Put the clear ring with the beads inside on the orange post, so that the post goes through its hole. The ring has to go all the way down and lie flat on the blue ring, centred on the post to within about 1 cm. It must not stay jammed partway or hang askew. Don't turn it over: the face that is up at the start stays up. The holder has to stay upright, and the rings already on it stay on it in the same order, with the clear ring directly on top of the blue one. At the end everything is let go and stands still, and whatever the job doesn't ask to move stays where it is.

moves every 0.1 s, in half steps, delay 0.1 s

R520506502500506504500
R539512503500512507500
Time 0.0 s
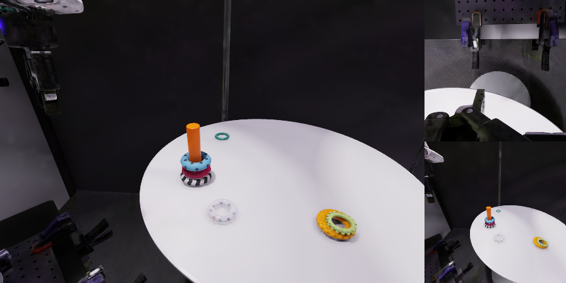C529 R424541346499598483433512573088e348464268

R568520504500522512500
R591524509502528515500
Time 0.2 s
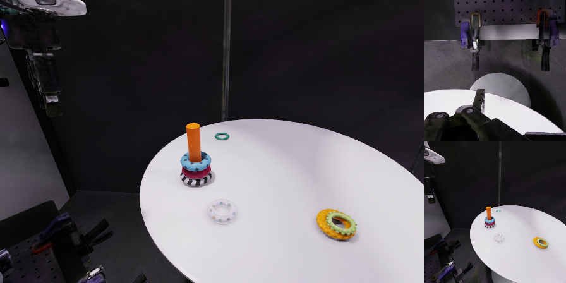C529 R427543346496599483435510575088e349462270

R597522510500528516500
R602522511499530517500
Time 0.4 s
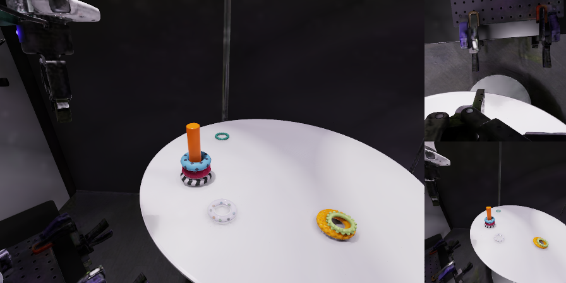C529 R433545346491598485440507580088e353458275

R606524514499530517500
R609526515499530517500
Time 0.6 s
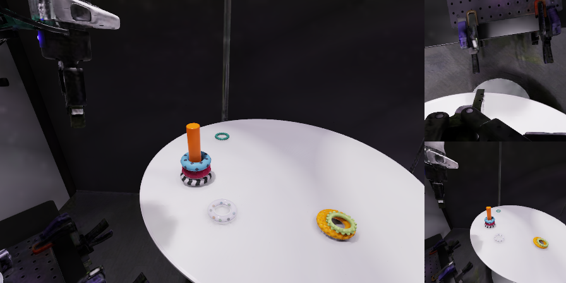C529 R439547346486598486446505584088e358455280

R587518513499524514500
R588520515499526514500
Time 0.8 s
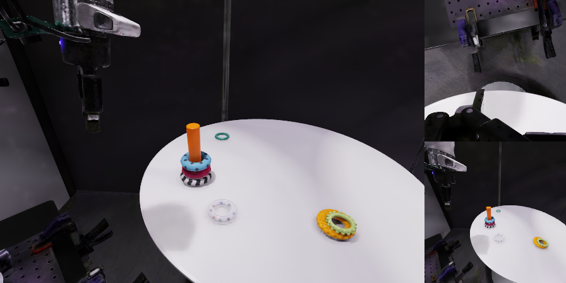C529 R445550346481597486451503587088e365452286

R591522516499528514500
R599526518500532516500
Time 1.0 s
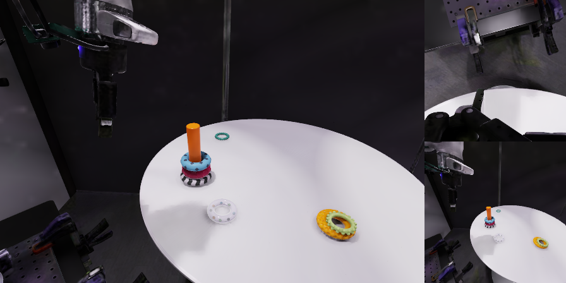C529 R450551346478597487455502590088e371450290

R582520517501526513500
R586526516502526515500
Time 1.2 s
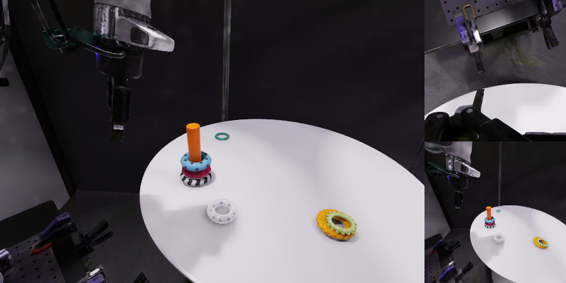C529 R456553346473596489462500592088e377448294

R590528519502528515500
R599530518503532517500
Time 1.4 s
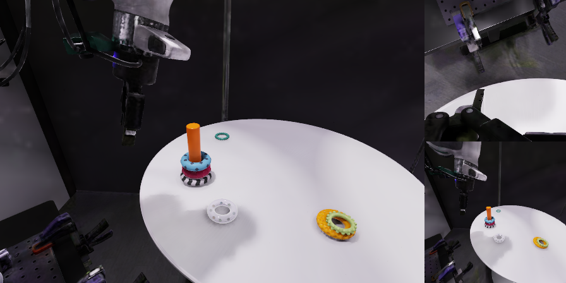C529 R460556346470595490467499594088e384448298

R584524515501526513500
R587528513501526513500
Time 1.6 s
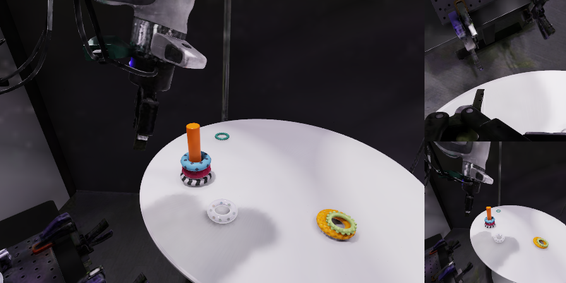C529 R466558347466594493473497596088e390448301

R588530515500528516500
R595532516501532518500
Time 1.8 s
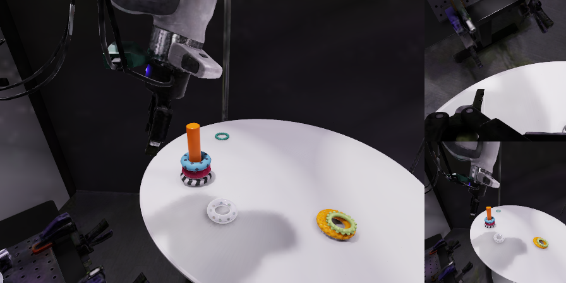C529 R471561347463593495479496598088e397449304

R579524511500526516500
R583526511500526516500
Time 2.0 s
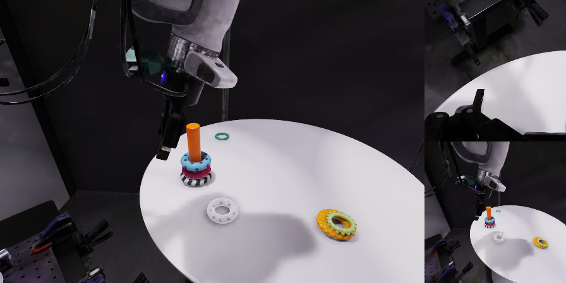C529 R477563348460591499486495599088e403451307

R584528513501526518500
R593530515501530518500
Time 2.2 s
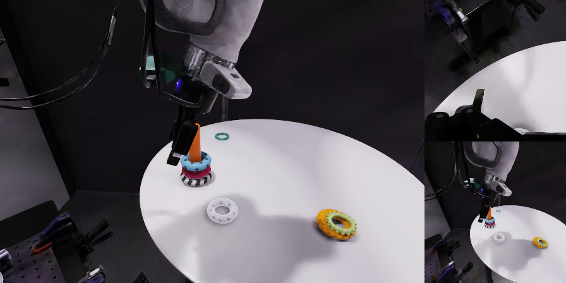C529 R482566348457590501491495599088e410453310

R578524510500524516500
R581530510500526516500
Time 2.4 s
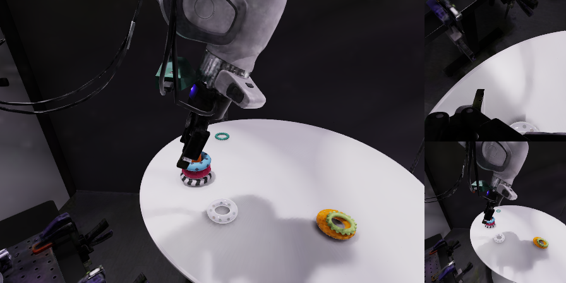C529 R487568348454589504498494600088e416456312

R584532513500528519500
R593536515501530521500
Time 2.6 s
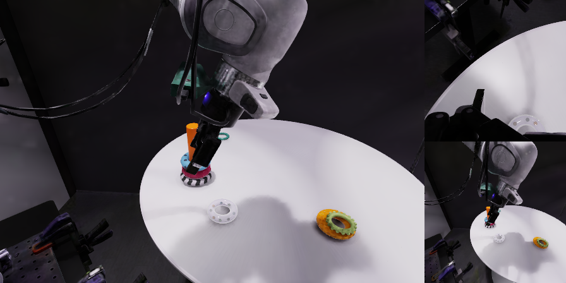C529 R492571349451587507504494600088e422459314

R579528511500524516500
R583534511500524516500
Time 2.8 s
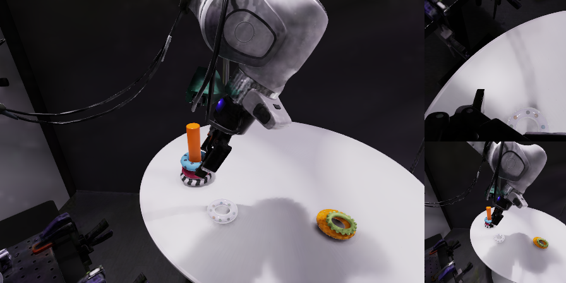C529 R497574349448585511510494599088e428463316

R584538513500528516500
R593542515501530518500
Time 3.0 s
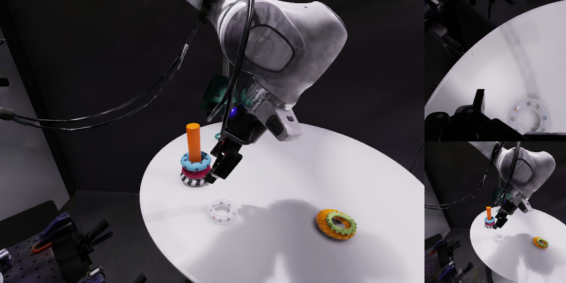C529 R502577349446583514516494599088e434467317

R576532511500524516500
R577540512500524516500
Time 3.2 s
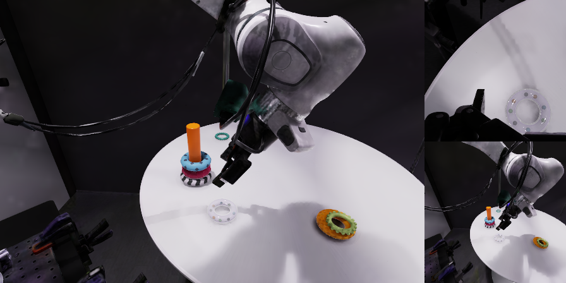C529 R507581350444581518523495597088e439472318

R577546517500526516500
R581548519501528518500
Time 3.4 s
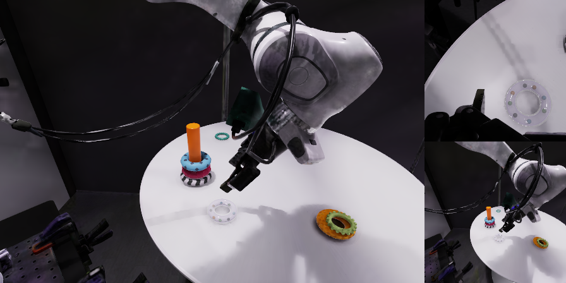C529 R511584350442579521528495596088e445478318

R570540516502524515500
R554542517501522513500
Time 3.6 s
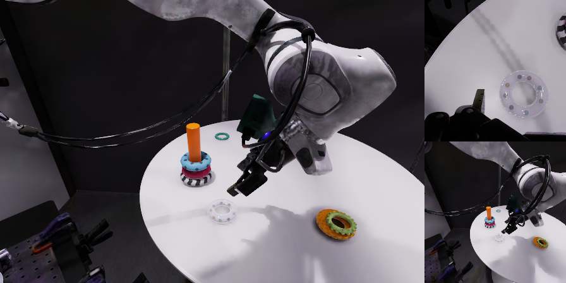C529 R515588351441577525535496594088e449484318

R539538519500520512500
R527532521500518512500
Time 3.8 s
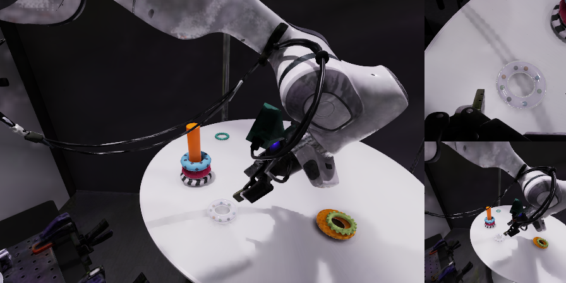C529 R518592352440575527539497592088e452489318

R522524522502516511500
R518518519502514508500
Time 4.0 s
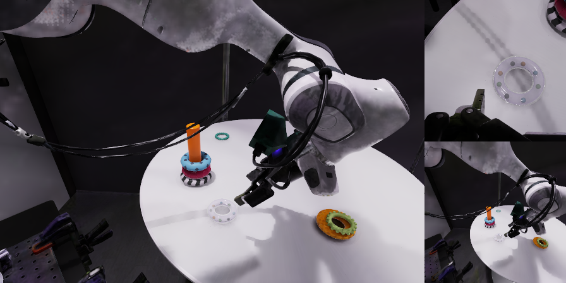C529 R518595353439574529542499591088e454492318

R519512517502512508500
R517508513501512506500
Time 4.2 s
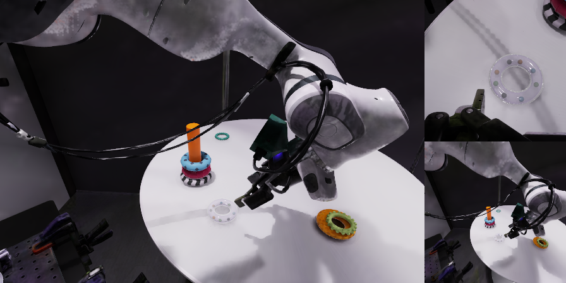C529 R519597353439573531544499590088e455494318

R515508514501512506500
R515508514501510506500
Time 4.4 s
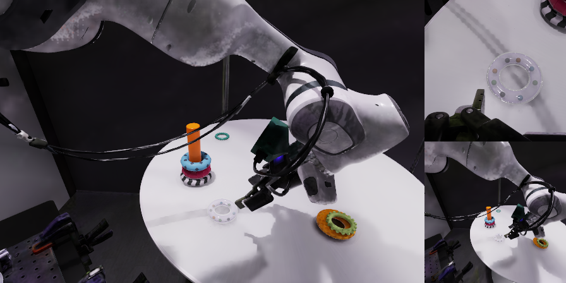C529 R519598354439573532546500589088e456495318

R515506514503510505500
R514502512503508505500
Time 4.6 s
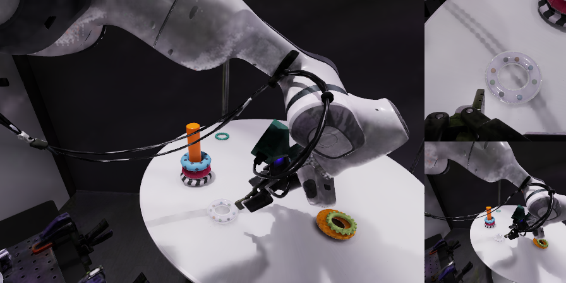C529 R519600354439572533547500588088e456496318

R512496509502506503500
R512492509502506503500
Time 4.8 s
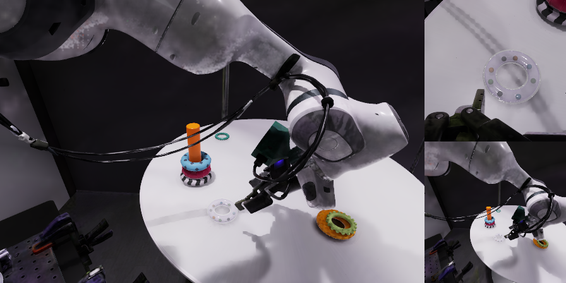C529 R520601355439572533548500588088e457497318

R511490507502506503500
R510488508
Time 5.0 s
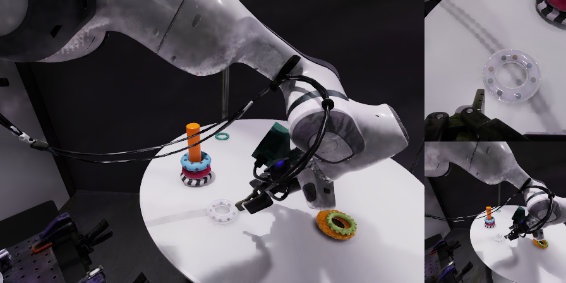C529 R520600355439572534548500588088e457497317

R510492506
R507496503
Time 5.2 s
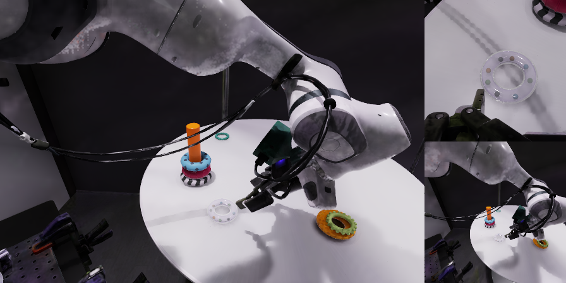C529 R521599355439571535550500587088e457498317

hold
hold
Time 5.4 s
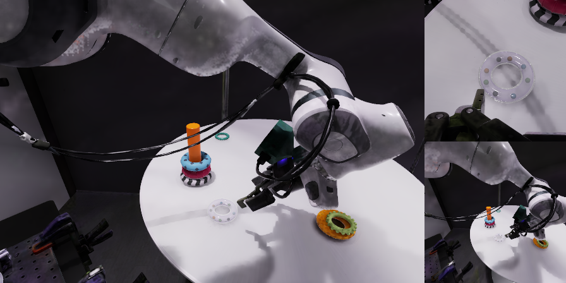C529 R521599355439571536550500587088e458498317

hold
hold
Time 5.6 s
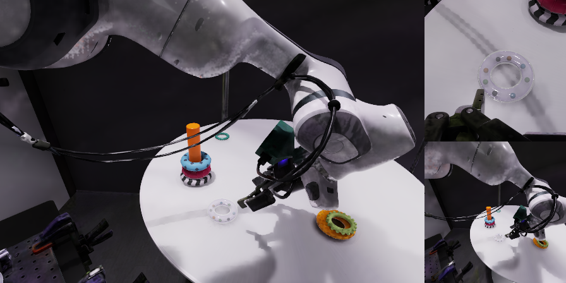C529 R521599356439570536550500587088e458499316

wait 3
R486510499
R475522501
R462538502
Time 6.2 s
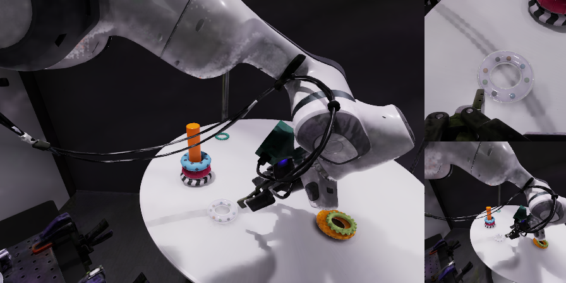C529 R521600356438570536550500587088e458499317

R451550504
R441560507
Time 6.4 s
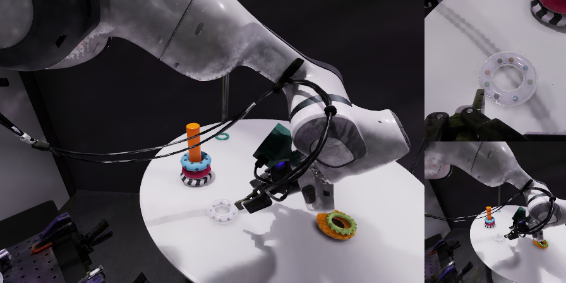C529 R518603356437570535551502586088e458499317

R438558509
R441552510501498495500
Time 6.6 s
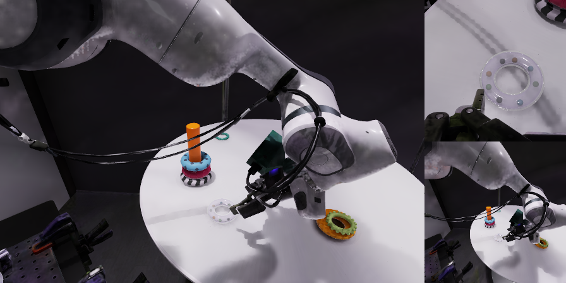C529 R515608357437569535551502586088e457499318

R447538508501498495500
R455526506501498495500
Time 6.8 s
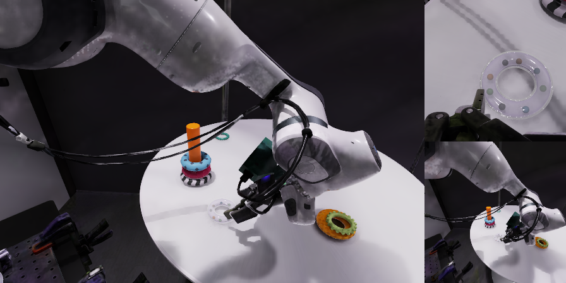C529 R512613358437569535550502586088e457499319

R461518505503498493500
R467512503502498492500
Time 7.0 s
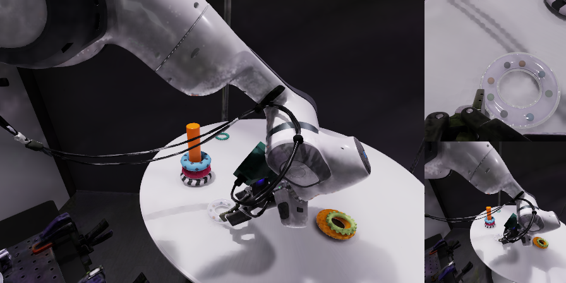C529 R510615359437569535550502586088e457499320

R470508501502498492500
R472506500500498493500
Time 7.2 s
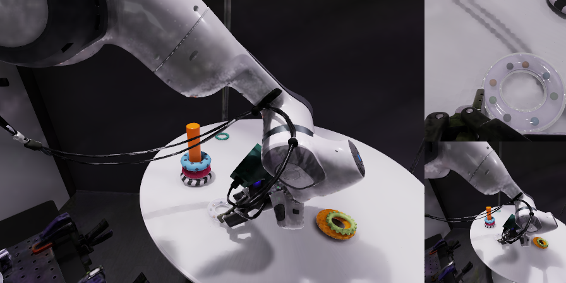C529 R509616360437569535550502586088e457498320

R472506500501498495500
R472506500501498495500
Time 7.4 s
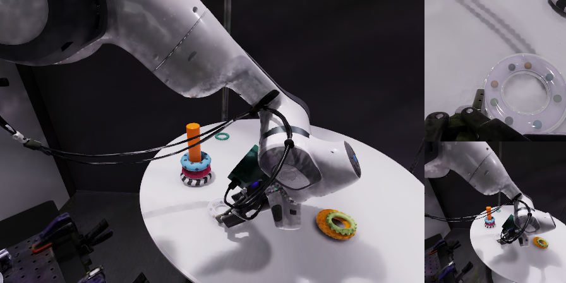C529 R508617360437569535550502586088e456498321

R475506501501498495500
R480502498503498493500
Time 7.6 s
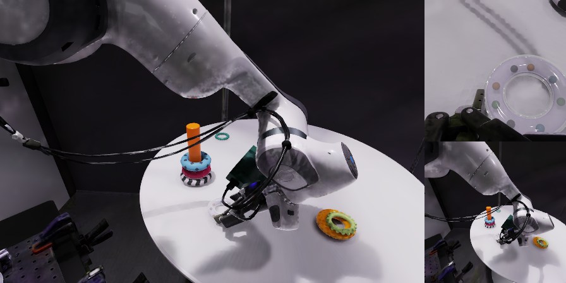C529 R507618361437569535550502586088e456498321

R484500496503498493500
R485496495503498493500
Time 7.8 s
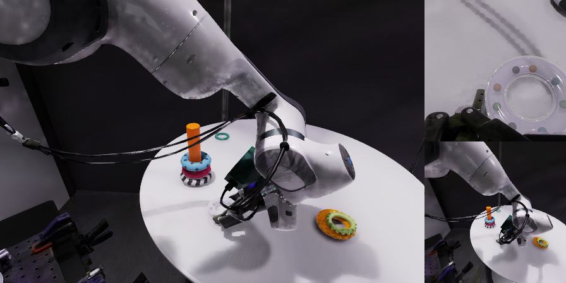C529 R506619361437569535550502586088e456498321

R487496494500498493500
R487496494500498493500
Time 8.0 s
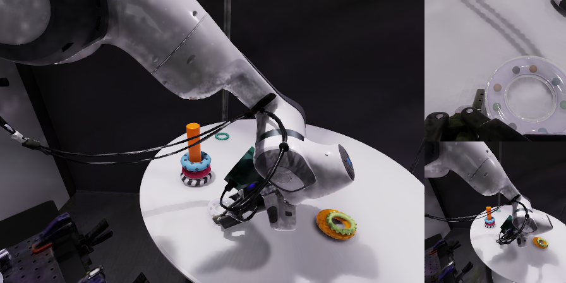C529 R506619361437569535550502587088e456498321

R487496494500498493500
R483494494
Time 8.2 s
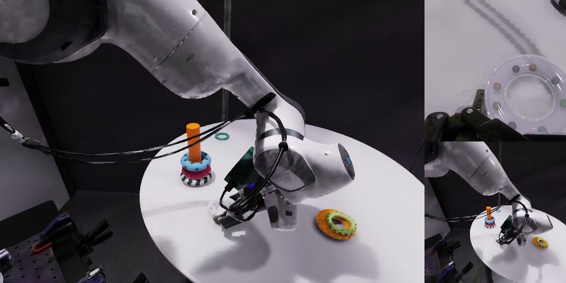C529 R507618361438570535550500587088e456497321

R480496493
R480502493
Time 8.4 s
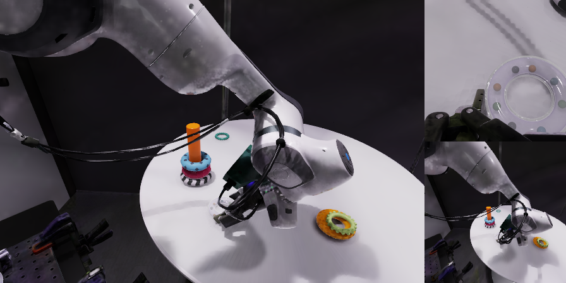C529 R506617361439571535550499587088e455495321

R487506494
R492508495
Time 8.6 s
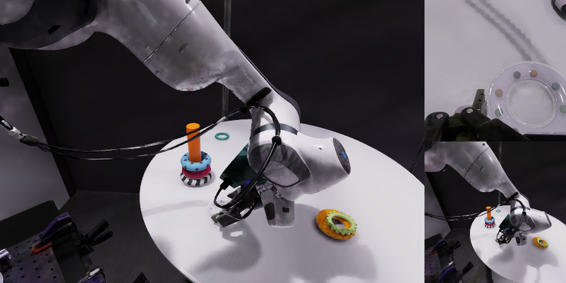C529 R505617361439571535549499587088e454494321

R500506496
R503504498
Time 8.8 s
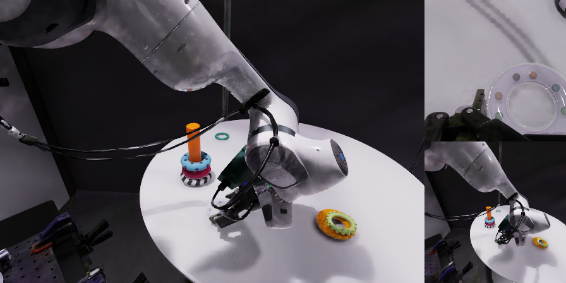C529 R504618360439571535549500587088e454494321

R506502499
R506502499
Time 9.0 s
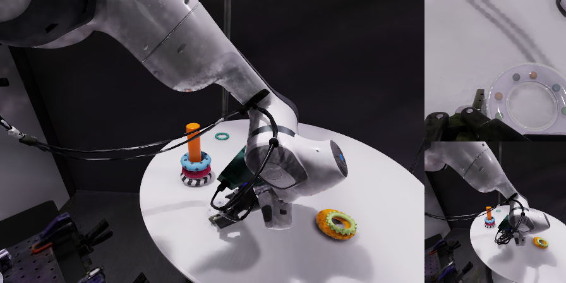C529 R504618360439571535550500587088e454494321

R505502501
R505502501
R504502502
R505502501
R505502501
R505502501
hold
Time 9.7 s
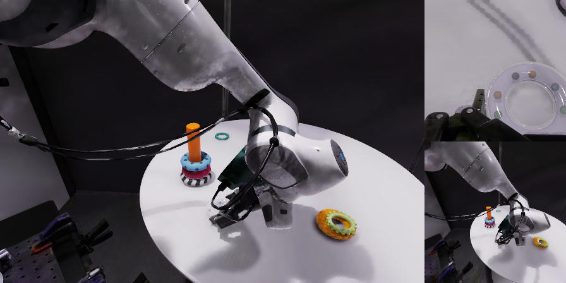C529 R504618360439571535549500587088e454494321

hold
hold
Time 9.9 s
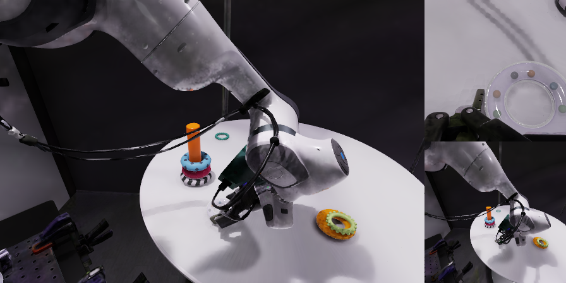C529 R505618360439571535549500587088e454494321

hold
hold
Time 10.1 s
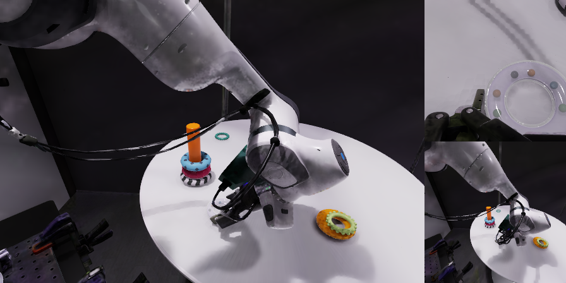C529 R505618360439571535549500587088e454494321

hold
hold
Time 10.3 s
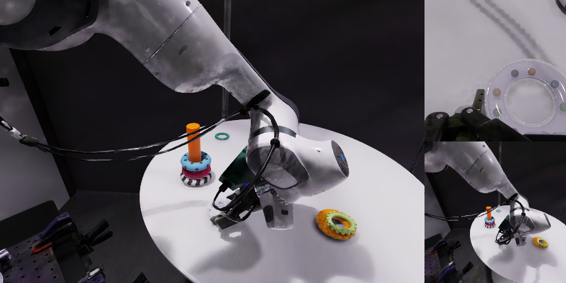C529 R505619360439571535549500587088e455494321

R497496499
R497496499
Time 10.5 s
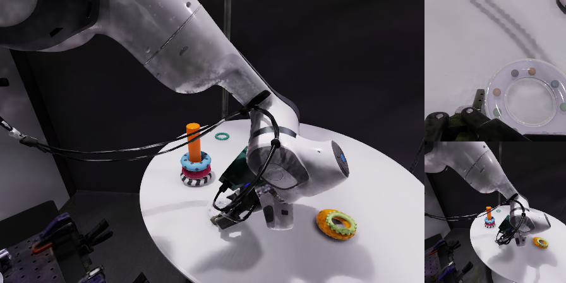C529 R505618360439571535549500587088e455495321

hold
hold
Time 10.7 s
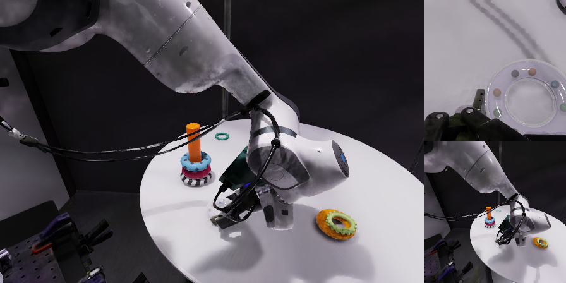C529 R505618360439571535549500587088e455495321

R495494503
R491492505
R491492505
R491492505
R492492502500502500460
R494492501500502500460
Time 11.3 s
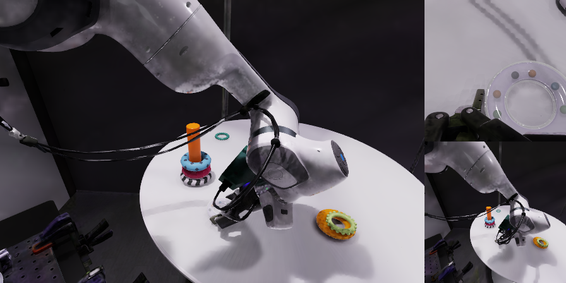C529 R504618361438571535549500587086e455495322

R494492501500502500460
R494492501500502500460
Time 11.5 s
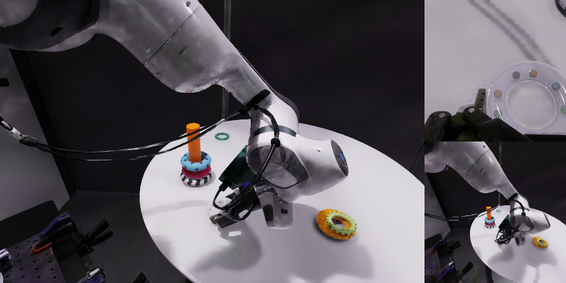C529 R504618361439571535549500587085e454494322

R494494501500502500460
R494494501
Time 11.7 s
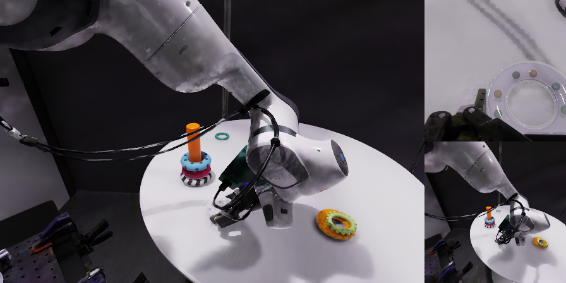C529 R504618361438571535549500587085e454494322

R496496500
hold
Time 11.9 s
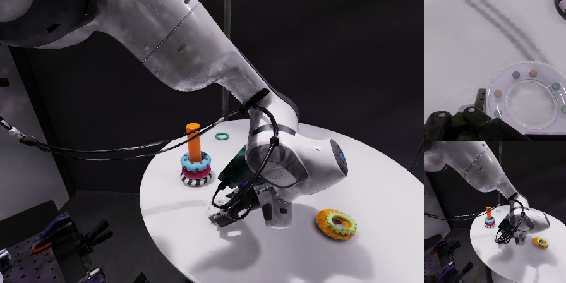C529 R504617361438571535549500587085e454493321

hold
R501490502
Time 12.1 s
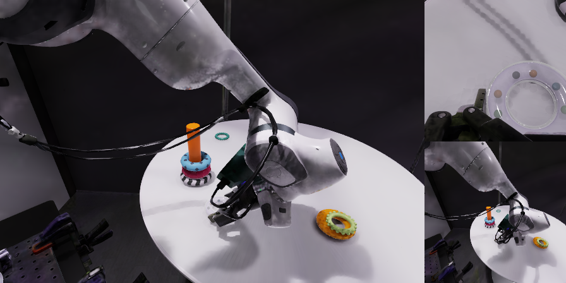C529 R503617361438570535549500587085e454493321

R502476503
R501446506
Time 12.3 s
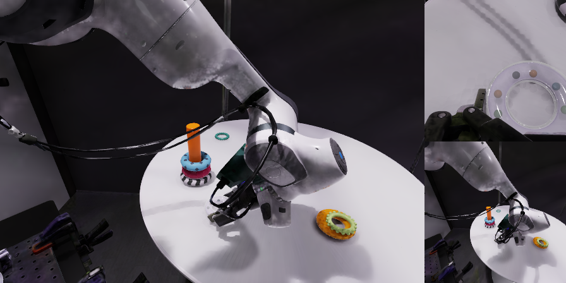C529 R503616361438571535550500587085e453492321

R497418511
R489386521
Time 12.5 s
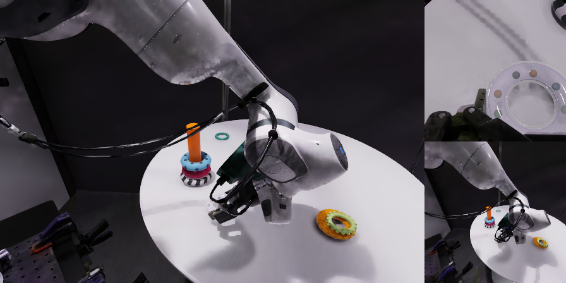C529 R504612362439571536550500587085e452490321

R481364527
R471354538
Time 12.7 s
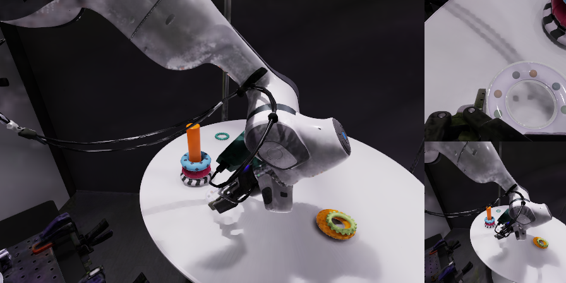C529 R504603364439571536551499586081e449485321

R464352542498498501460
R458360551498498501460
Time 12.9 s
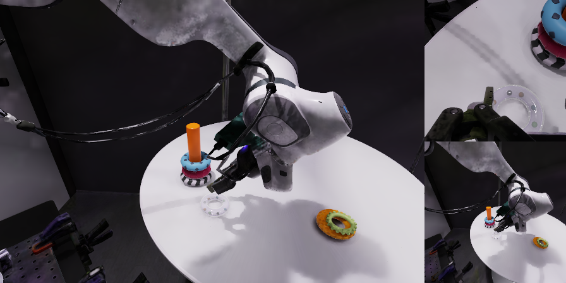C529 R502591368440571537551499586063e445479321

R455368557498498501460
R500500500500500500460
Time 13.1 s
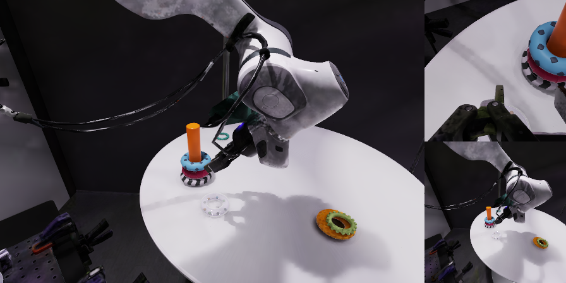C529 R499581373440571536550499586047e440474320

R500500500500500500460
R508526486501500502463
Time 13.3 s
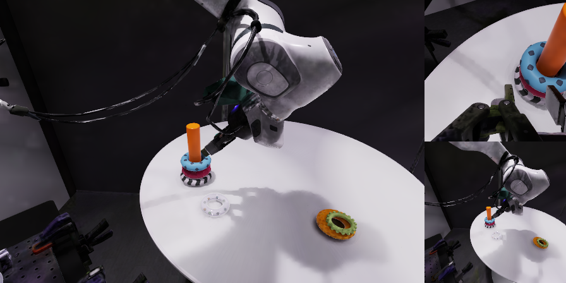C529 R498578374440571536551499586027e438472320

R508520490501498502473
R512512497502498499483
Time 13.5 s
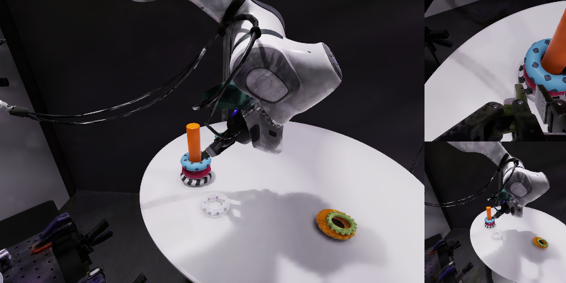C529 R498579373440571537551500586007e439472320

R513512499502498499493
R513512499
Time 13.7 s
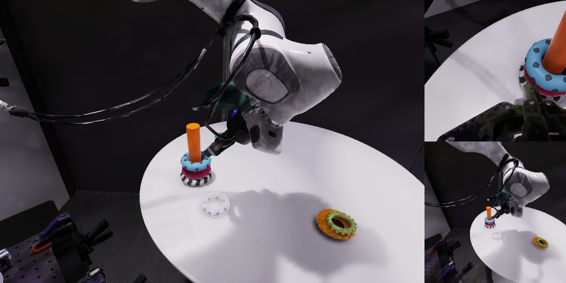C529 R498579373440571537551500586000e439472320

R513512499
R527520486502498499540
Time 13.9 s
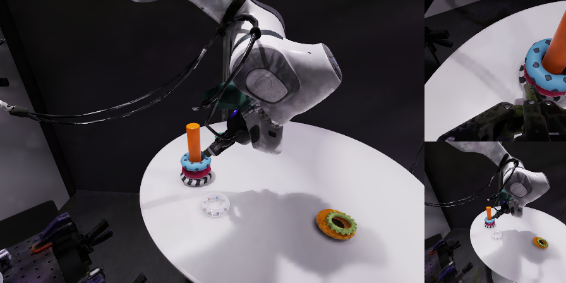C529 R498579373440571537551499586000e439472320

R540526474502498499540
R558536456502496499540
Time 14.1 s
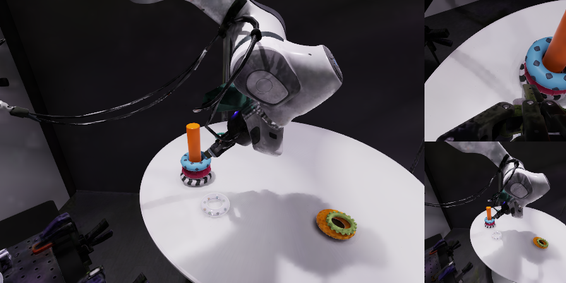C529 R499581372440571537551499586012e440473320

R570544445500496500540
R565544445498494501540
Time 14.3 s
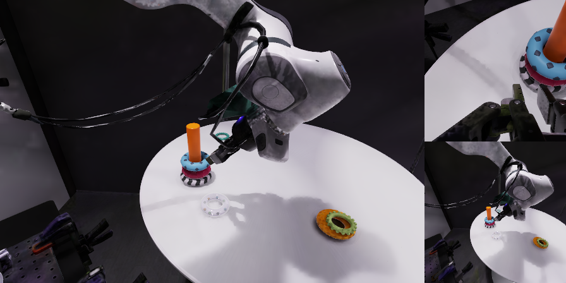C529 R503583368441571538552498585031e442476319

R564548443497494502540
R562552444497492502540
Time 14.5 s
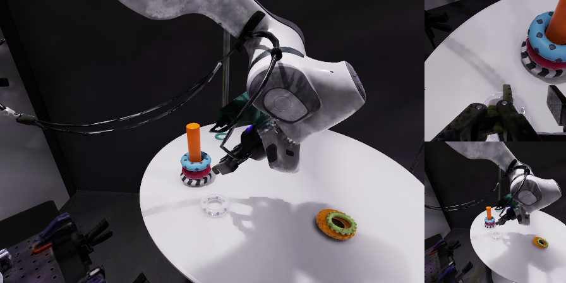C529 R507587364441571539552497585050e446479318

R561552445497492502538
R551542456498492504529
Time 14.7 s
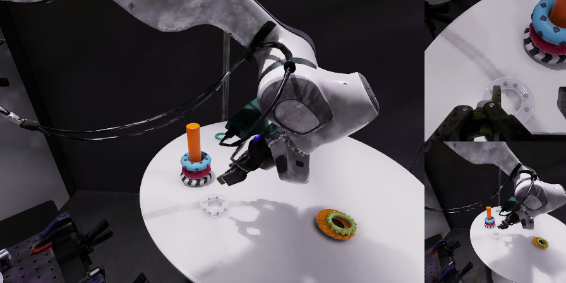C529 R511591361441571538552497585068e449483317

R544540460498492504519
R538534466497492502509
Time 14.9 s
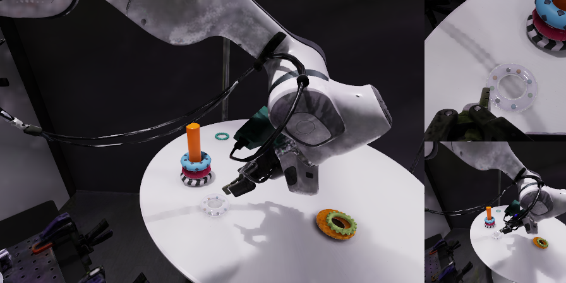C529 R514594358441571539552497585087e452487316

R534532471497492502500
R529526474497492502500
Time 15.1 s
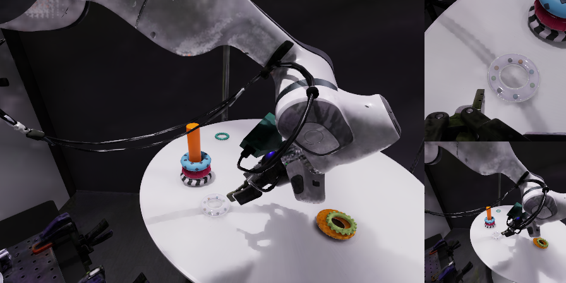C529 R516596356441571538552497585088e454490316

R525522476497492502500
R521518476497492502500
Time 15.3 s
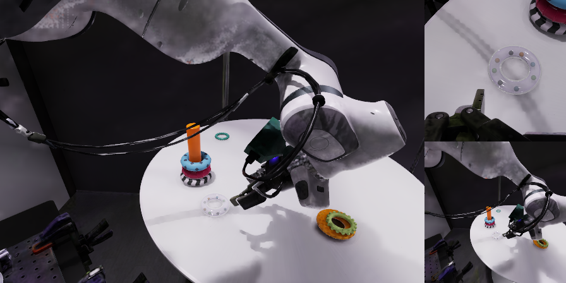C529 R518598355441571538552497586088e455492315

R519516477497492502500
R517514478497492502500
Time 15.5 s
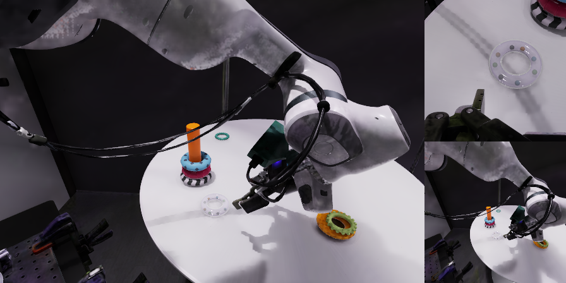C529 R519599354440571538552497586088e456494315

R516514479497494502500
R516514479497494502500
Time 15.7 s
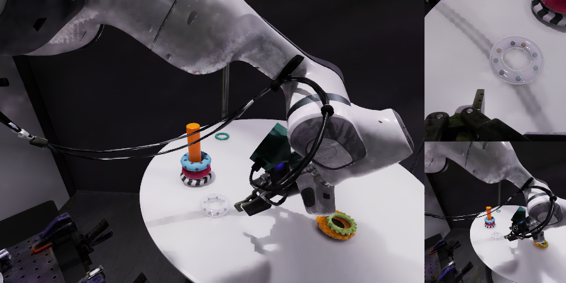C529 R520600353440571538551497586088e457495315

R512510481497494502500
R509506483497494502500
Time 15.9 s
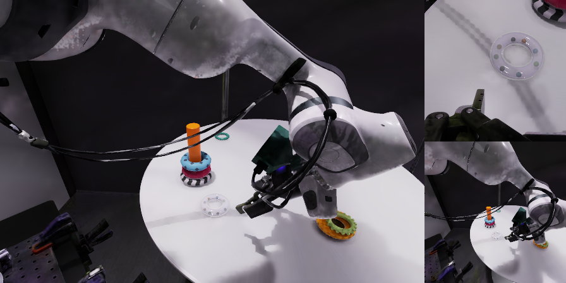C529 R521601353440571538552497586088e457497315

R505502485497492502500
R503500489497492502500
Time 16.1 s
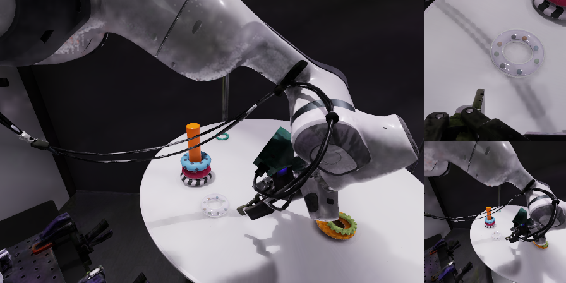C529 R521602353440571538552498586088e458497314

R503500489497492502500
R503500489497494502500
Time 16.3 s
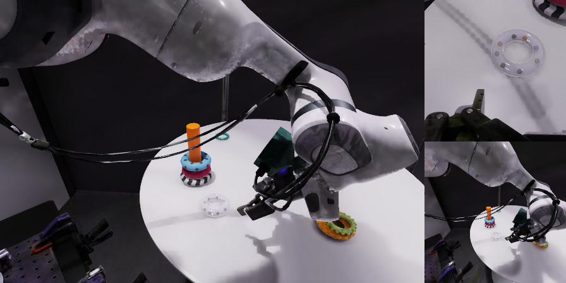C529 R521602352440571537551498586088e458498314

R502500492
R503502493
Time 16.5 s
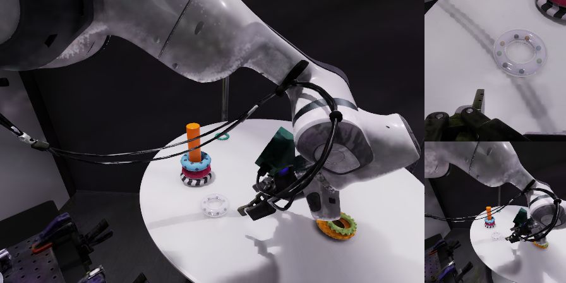C529 R521601352439571536550499587088e458498315

R501502497
hold
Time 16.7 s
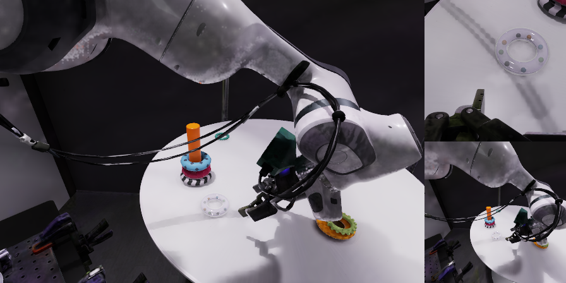C529 R521602351439571535549499587088e458499315

hold
hold
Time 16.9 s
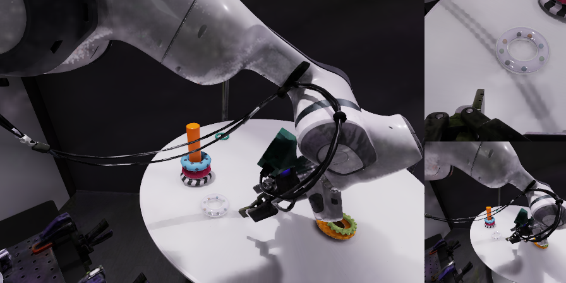C529 R522602351438571535549499587088e459499315

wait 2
R484506512
R469514523
R450526534
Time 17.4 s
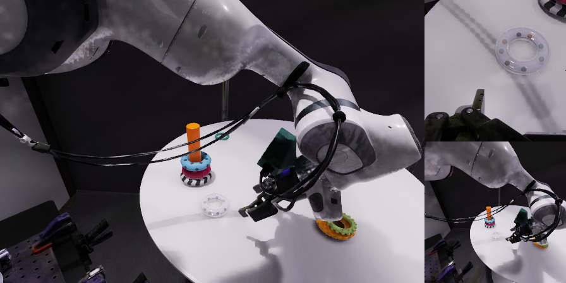C529 R521602352438570535548499588088e458499315

R437536542
R425540547
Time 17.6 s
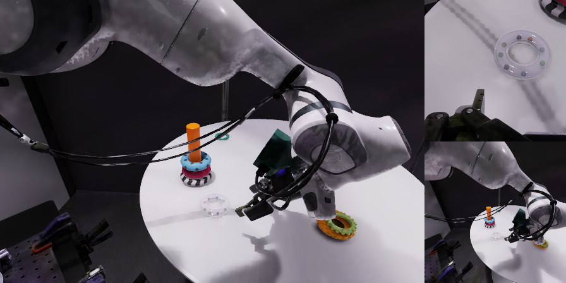C529 R518606354437570533547501588088e458499317

R422536549501506497500
R424528545502508496500
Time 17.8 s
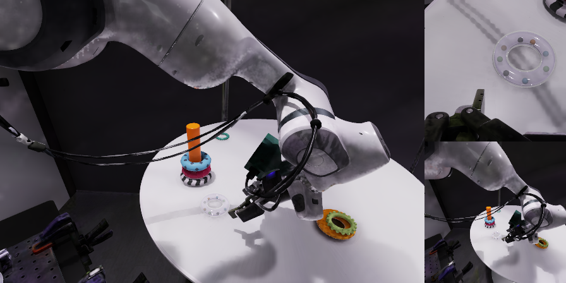C529 R513610358437571532547502588088e457498319

R430520539503508498500
R448506526503508498500
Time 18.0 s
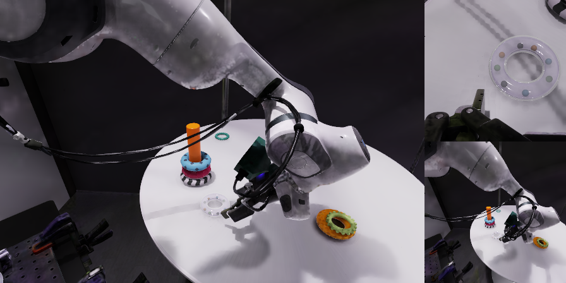C529 R509613361437571532547502588088e456497321

R457502521503508498500
R463502520505508497500
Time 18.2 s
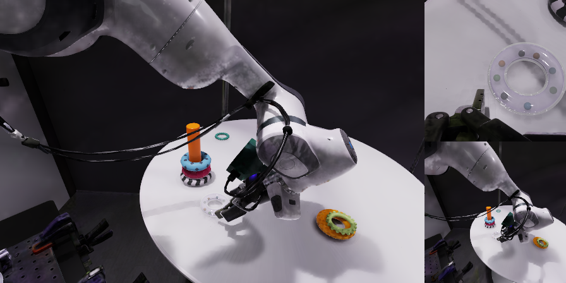C529 R507615362437571531547503588088e455496322

R465504519505508497500
R466504520505506497500
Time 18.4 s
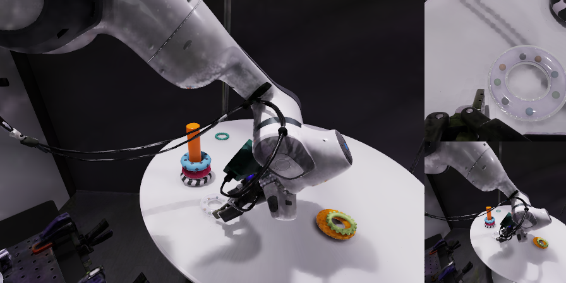C529 R505616362437571532547502588088e455495322

R471500517505506497500
R474498518505506497500
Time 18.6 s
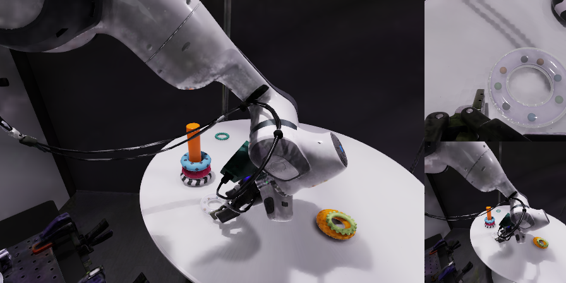C529 R504617363437571532547502588088e454495323

R474496518505506497500
R474498518505506497500
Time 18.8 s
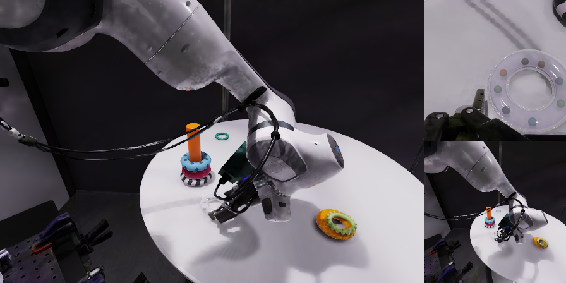C529 R503618363437571532547502588088e454495323

R474500518503506498500
R475498517503506498500
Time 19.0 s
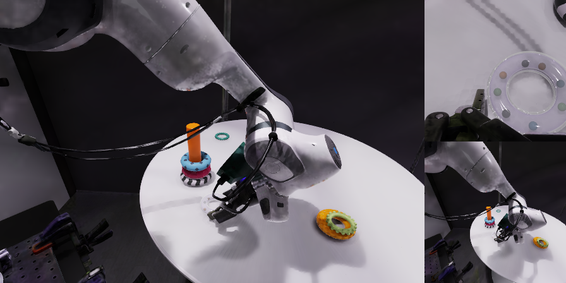C529 R502618364437571532547502588088e454495323

R479494515502508496500
R482492513504508495500
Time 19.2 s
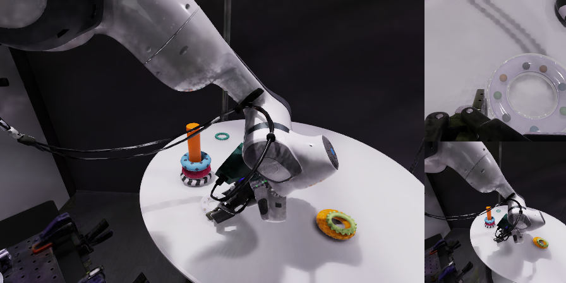C529 R501619364437571532547502588088e454495323

R483492510502508496500
R485492509503506498500
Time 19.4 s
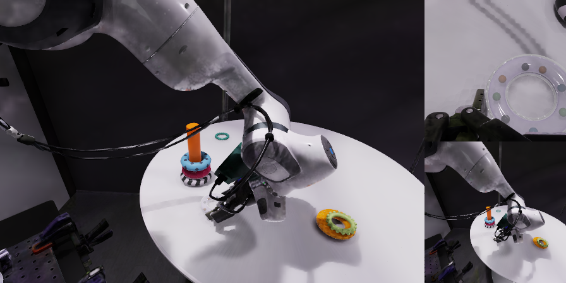C529 R501619364437571532547502588088e454494324

R485490509503506498500
R486492511503506498500
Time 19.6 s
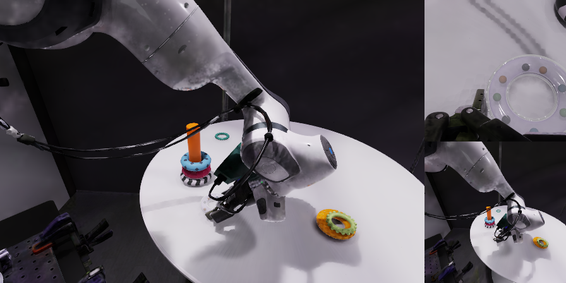C529 R501619365438571532547502588088e453494324

R484492507503506498500
R483494503
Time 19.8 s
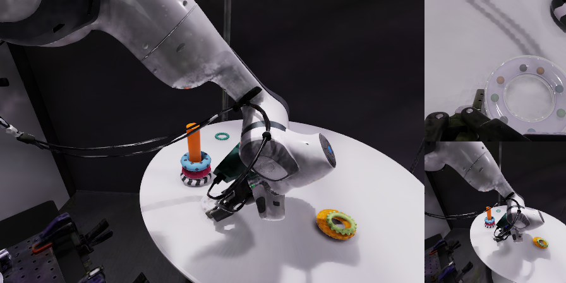C529 R501618366439572534549500587088e453492323

R485498498
R490500494
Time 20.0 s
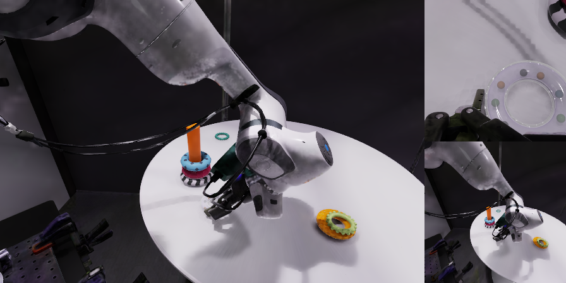C529 R500617366439572535549500587088e452491323

R495502496
hold
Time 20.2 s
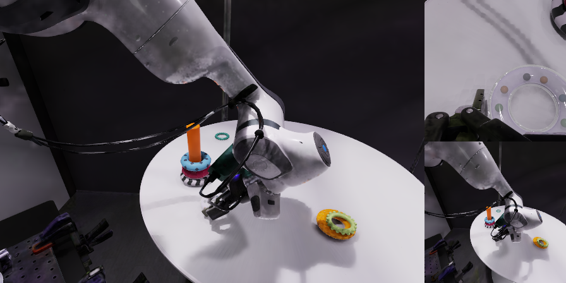C529 R499617366439571535550500587088e452490323

R503502501
R504502502
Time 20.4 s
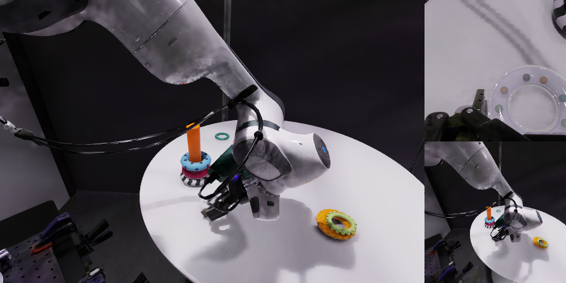C529 R499617365439571535550500587088e452490323

R504502502
R504502502
R505502501
R505502501
R505502501
R504502500
R504504500
R504506500
R504506500500500500460
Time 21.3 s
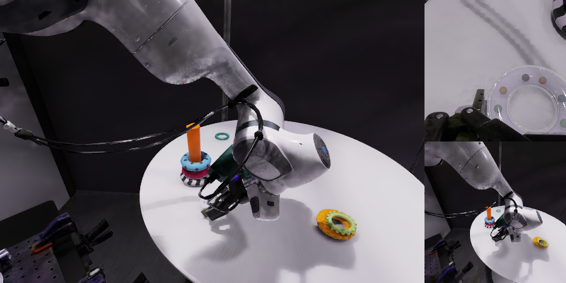C529 R499617366439571535550500587088e452490323

R504506500500500500460
R504506500500500500460
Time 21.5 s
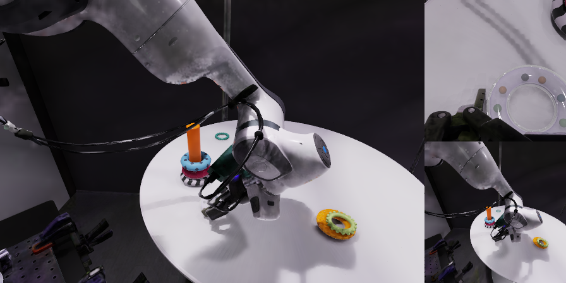C529 R499617366439571535550500587083e452490323

R502506499500500500460
R502506499498500501460
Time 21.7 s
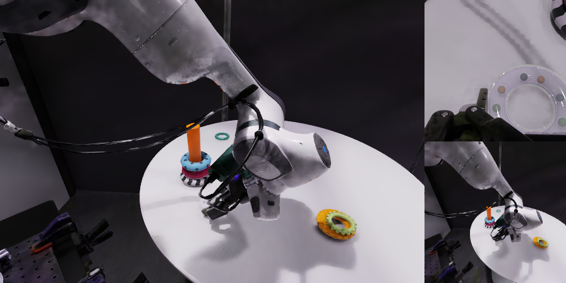C529 R499617366439571535550500587083e452490323

R502506499498500501460
R502506499
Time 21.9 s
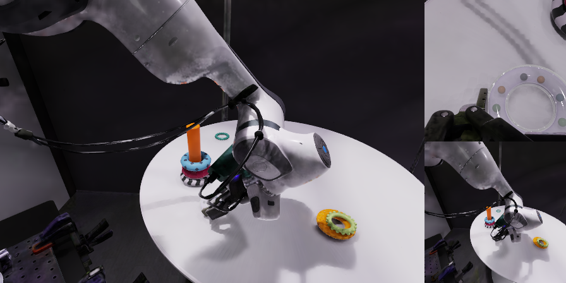C529 R499617366439571535550499587083e452490323

R502506499
R502506499
R502506499
R502506499
R499506498
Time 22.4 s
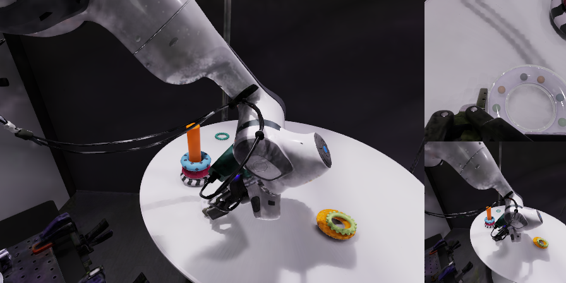C529 R499617366439571535550500587083e452491323

R499506498
R499506498
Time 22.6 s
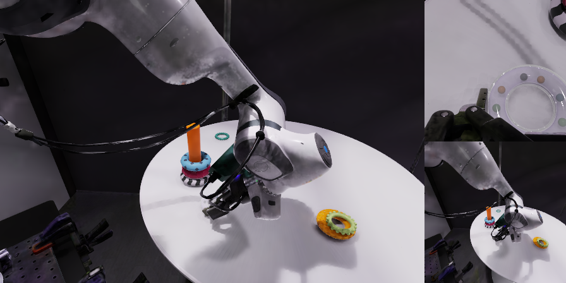C529 R500617366439571535550500587083e452491323

R499506498
R499506498
R499506498
R498506497
R498506497
R498506497
R498506497
R498506497
R498506497
R499492498
R499478498
R497448499
R495416503
R489374509
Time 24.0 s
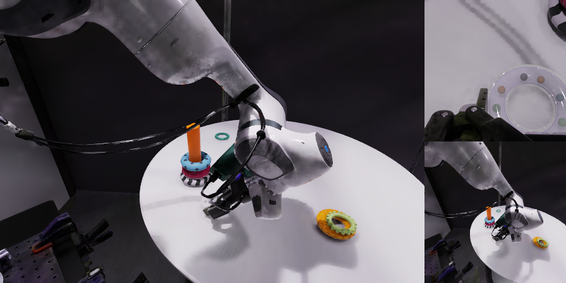C529 R500616367439571536550500586083e452490322

R482338513
R479362508
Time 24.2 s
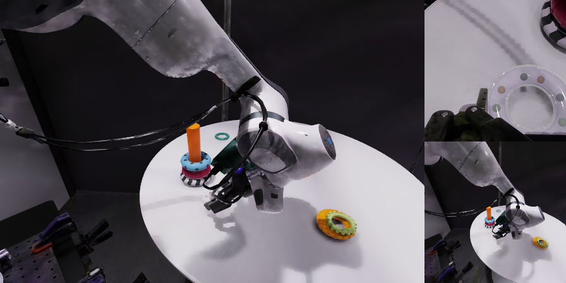C529 R501608368439571536551499586083e450487322

R470356513
R461356516
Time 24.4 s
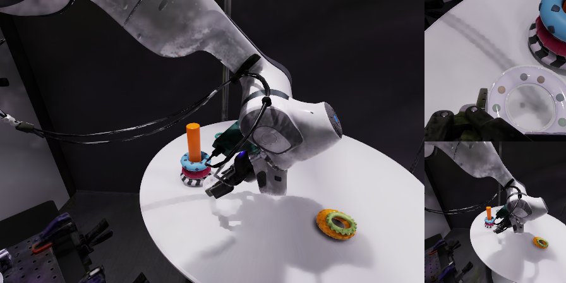C529 R502599370440571537551499586083e447483321

R449348528
R444340535
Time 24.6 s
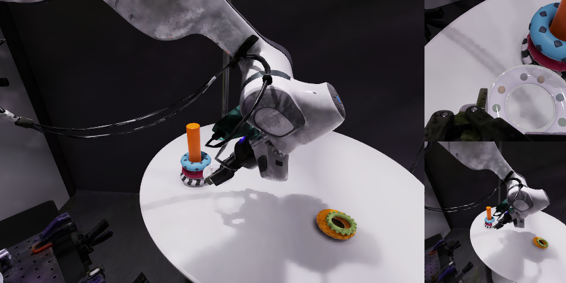C529 R502590373439571536551499586083e445479321

R436342549
R429348561
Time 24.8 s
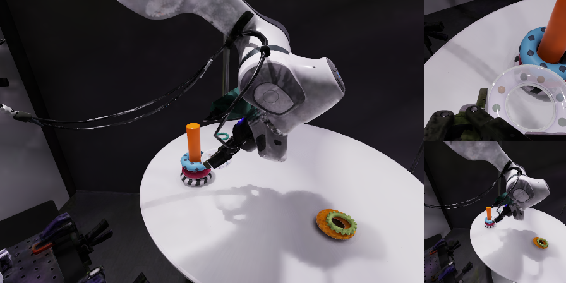C529 R500580377439571536550499586082e441475321

R426380567
R427412564
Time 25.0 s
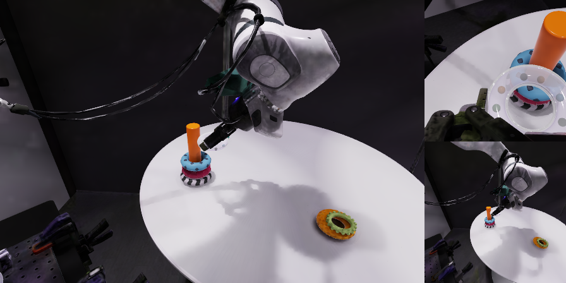C529 R497570383440571535550499587082e437472322

R433440556
R440458545
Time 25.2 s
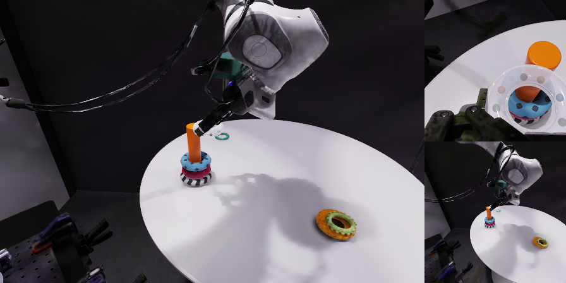C529 R494566388439572534549500587082e435470323

R452468529
R458476523
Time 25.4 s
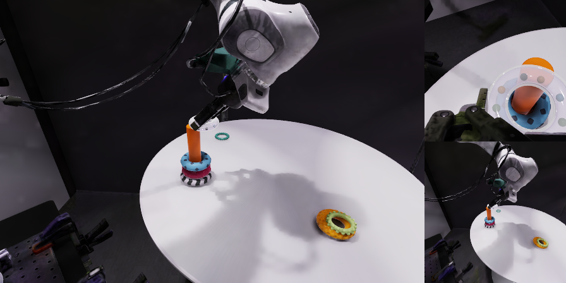C529 R492565391439572533549501587082e434469323

R463478520
R463482520
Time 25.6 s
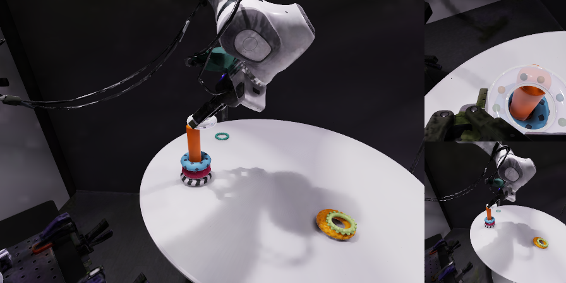C529 R491565393438571533549501587082e434469324

R465484519
R466484518
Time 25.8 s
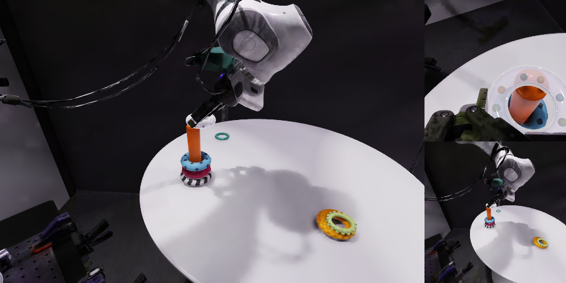C529 R490565395438571533549501587082e433469324

R466484518
R468484517
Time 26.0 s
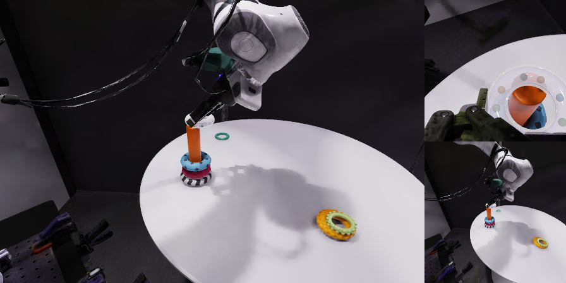C529 R489566396438571533549501587082e433469325

R469484514
R471484510
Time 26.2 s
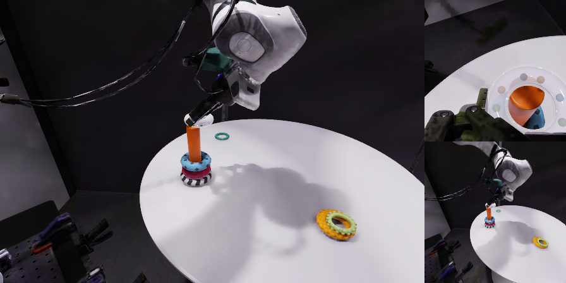C529 R489566397438571533549501587082e433469325

R474482504
R475482501
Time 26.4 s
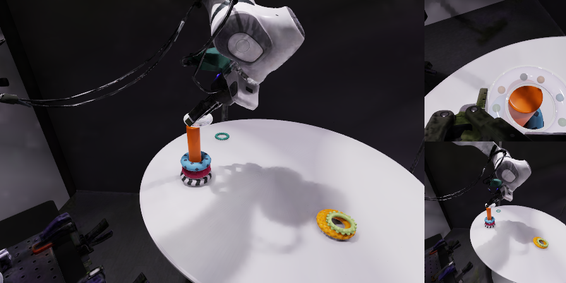C529 R488566398438571533549501587082e433469325

R477482500
R477482500
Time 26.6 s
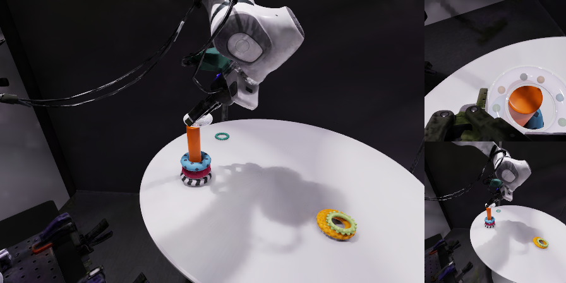C529 R488566398438571534549501587082e433469325

R477482497
R479484496
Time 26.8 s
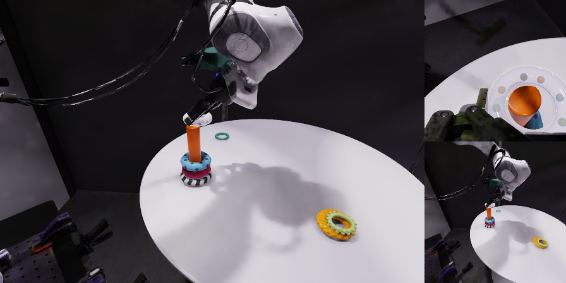C529 R487565398439571535549500587082e432468325

R485490495
R491498496
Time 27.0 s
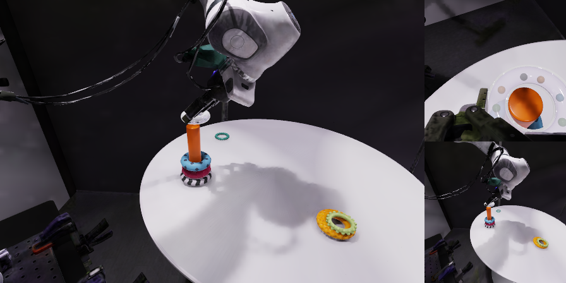C529 R486563398439571535550500587082e430467324

R496504498
R500506500
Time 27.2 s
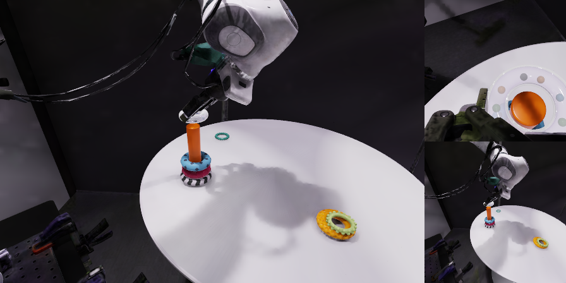C529 R485563397439571535550500587082e429466324

R504506502
R507502503
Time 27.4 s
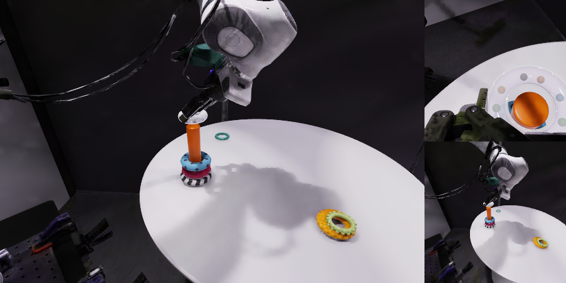C529 R485563397439571535550501586082e429466323

R507502503
R507502503
R507502503
R507502503
R507502503
R507502503
R504506507
R500512512
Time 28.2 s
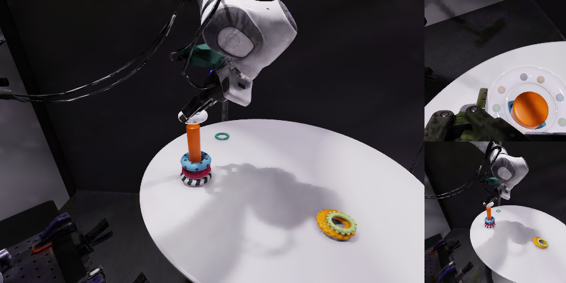C529 R485563398439571535550500586082e429466324

R497516514
R494520517
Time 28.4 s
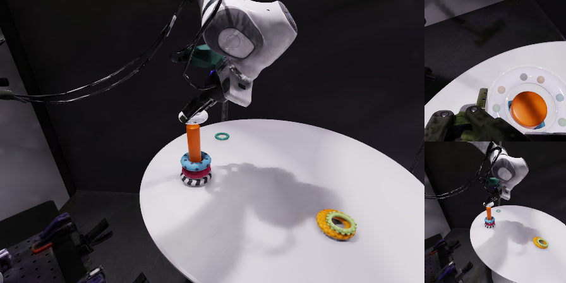C529 R485564398439571535550500586082e430466324

R497524514
R499526510
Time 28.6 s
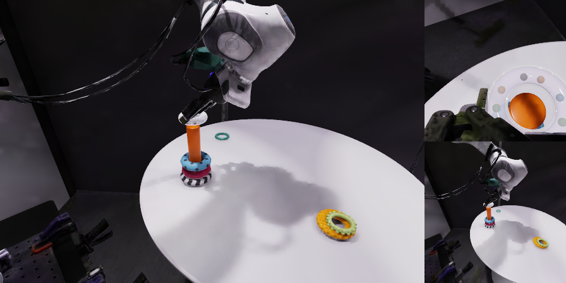C529 R484566400439571535550500587082e430467325

R502528503
R503530501
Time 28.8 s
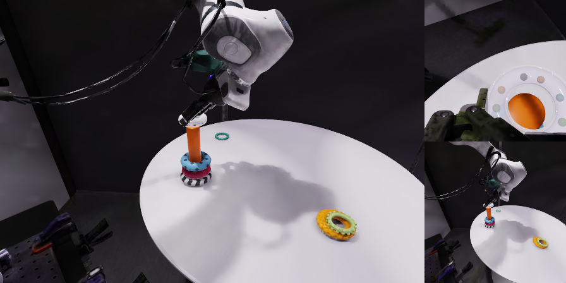C529 R484568400439571535550501586082e431468325

R503534501
R501538502
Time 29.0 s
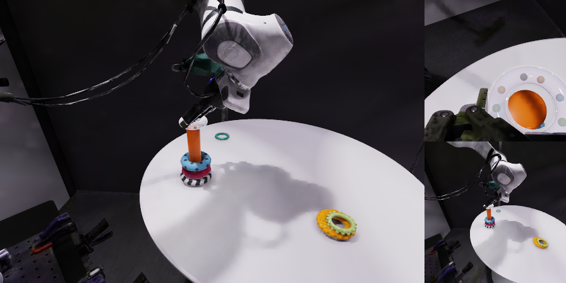C529 R485570400439571535551501586082e432469326

R500546500
R498552501
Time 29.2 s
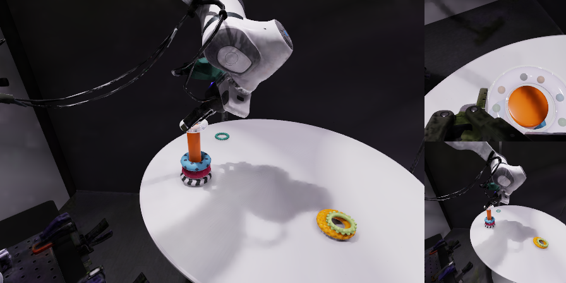C529 R485573400439571535551501586082e433470326

R497558499
R497562499
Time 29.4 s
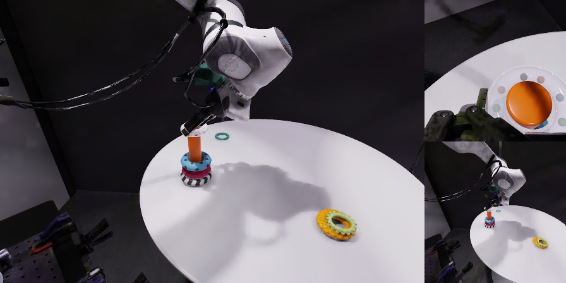C529 R485577400439571535551501586082e434471327

R495566499
R495564499
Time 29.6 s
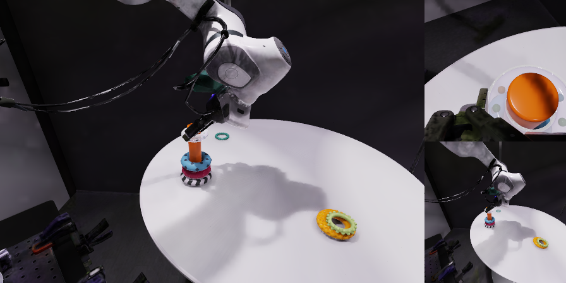C529 R485582400439571535551501586082e435473328

R493546497
R493540497
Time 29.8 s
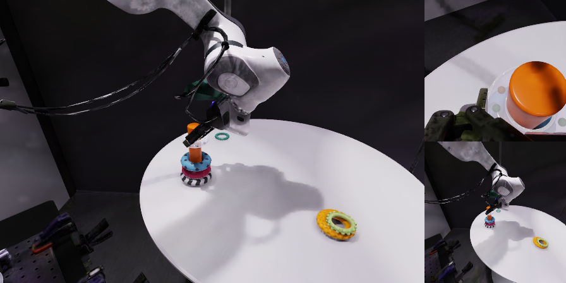C529 R485586400439571535551501586082e437474329

R493532497
R493530497
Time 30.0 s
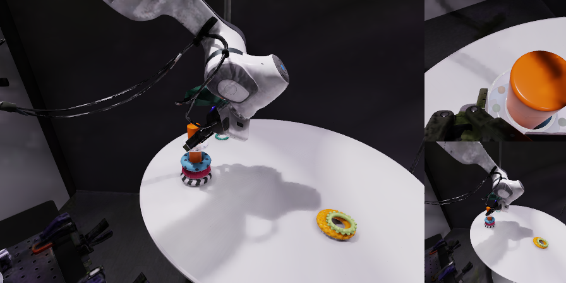C529 R485589400439571535551501586082e438476329

R493526497
R493524497
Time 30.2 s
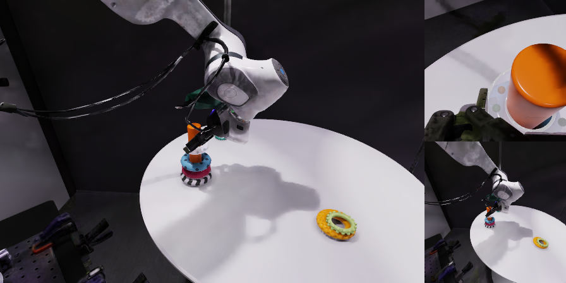C529 R485591400439571535551501586082e438476330

R493522497
R493522497
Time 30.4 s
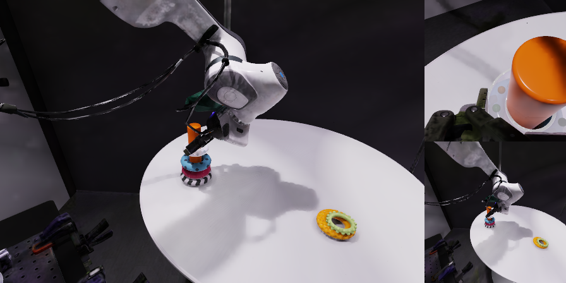C529 R485592400439571535551501586082e439477330

R493522497
R493520497
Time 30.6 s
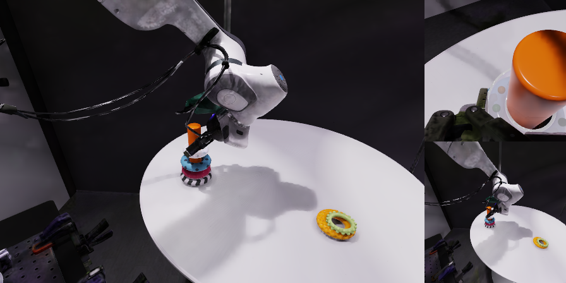C529 R485594400439571535551501586082e439478330

R493514497
R493510497
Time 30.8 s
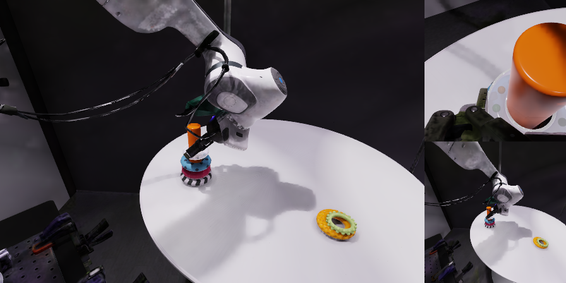C529 R485595400439571535551501586082e439478331

R493504497
R493502497
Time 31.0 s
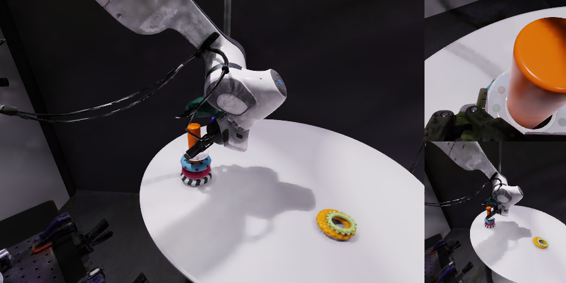C529 R485595400439571535551501586082e440478331

R493502497
R493502497
R493502497
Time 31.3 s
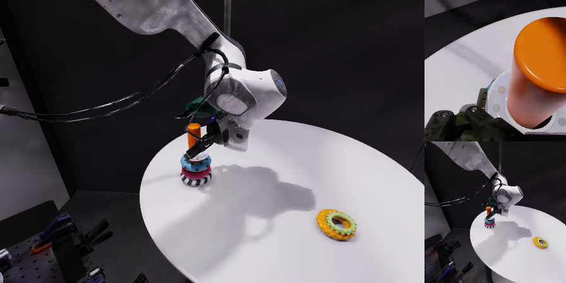C529 R485595400439571535550501586082e440478331

R493502497
R493500497
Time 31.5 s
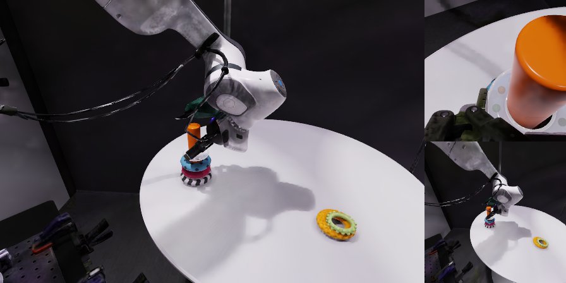C529 R485596400439571535550500587082e440478331

R495498496
R496496498
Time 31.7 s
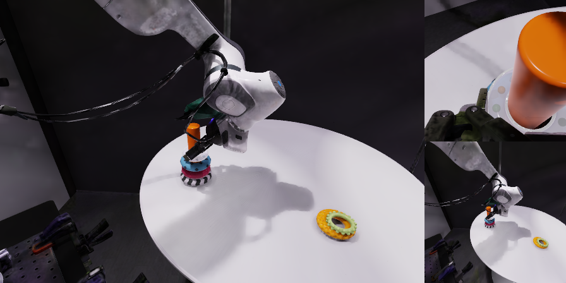C529 R484596400439571535550500587082e439478331

R499494498
R499494498
R499494498500500500514
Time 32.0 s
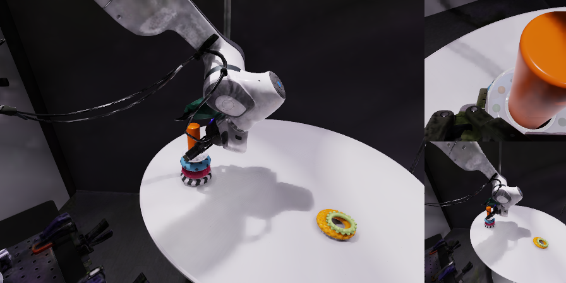C529 R484596400439571535550500587082e439478331

R499494498500500500506
R499496498501500502506
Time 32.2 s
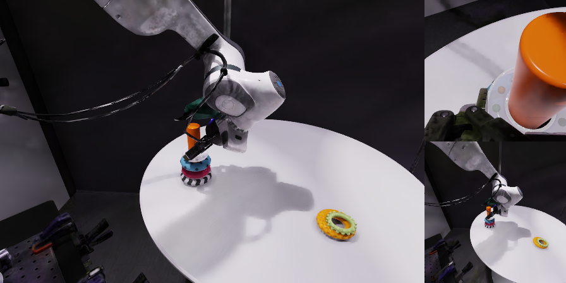C529 R484596400439571535550500587086e439478331

R499496498
hold
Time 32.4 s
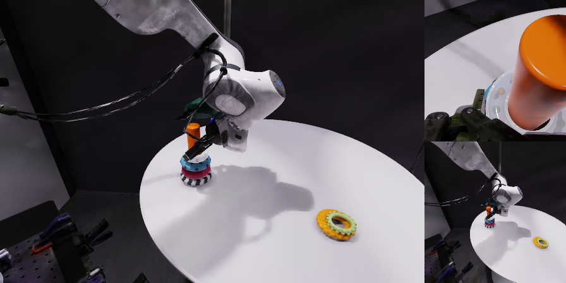C529 R484596400439571535550500587088e439478331

hold
hold
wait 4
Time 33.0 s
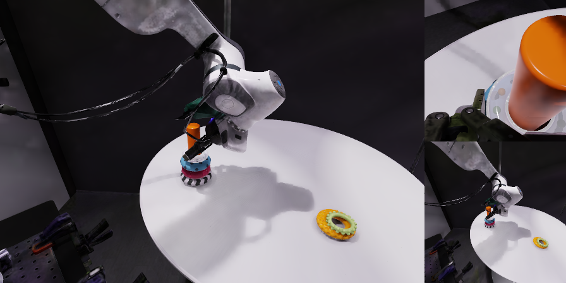C529 R484595400439571535550500587088e439478330

R509488495
R517478490
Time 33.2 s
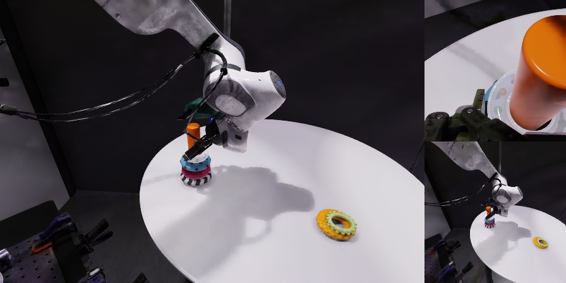C529 R484595400438571535550500587088e439478330

R535452481
R554428473
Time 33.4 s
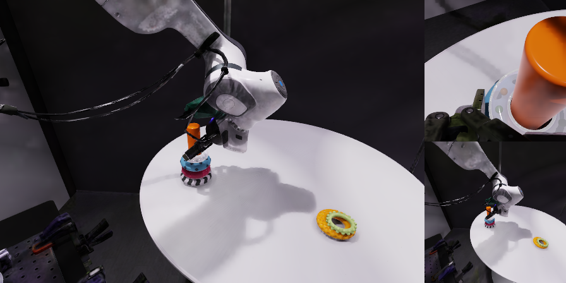C529 R485593399438570536550500586088e439477329

R568412466
R575408462
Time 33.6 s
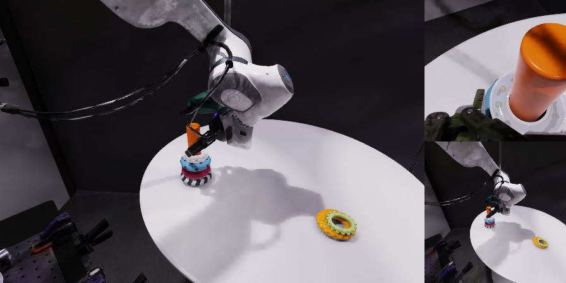C529 R489587397438569537550499586088e439476327

R557438471493498497500
R536470483492498498500
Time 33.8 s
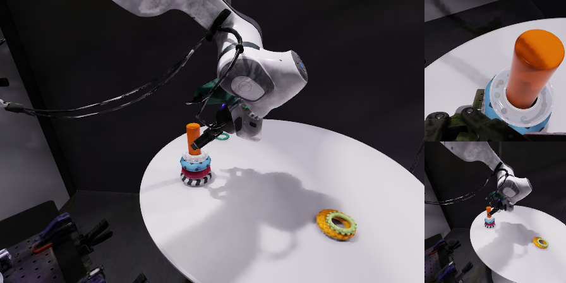C529 R494580394439569538550497586088e439475326

R518496494492498498500
R509510499490498499500
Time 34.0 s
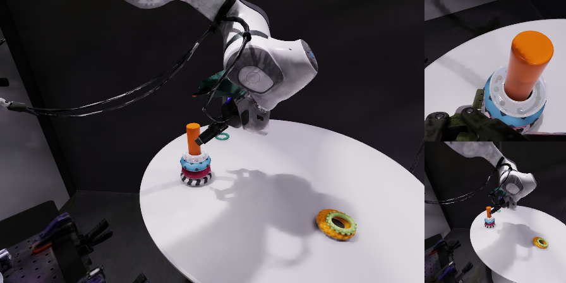C529 R495578393439569538550497586088e439475325

R507512500490498499500
R507510500490498499500
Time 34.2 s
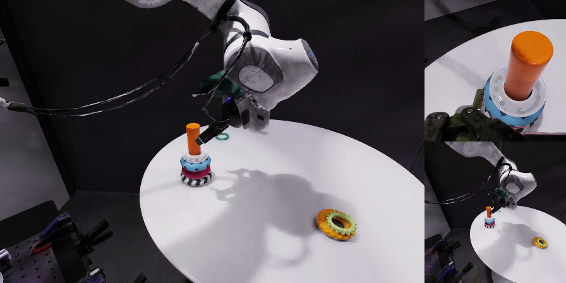C529 R495578393439569538550497586088e439475325

R508510502493498500500
R509508504
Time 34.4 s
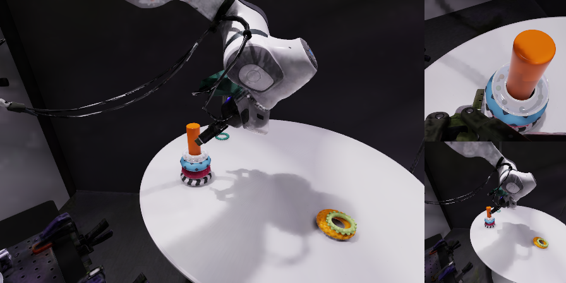C529 R495578393439571536550499587088e439475325

R508508502
R507506500
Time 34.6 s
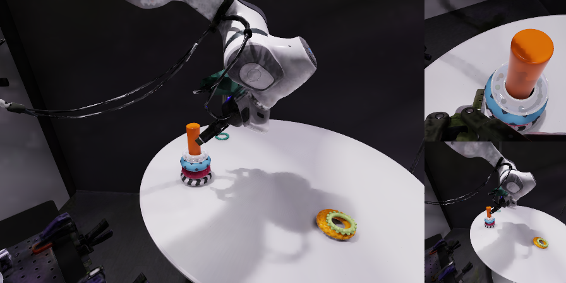C529 R495579393439571535549500587088e440476326

R505504497
R503500498
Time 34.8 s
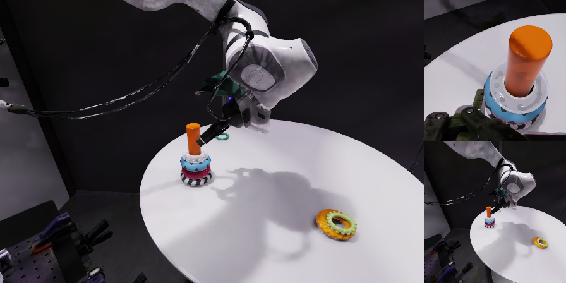C529 R496579393439571535549500587088e440477326

hold
R499496498
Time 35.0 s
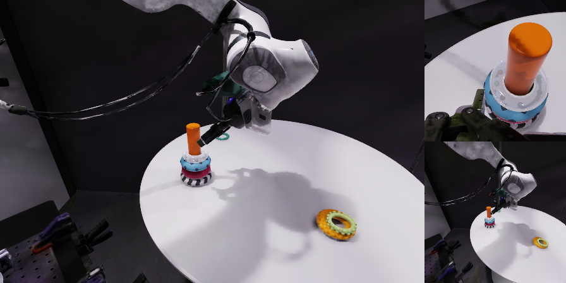C529 R496579393438571535549500587088e441477326

R497496499
hold
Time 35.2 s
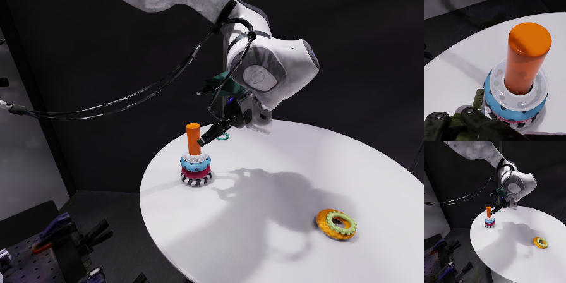C529 R496579393438571535549500587088e441477326

hold
hold
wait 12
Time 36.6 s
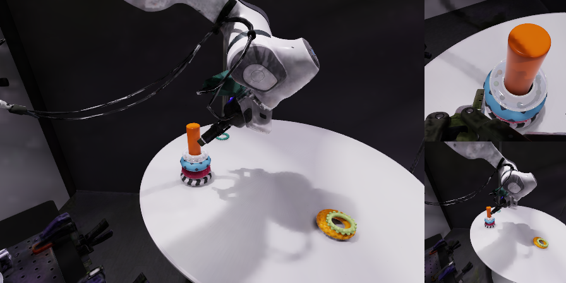C529 R496579393439571535549500587088e441477326

hold
hold
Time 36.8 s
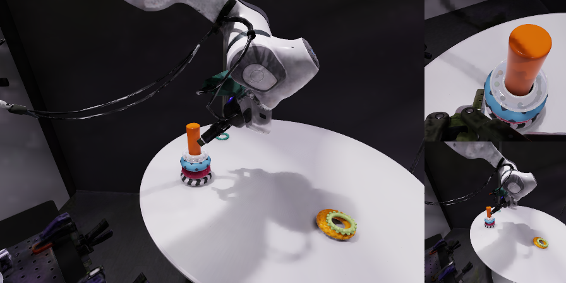C529 R496579393438571535549500587088e440477326

done
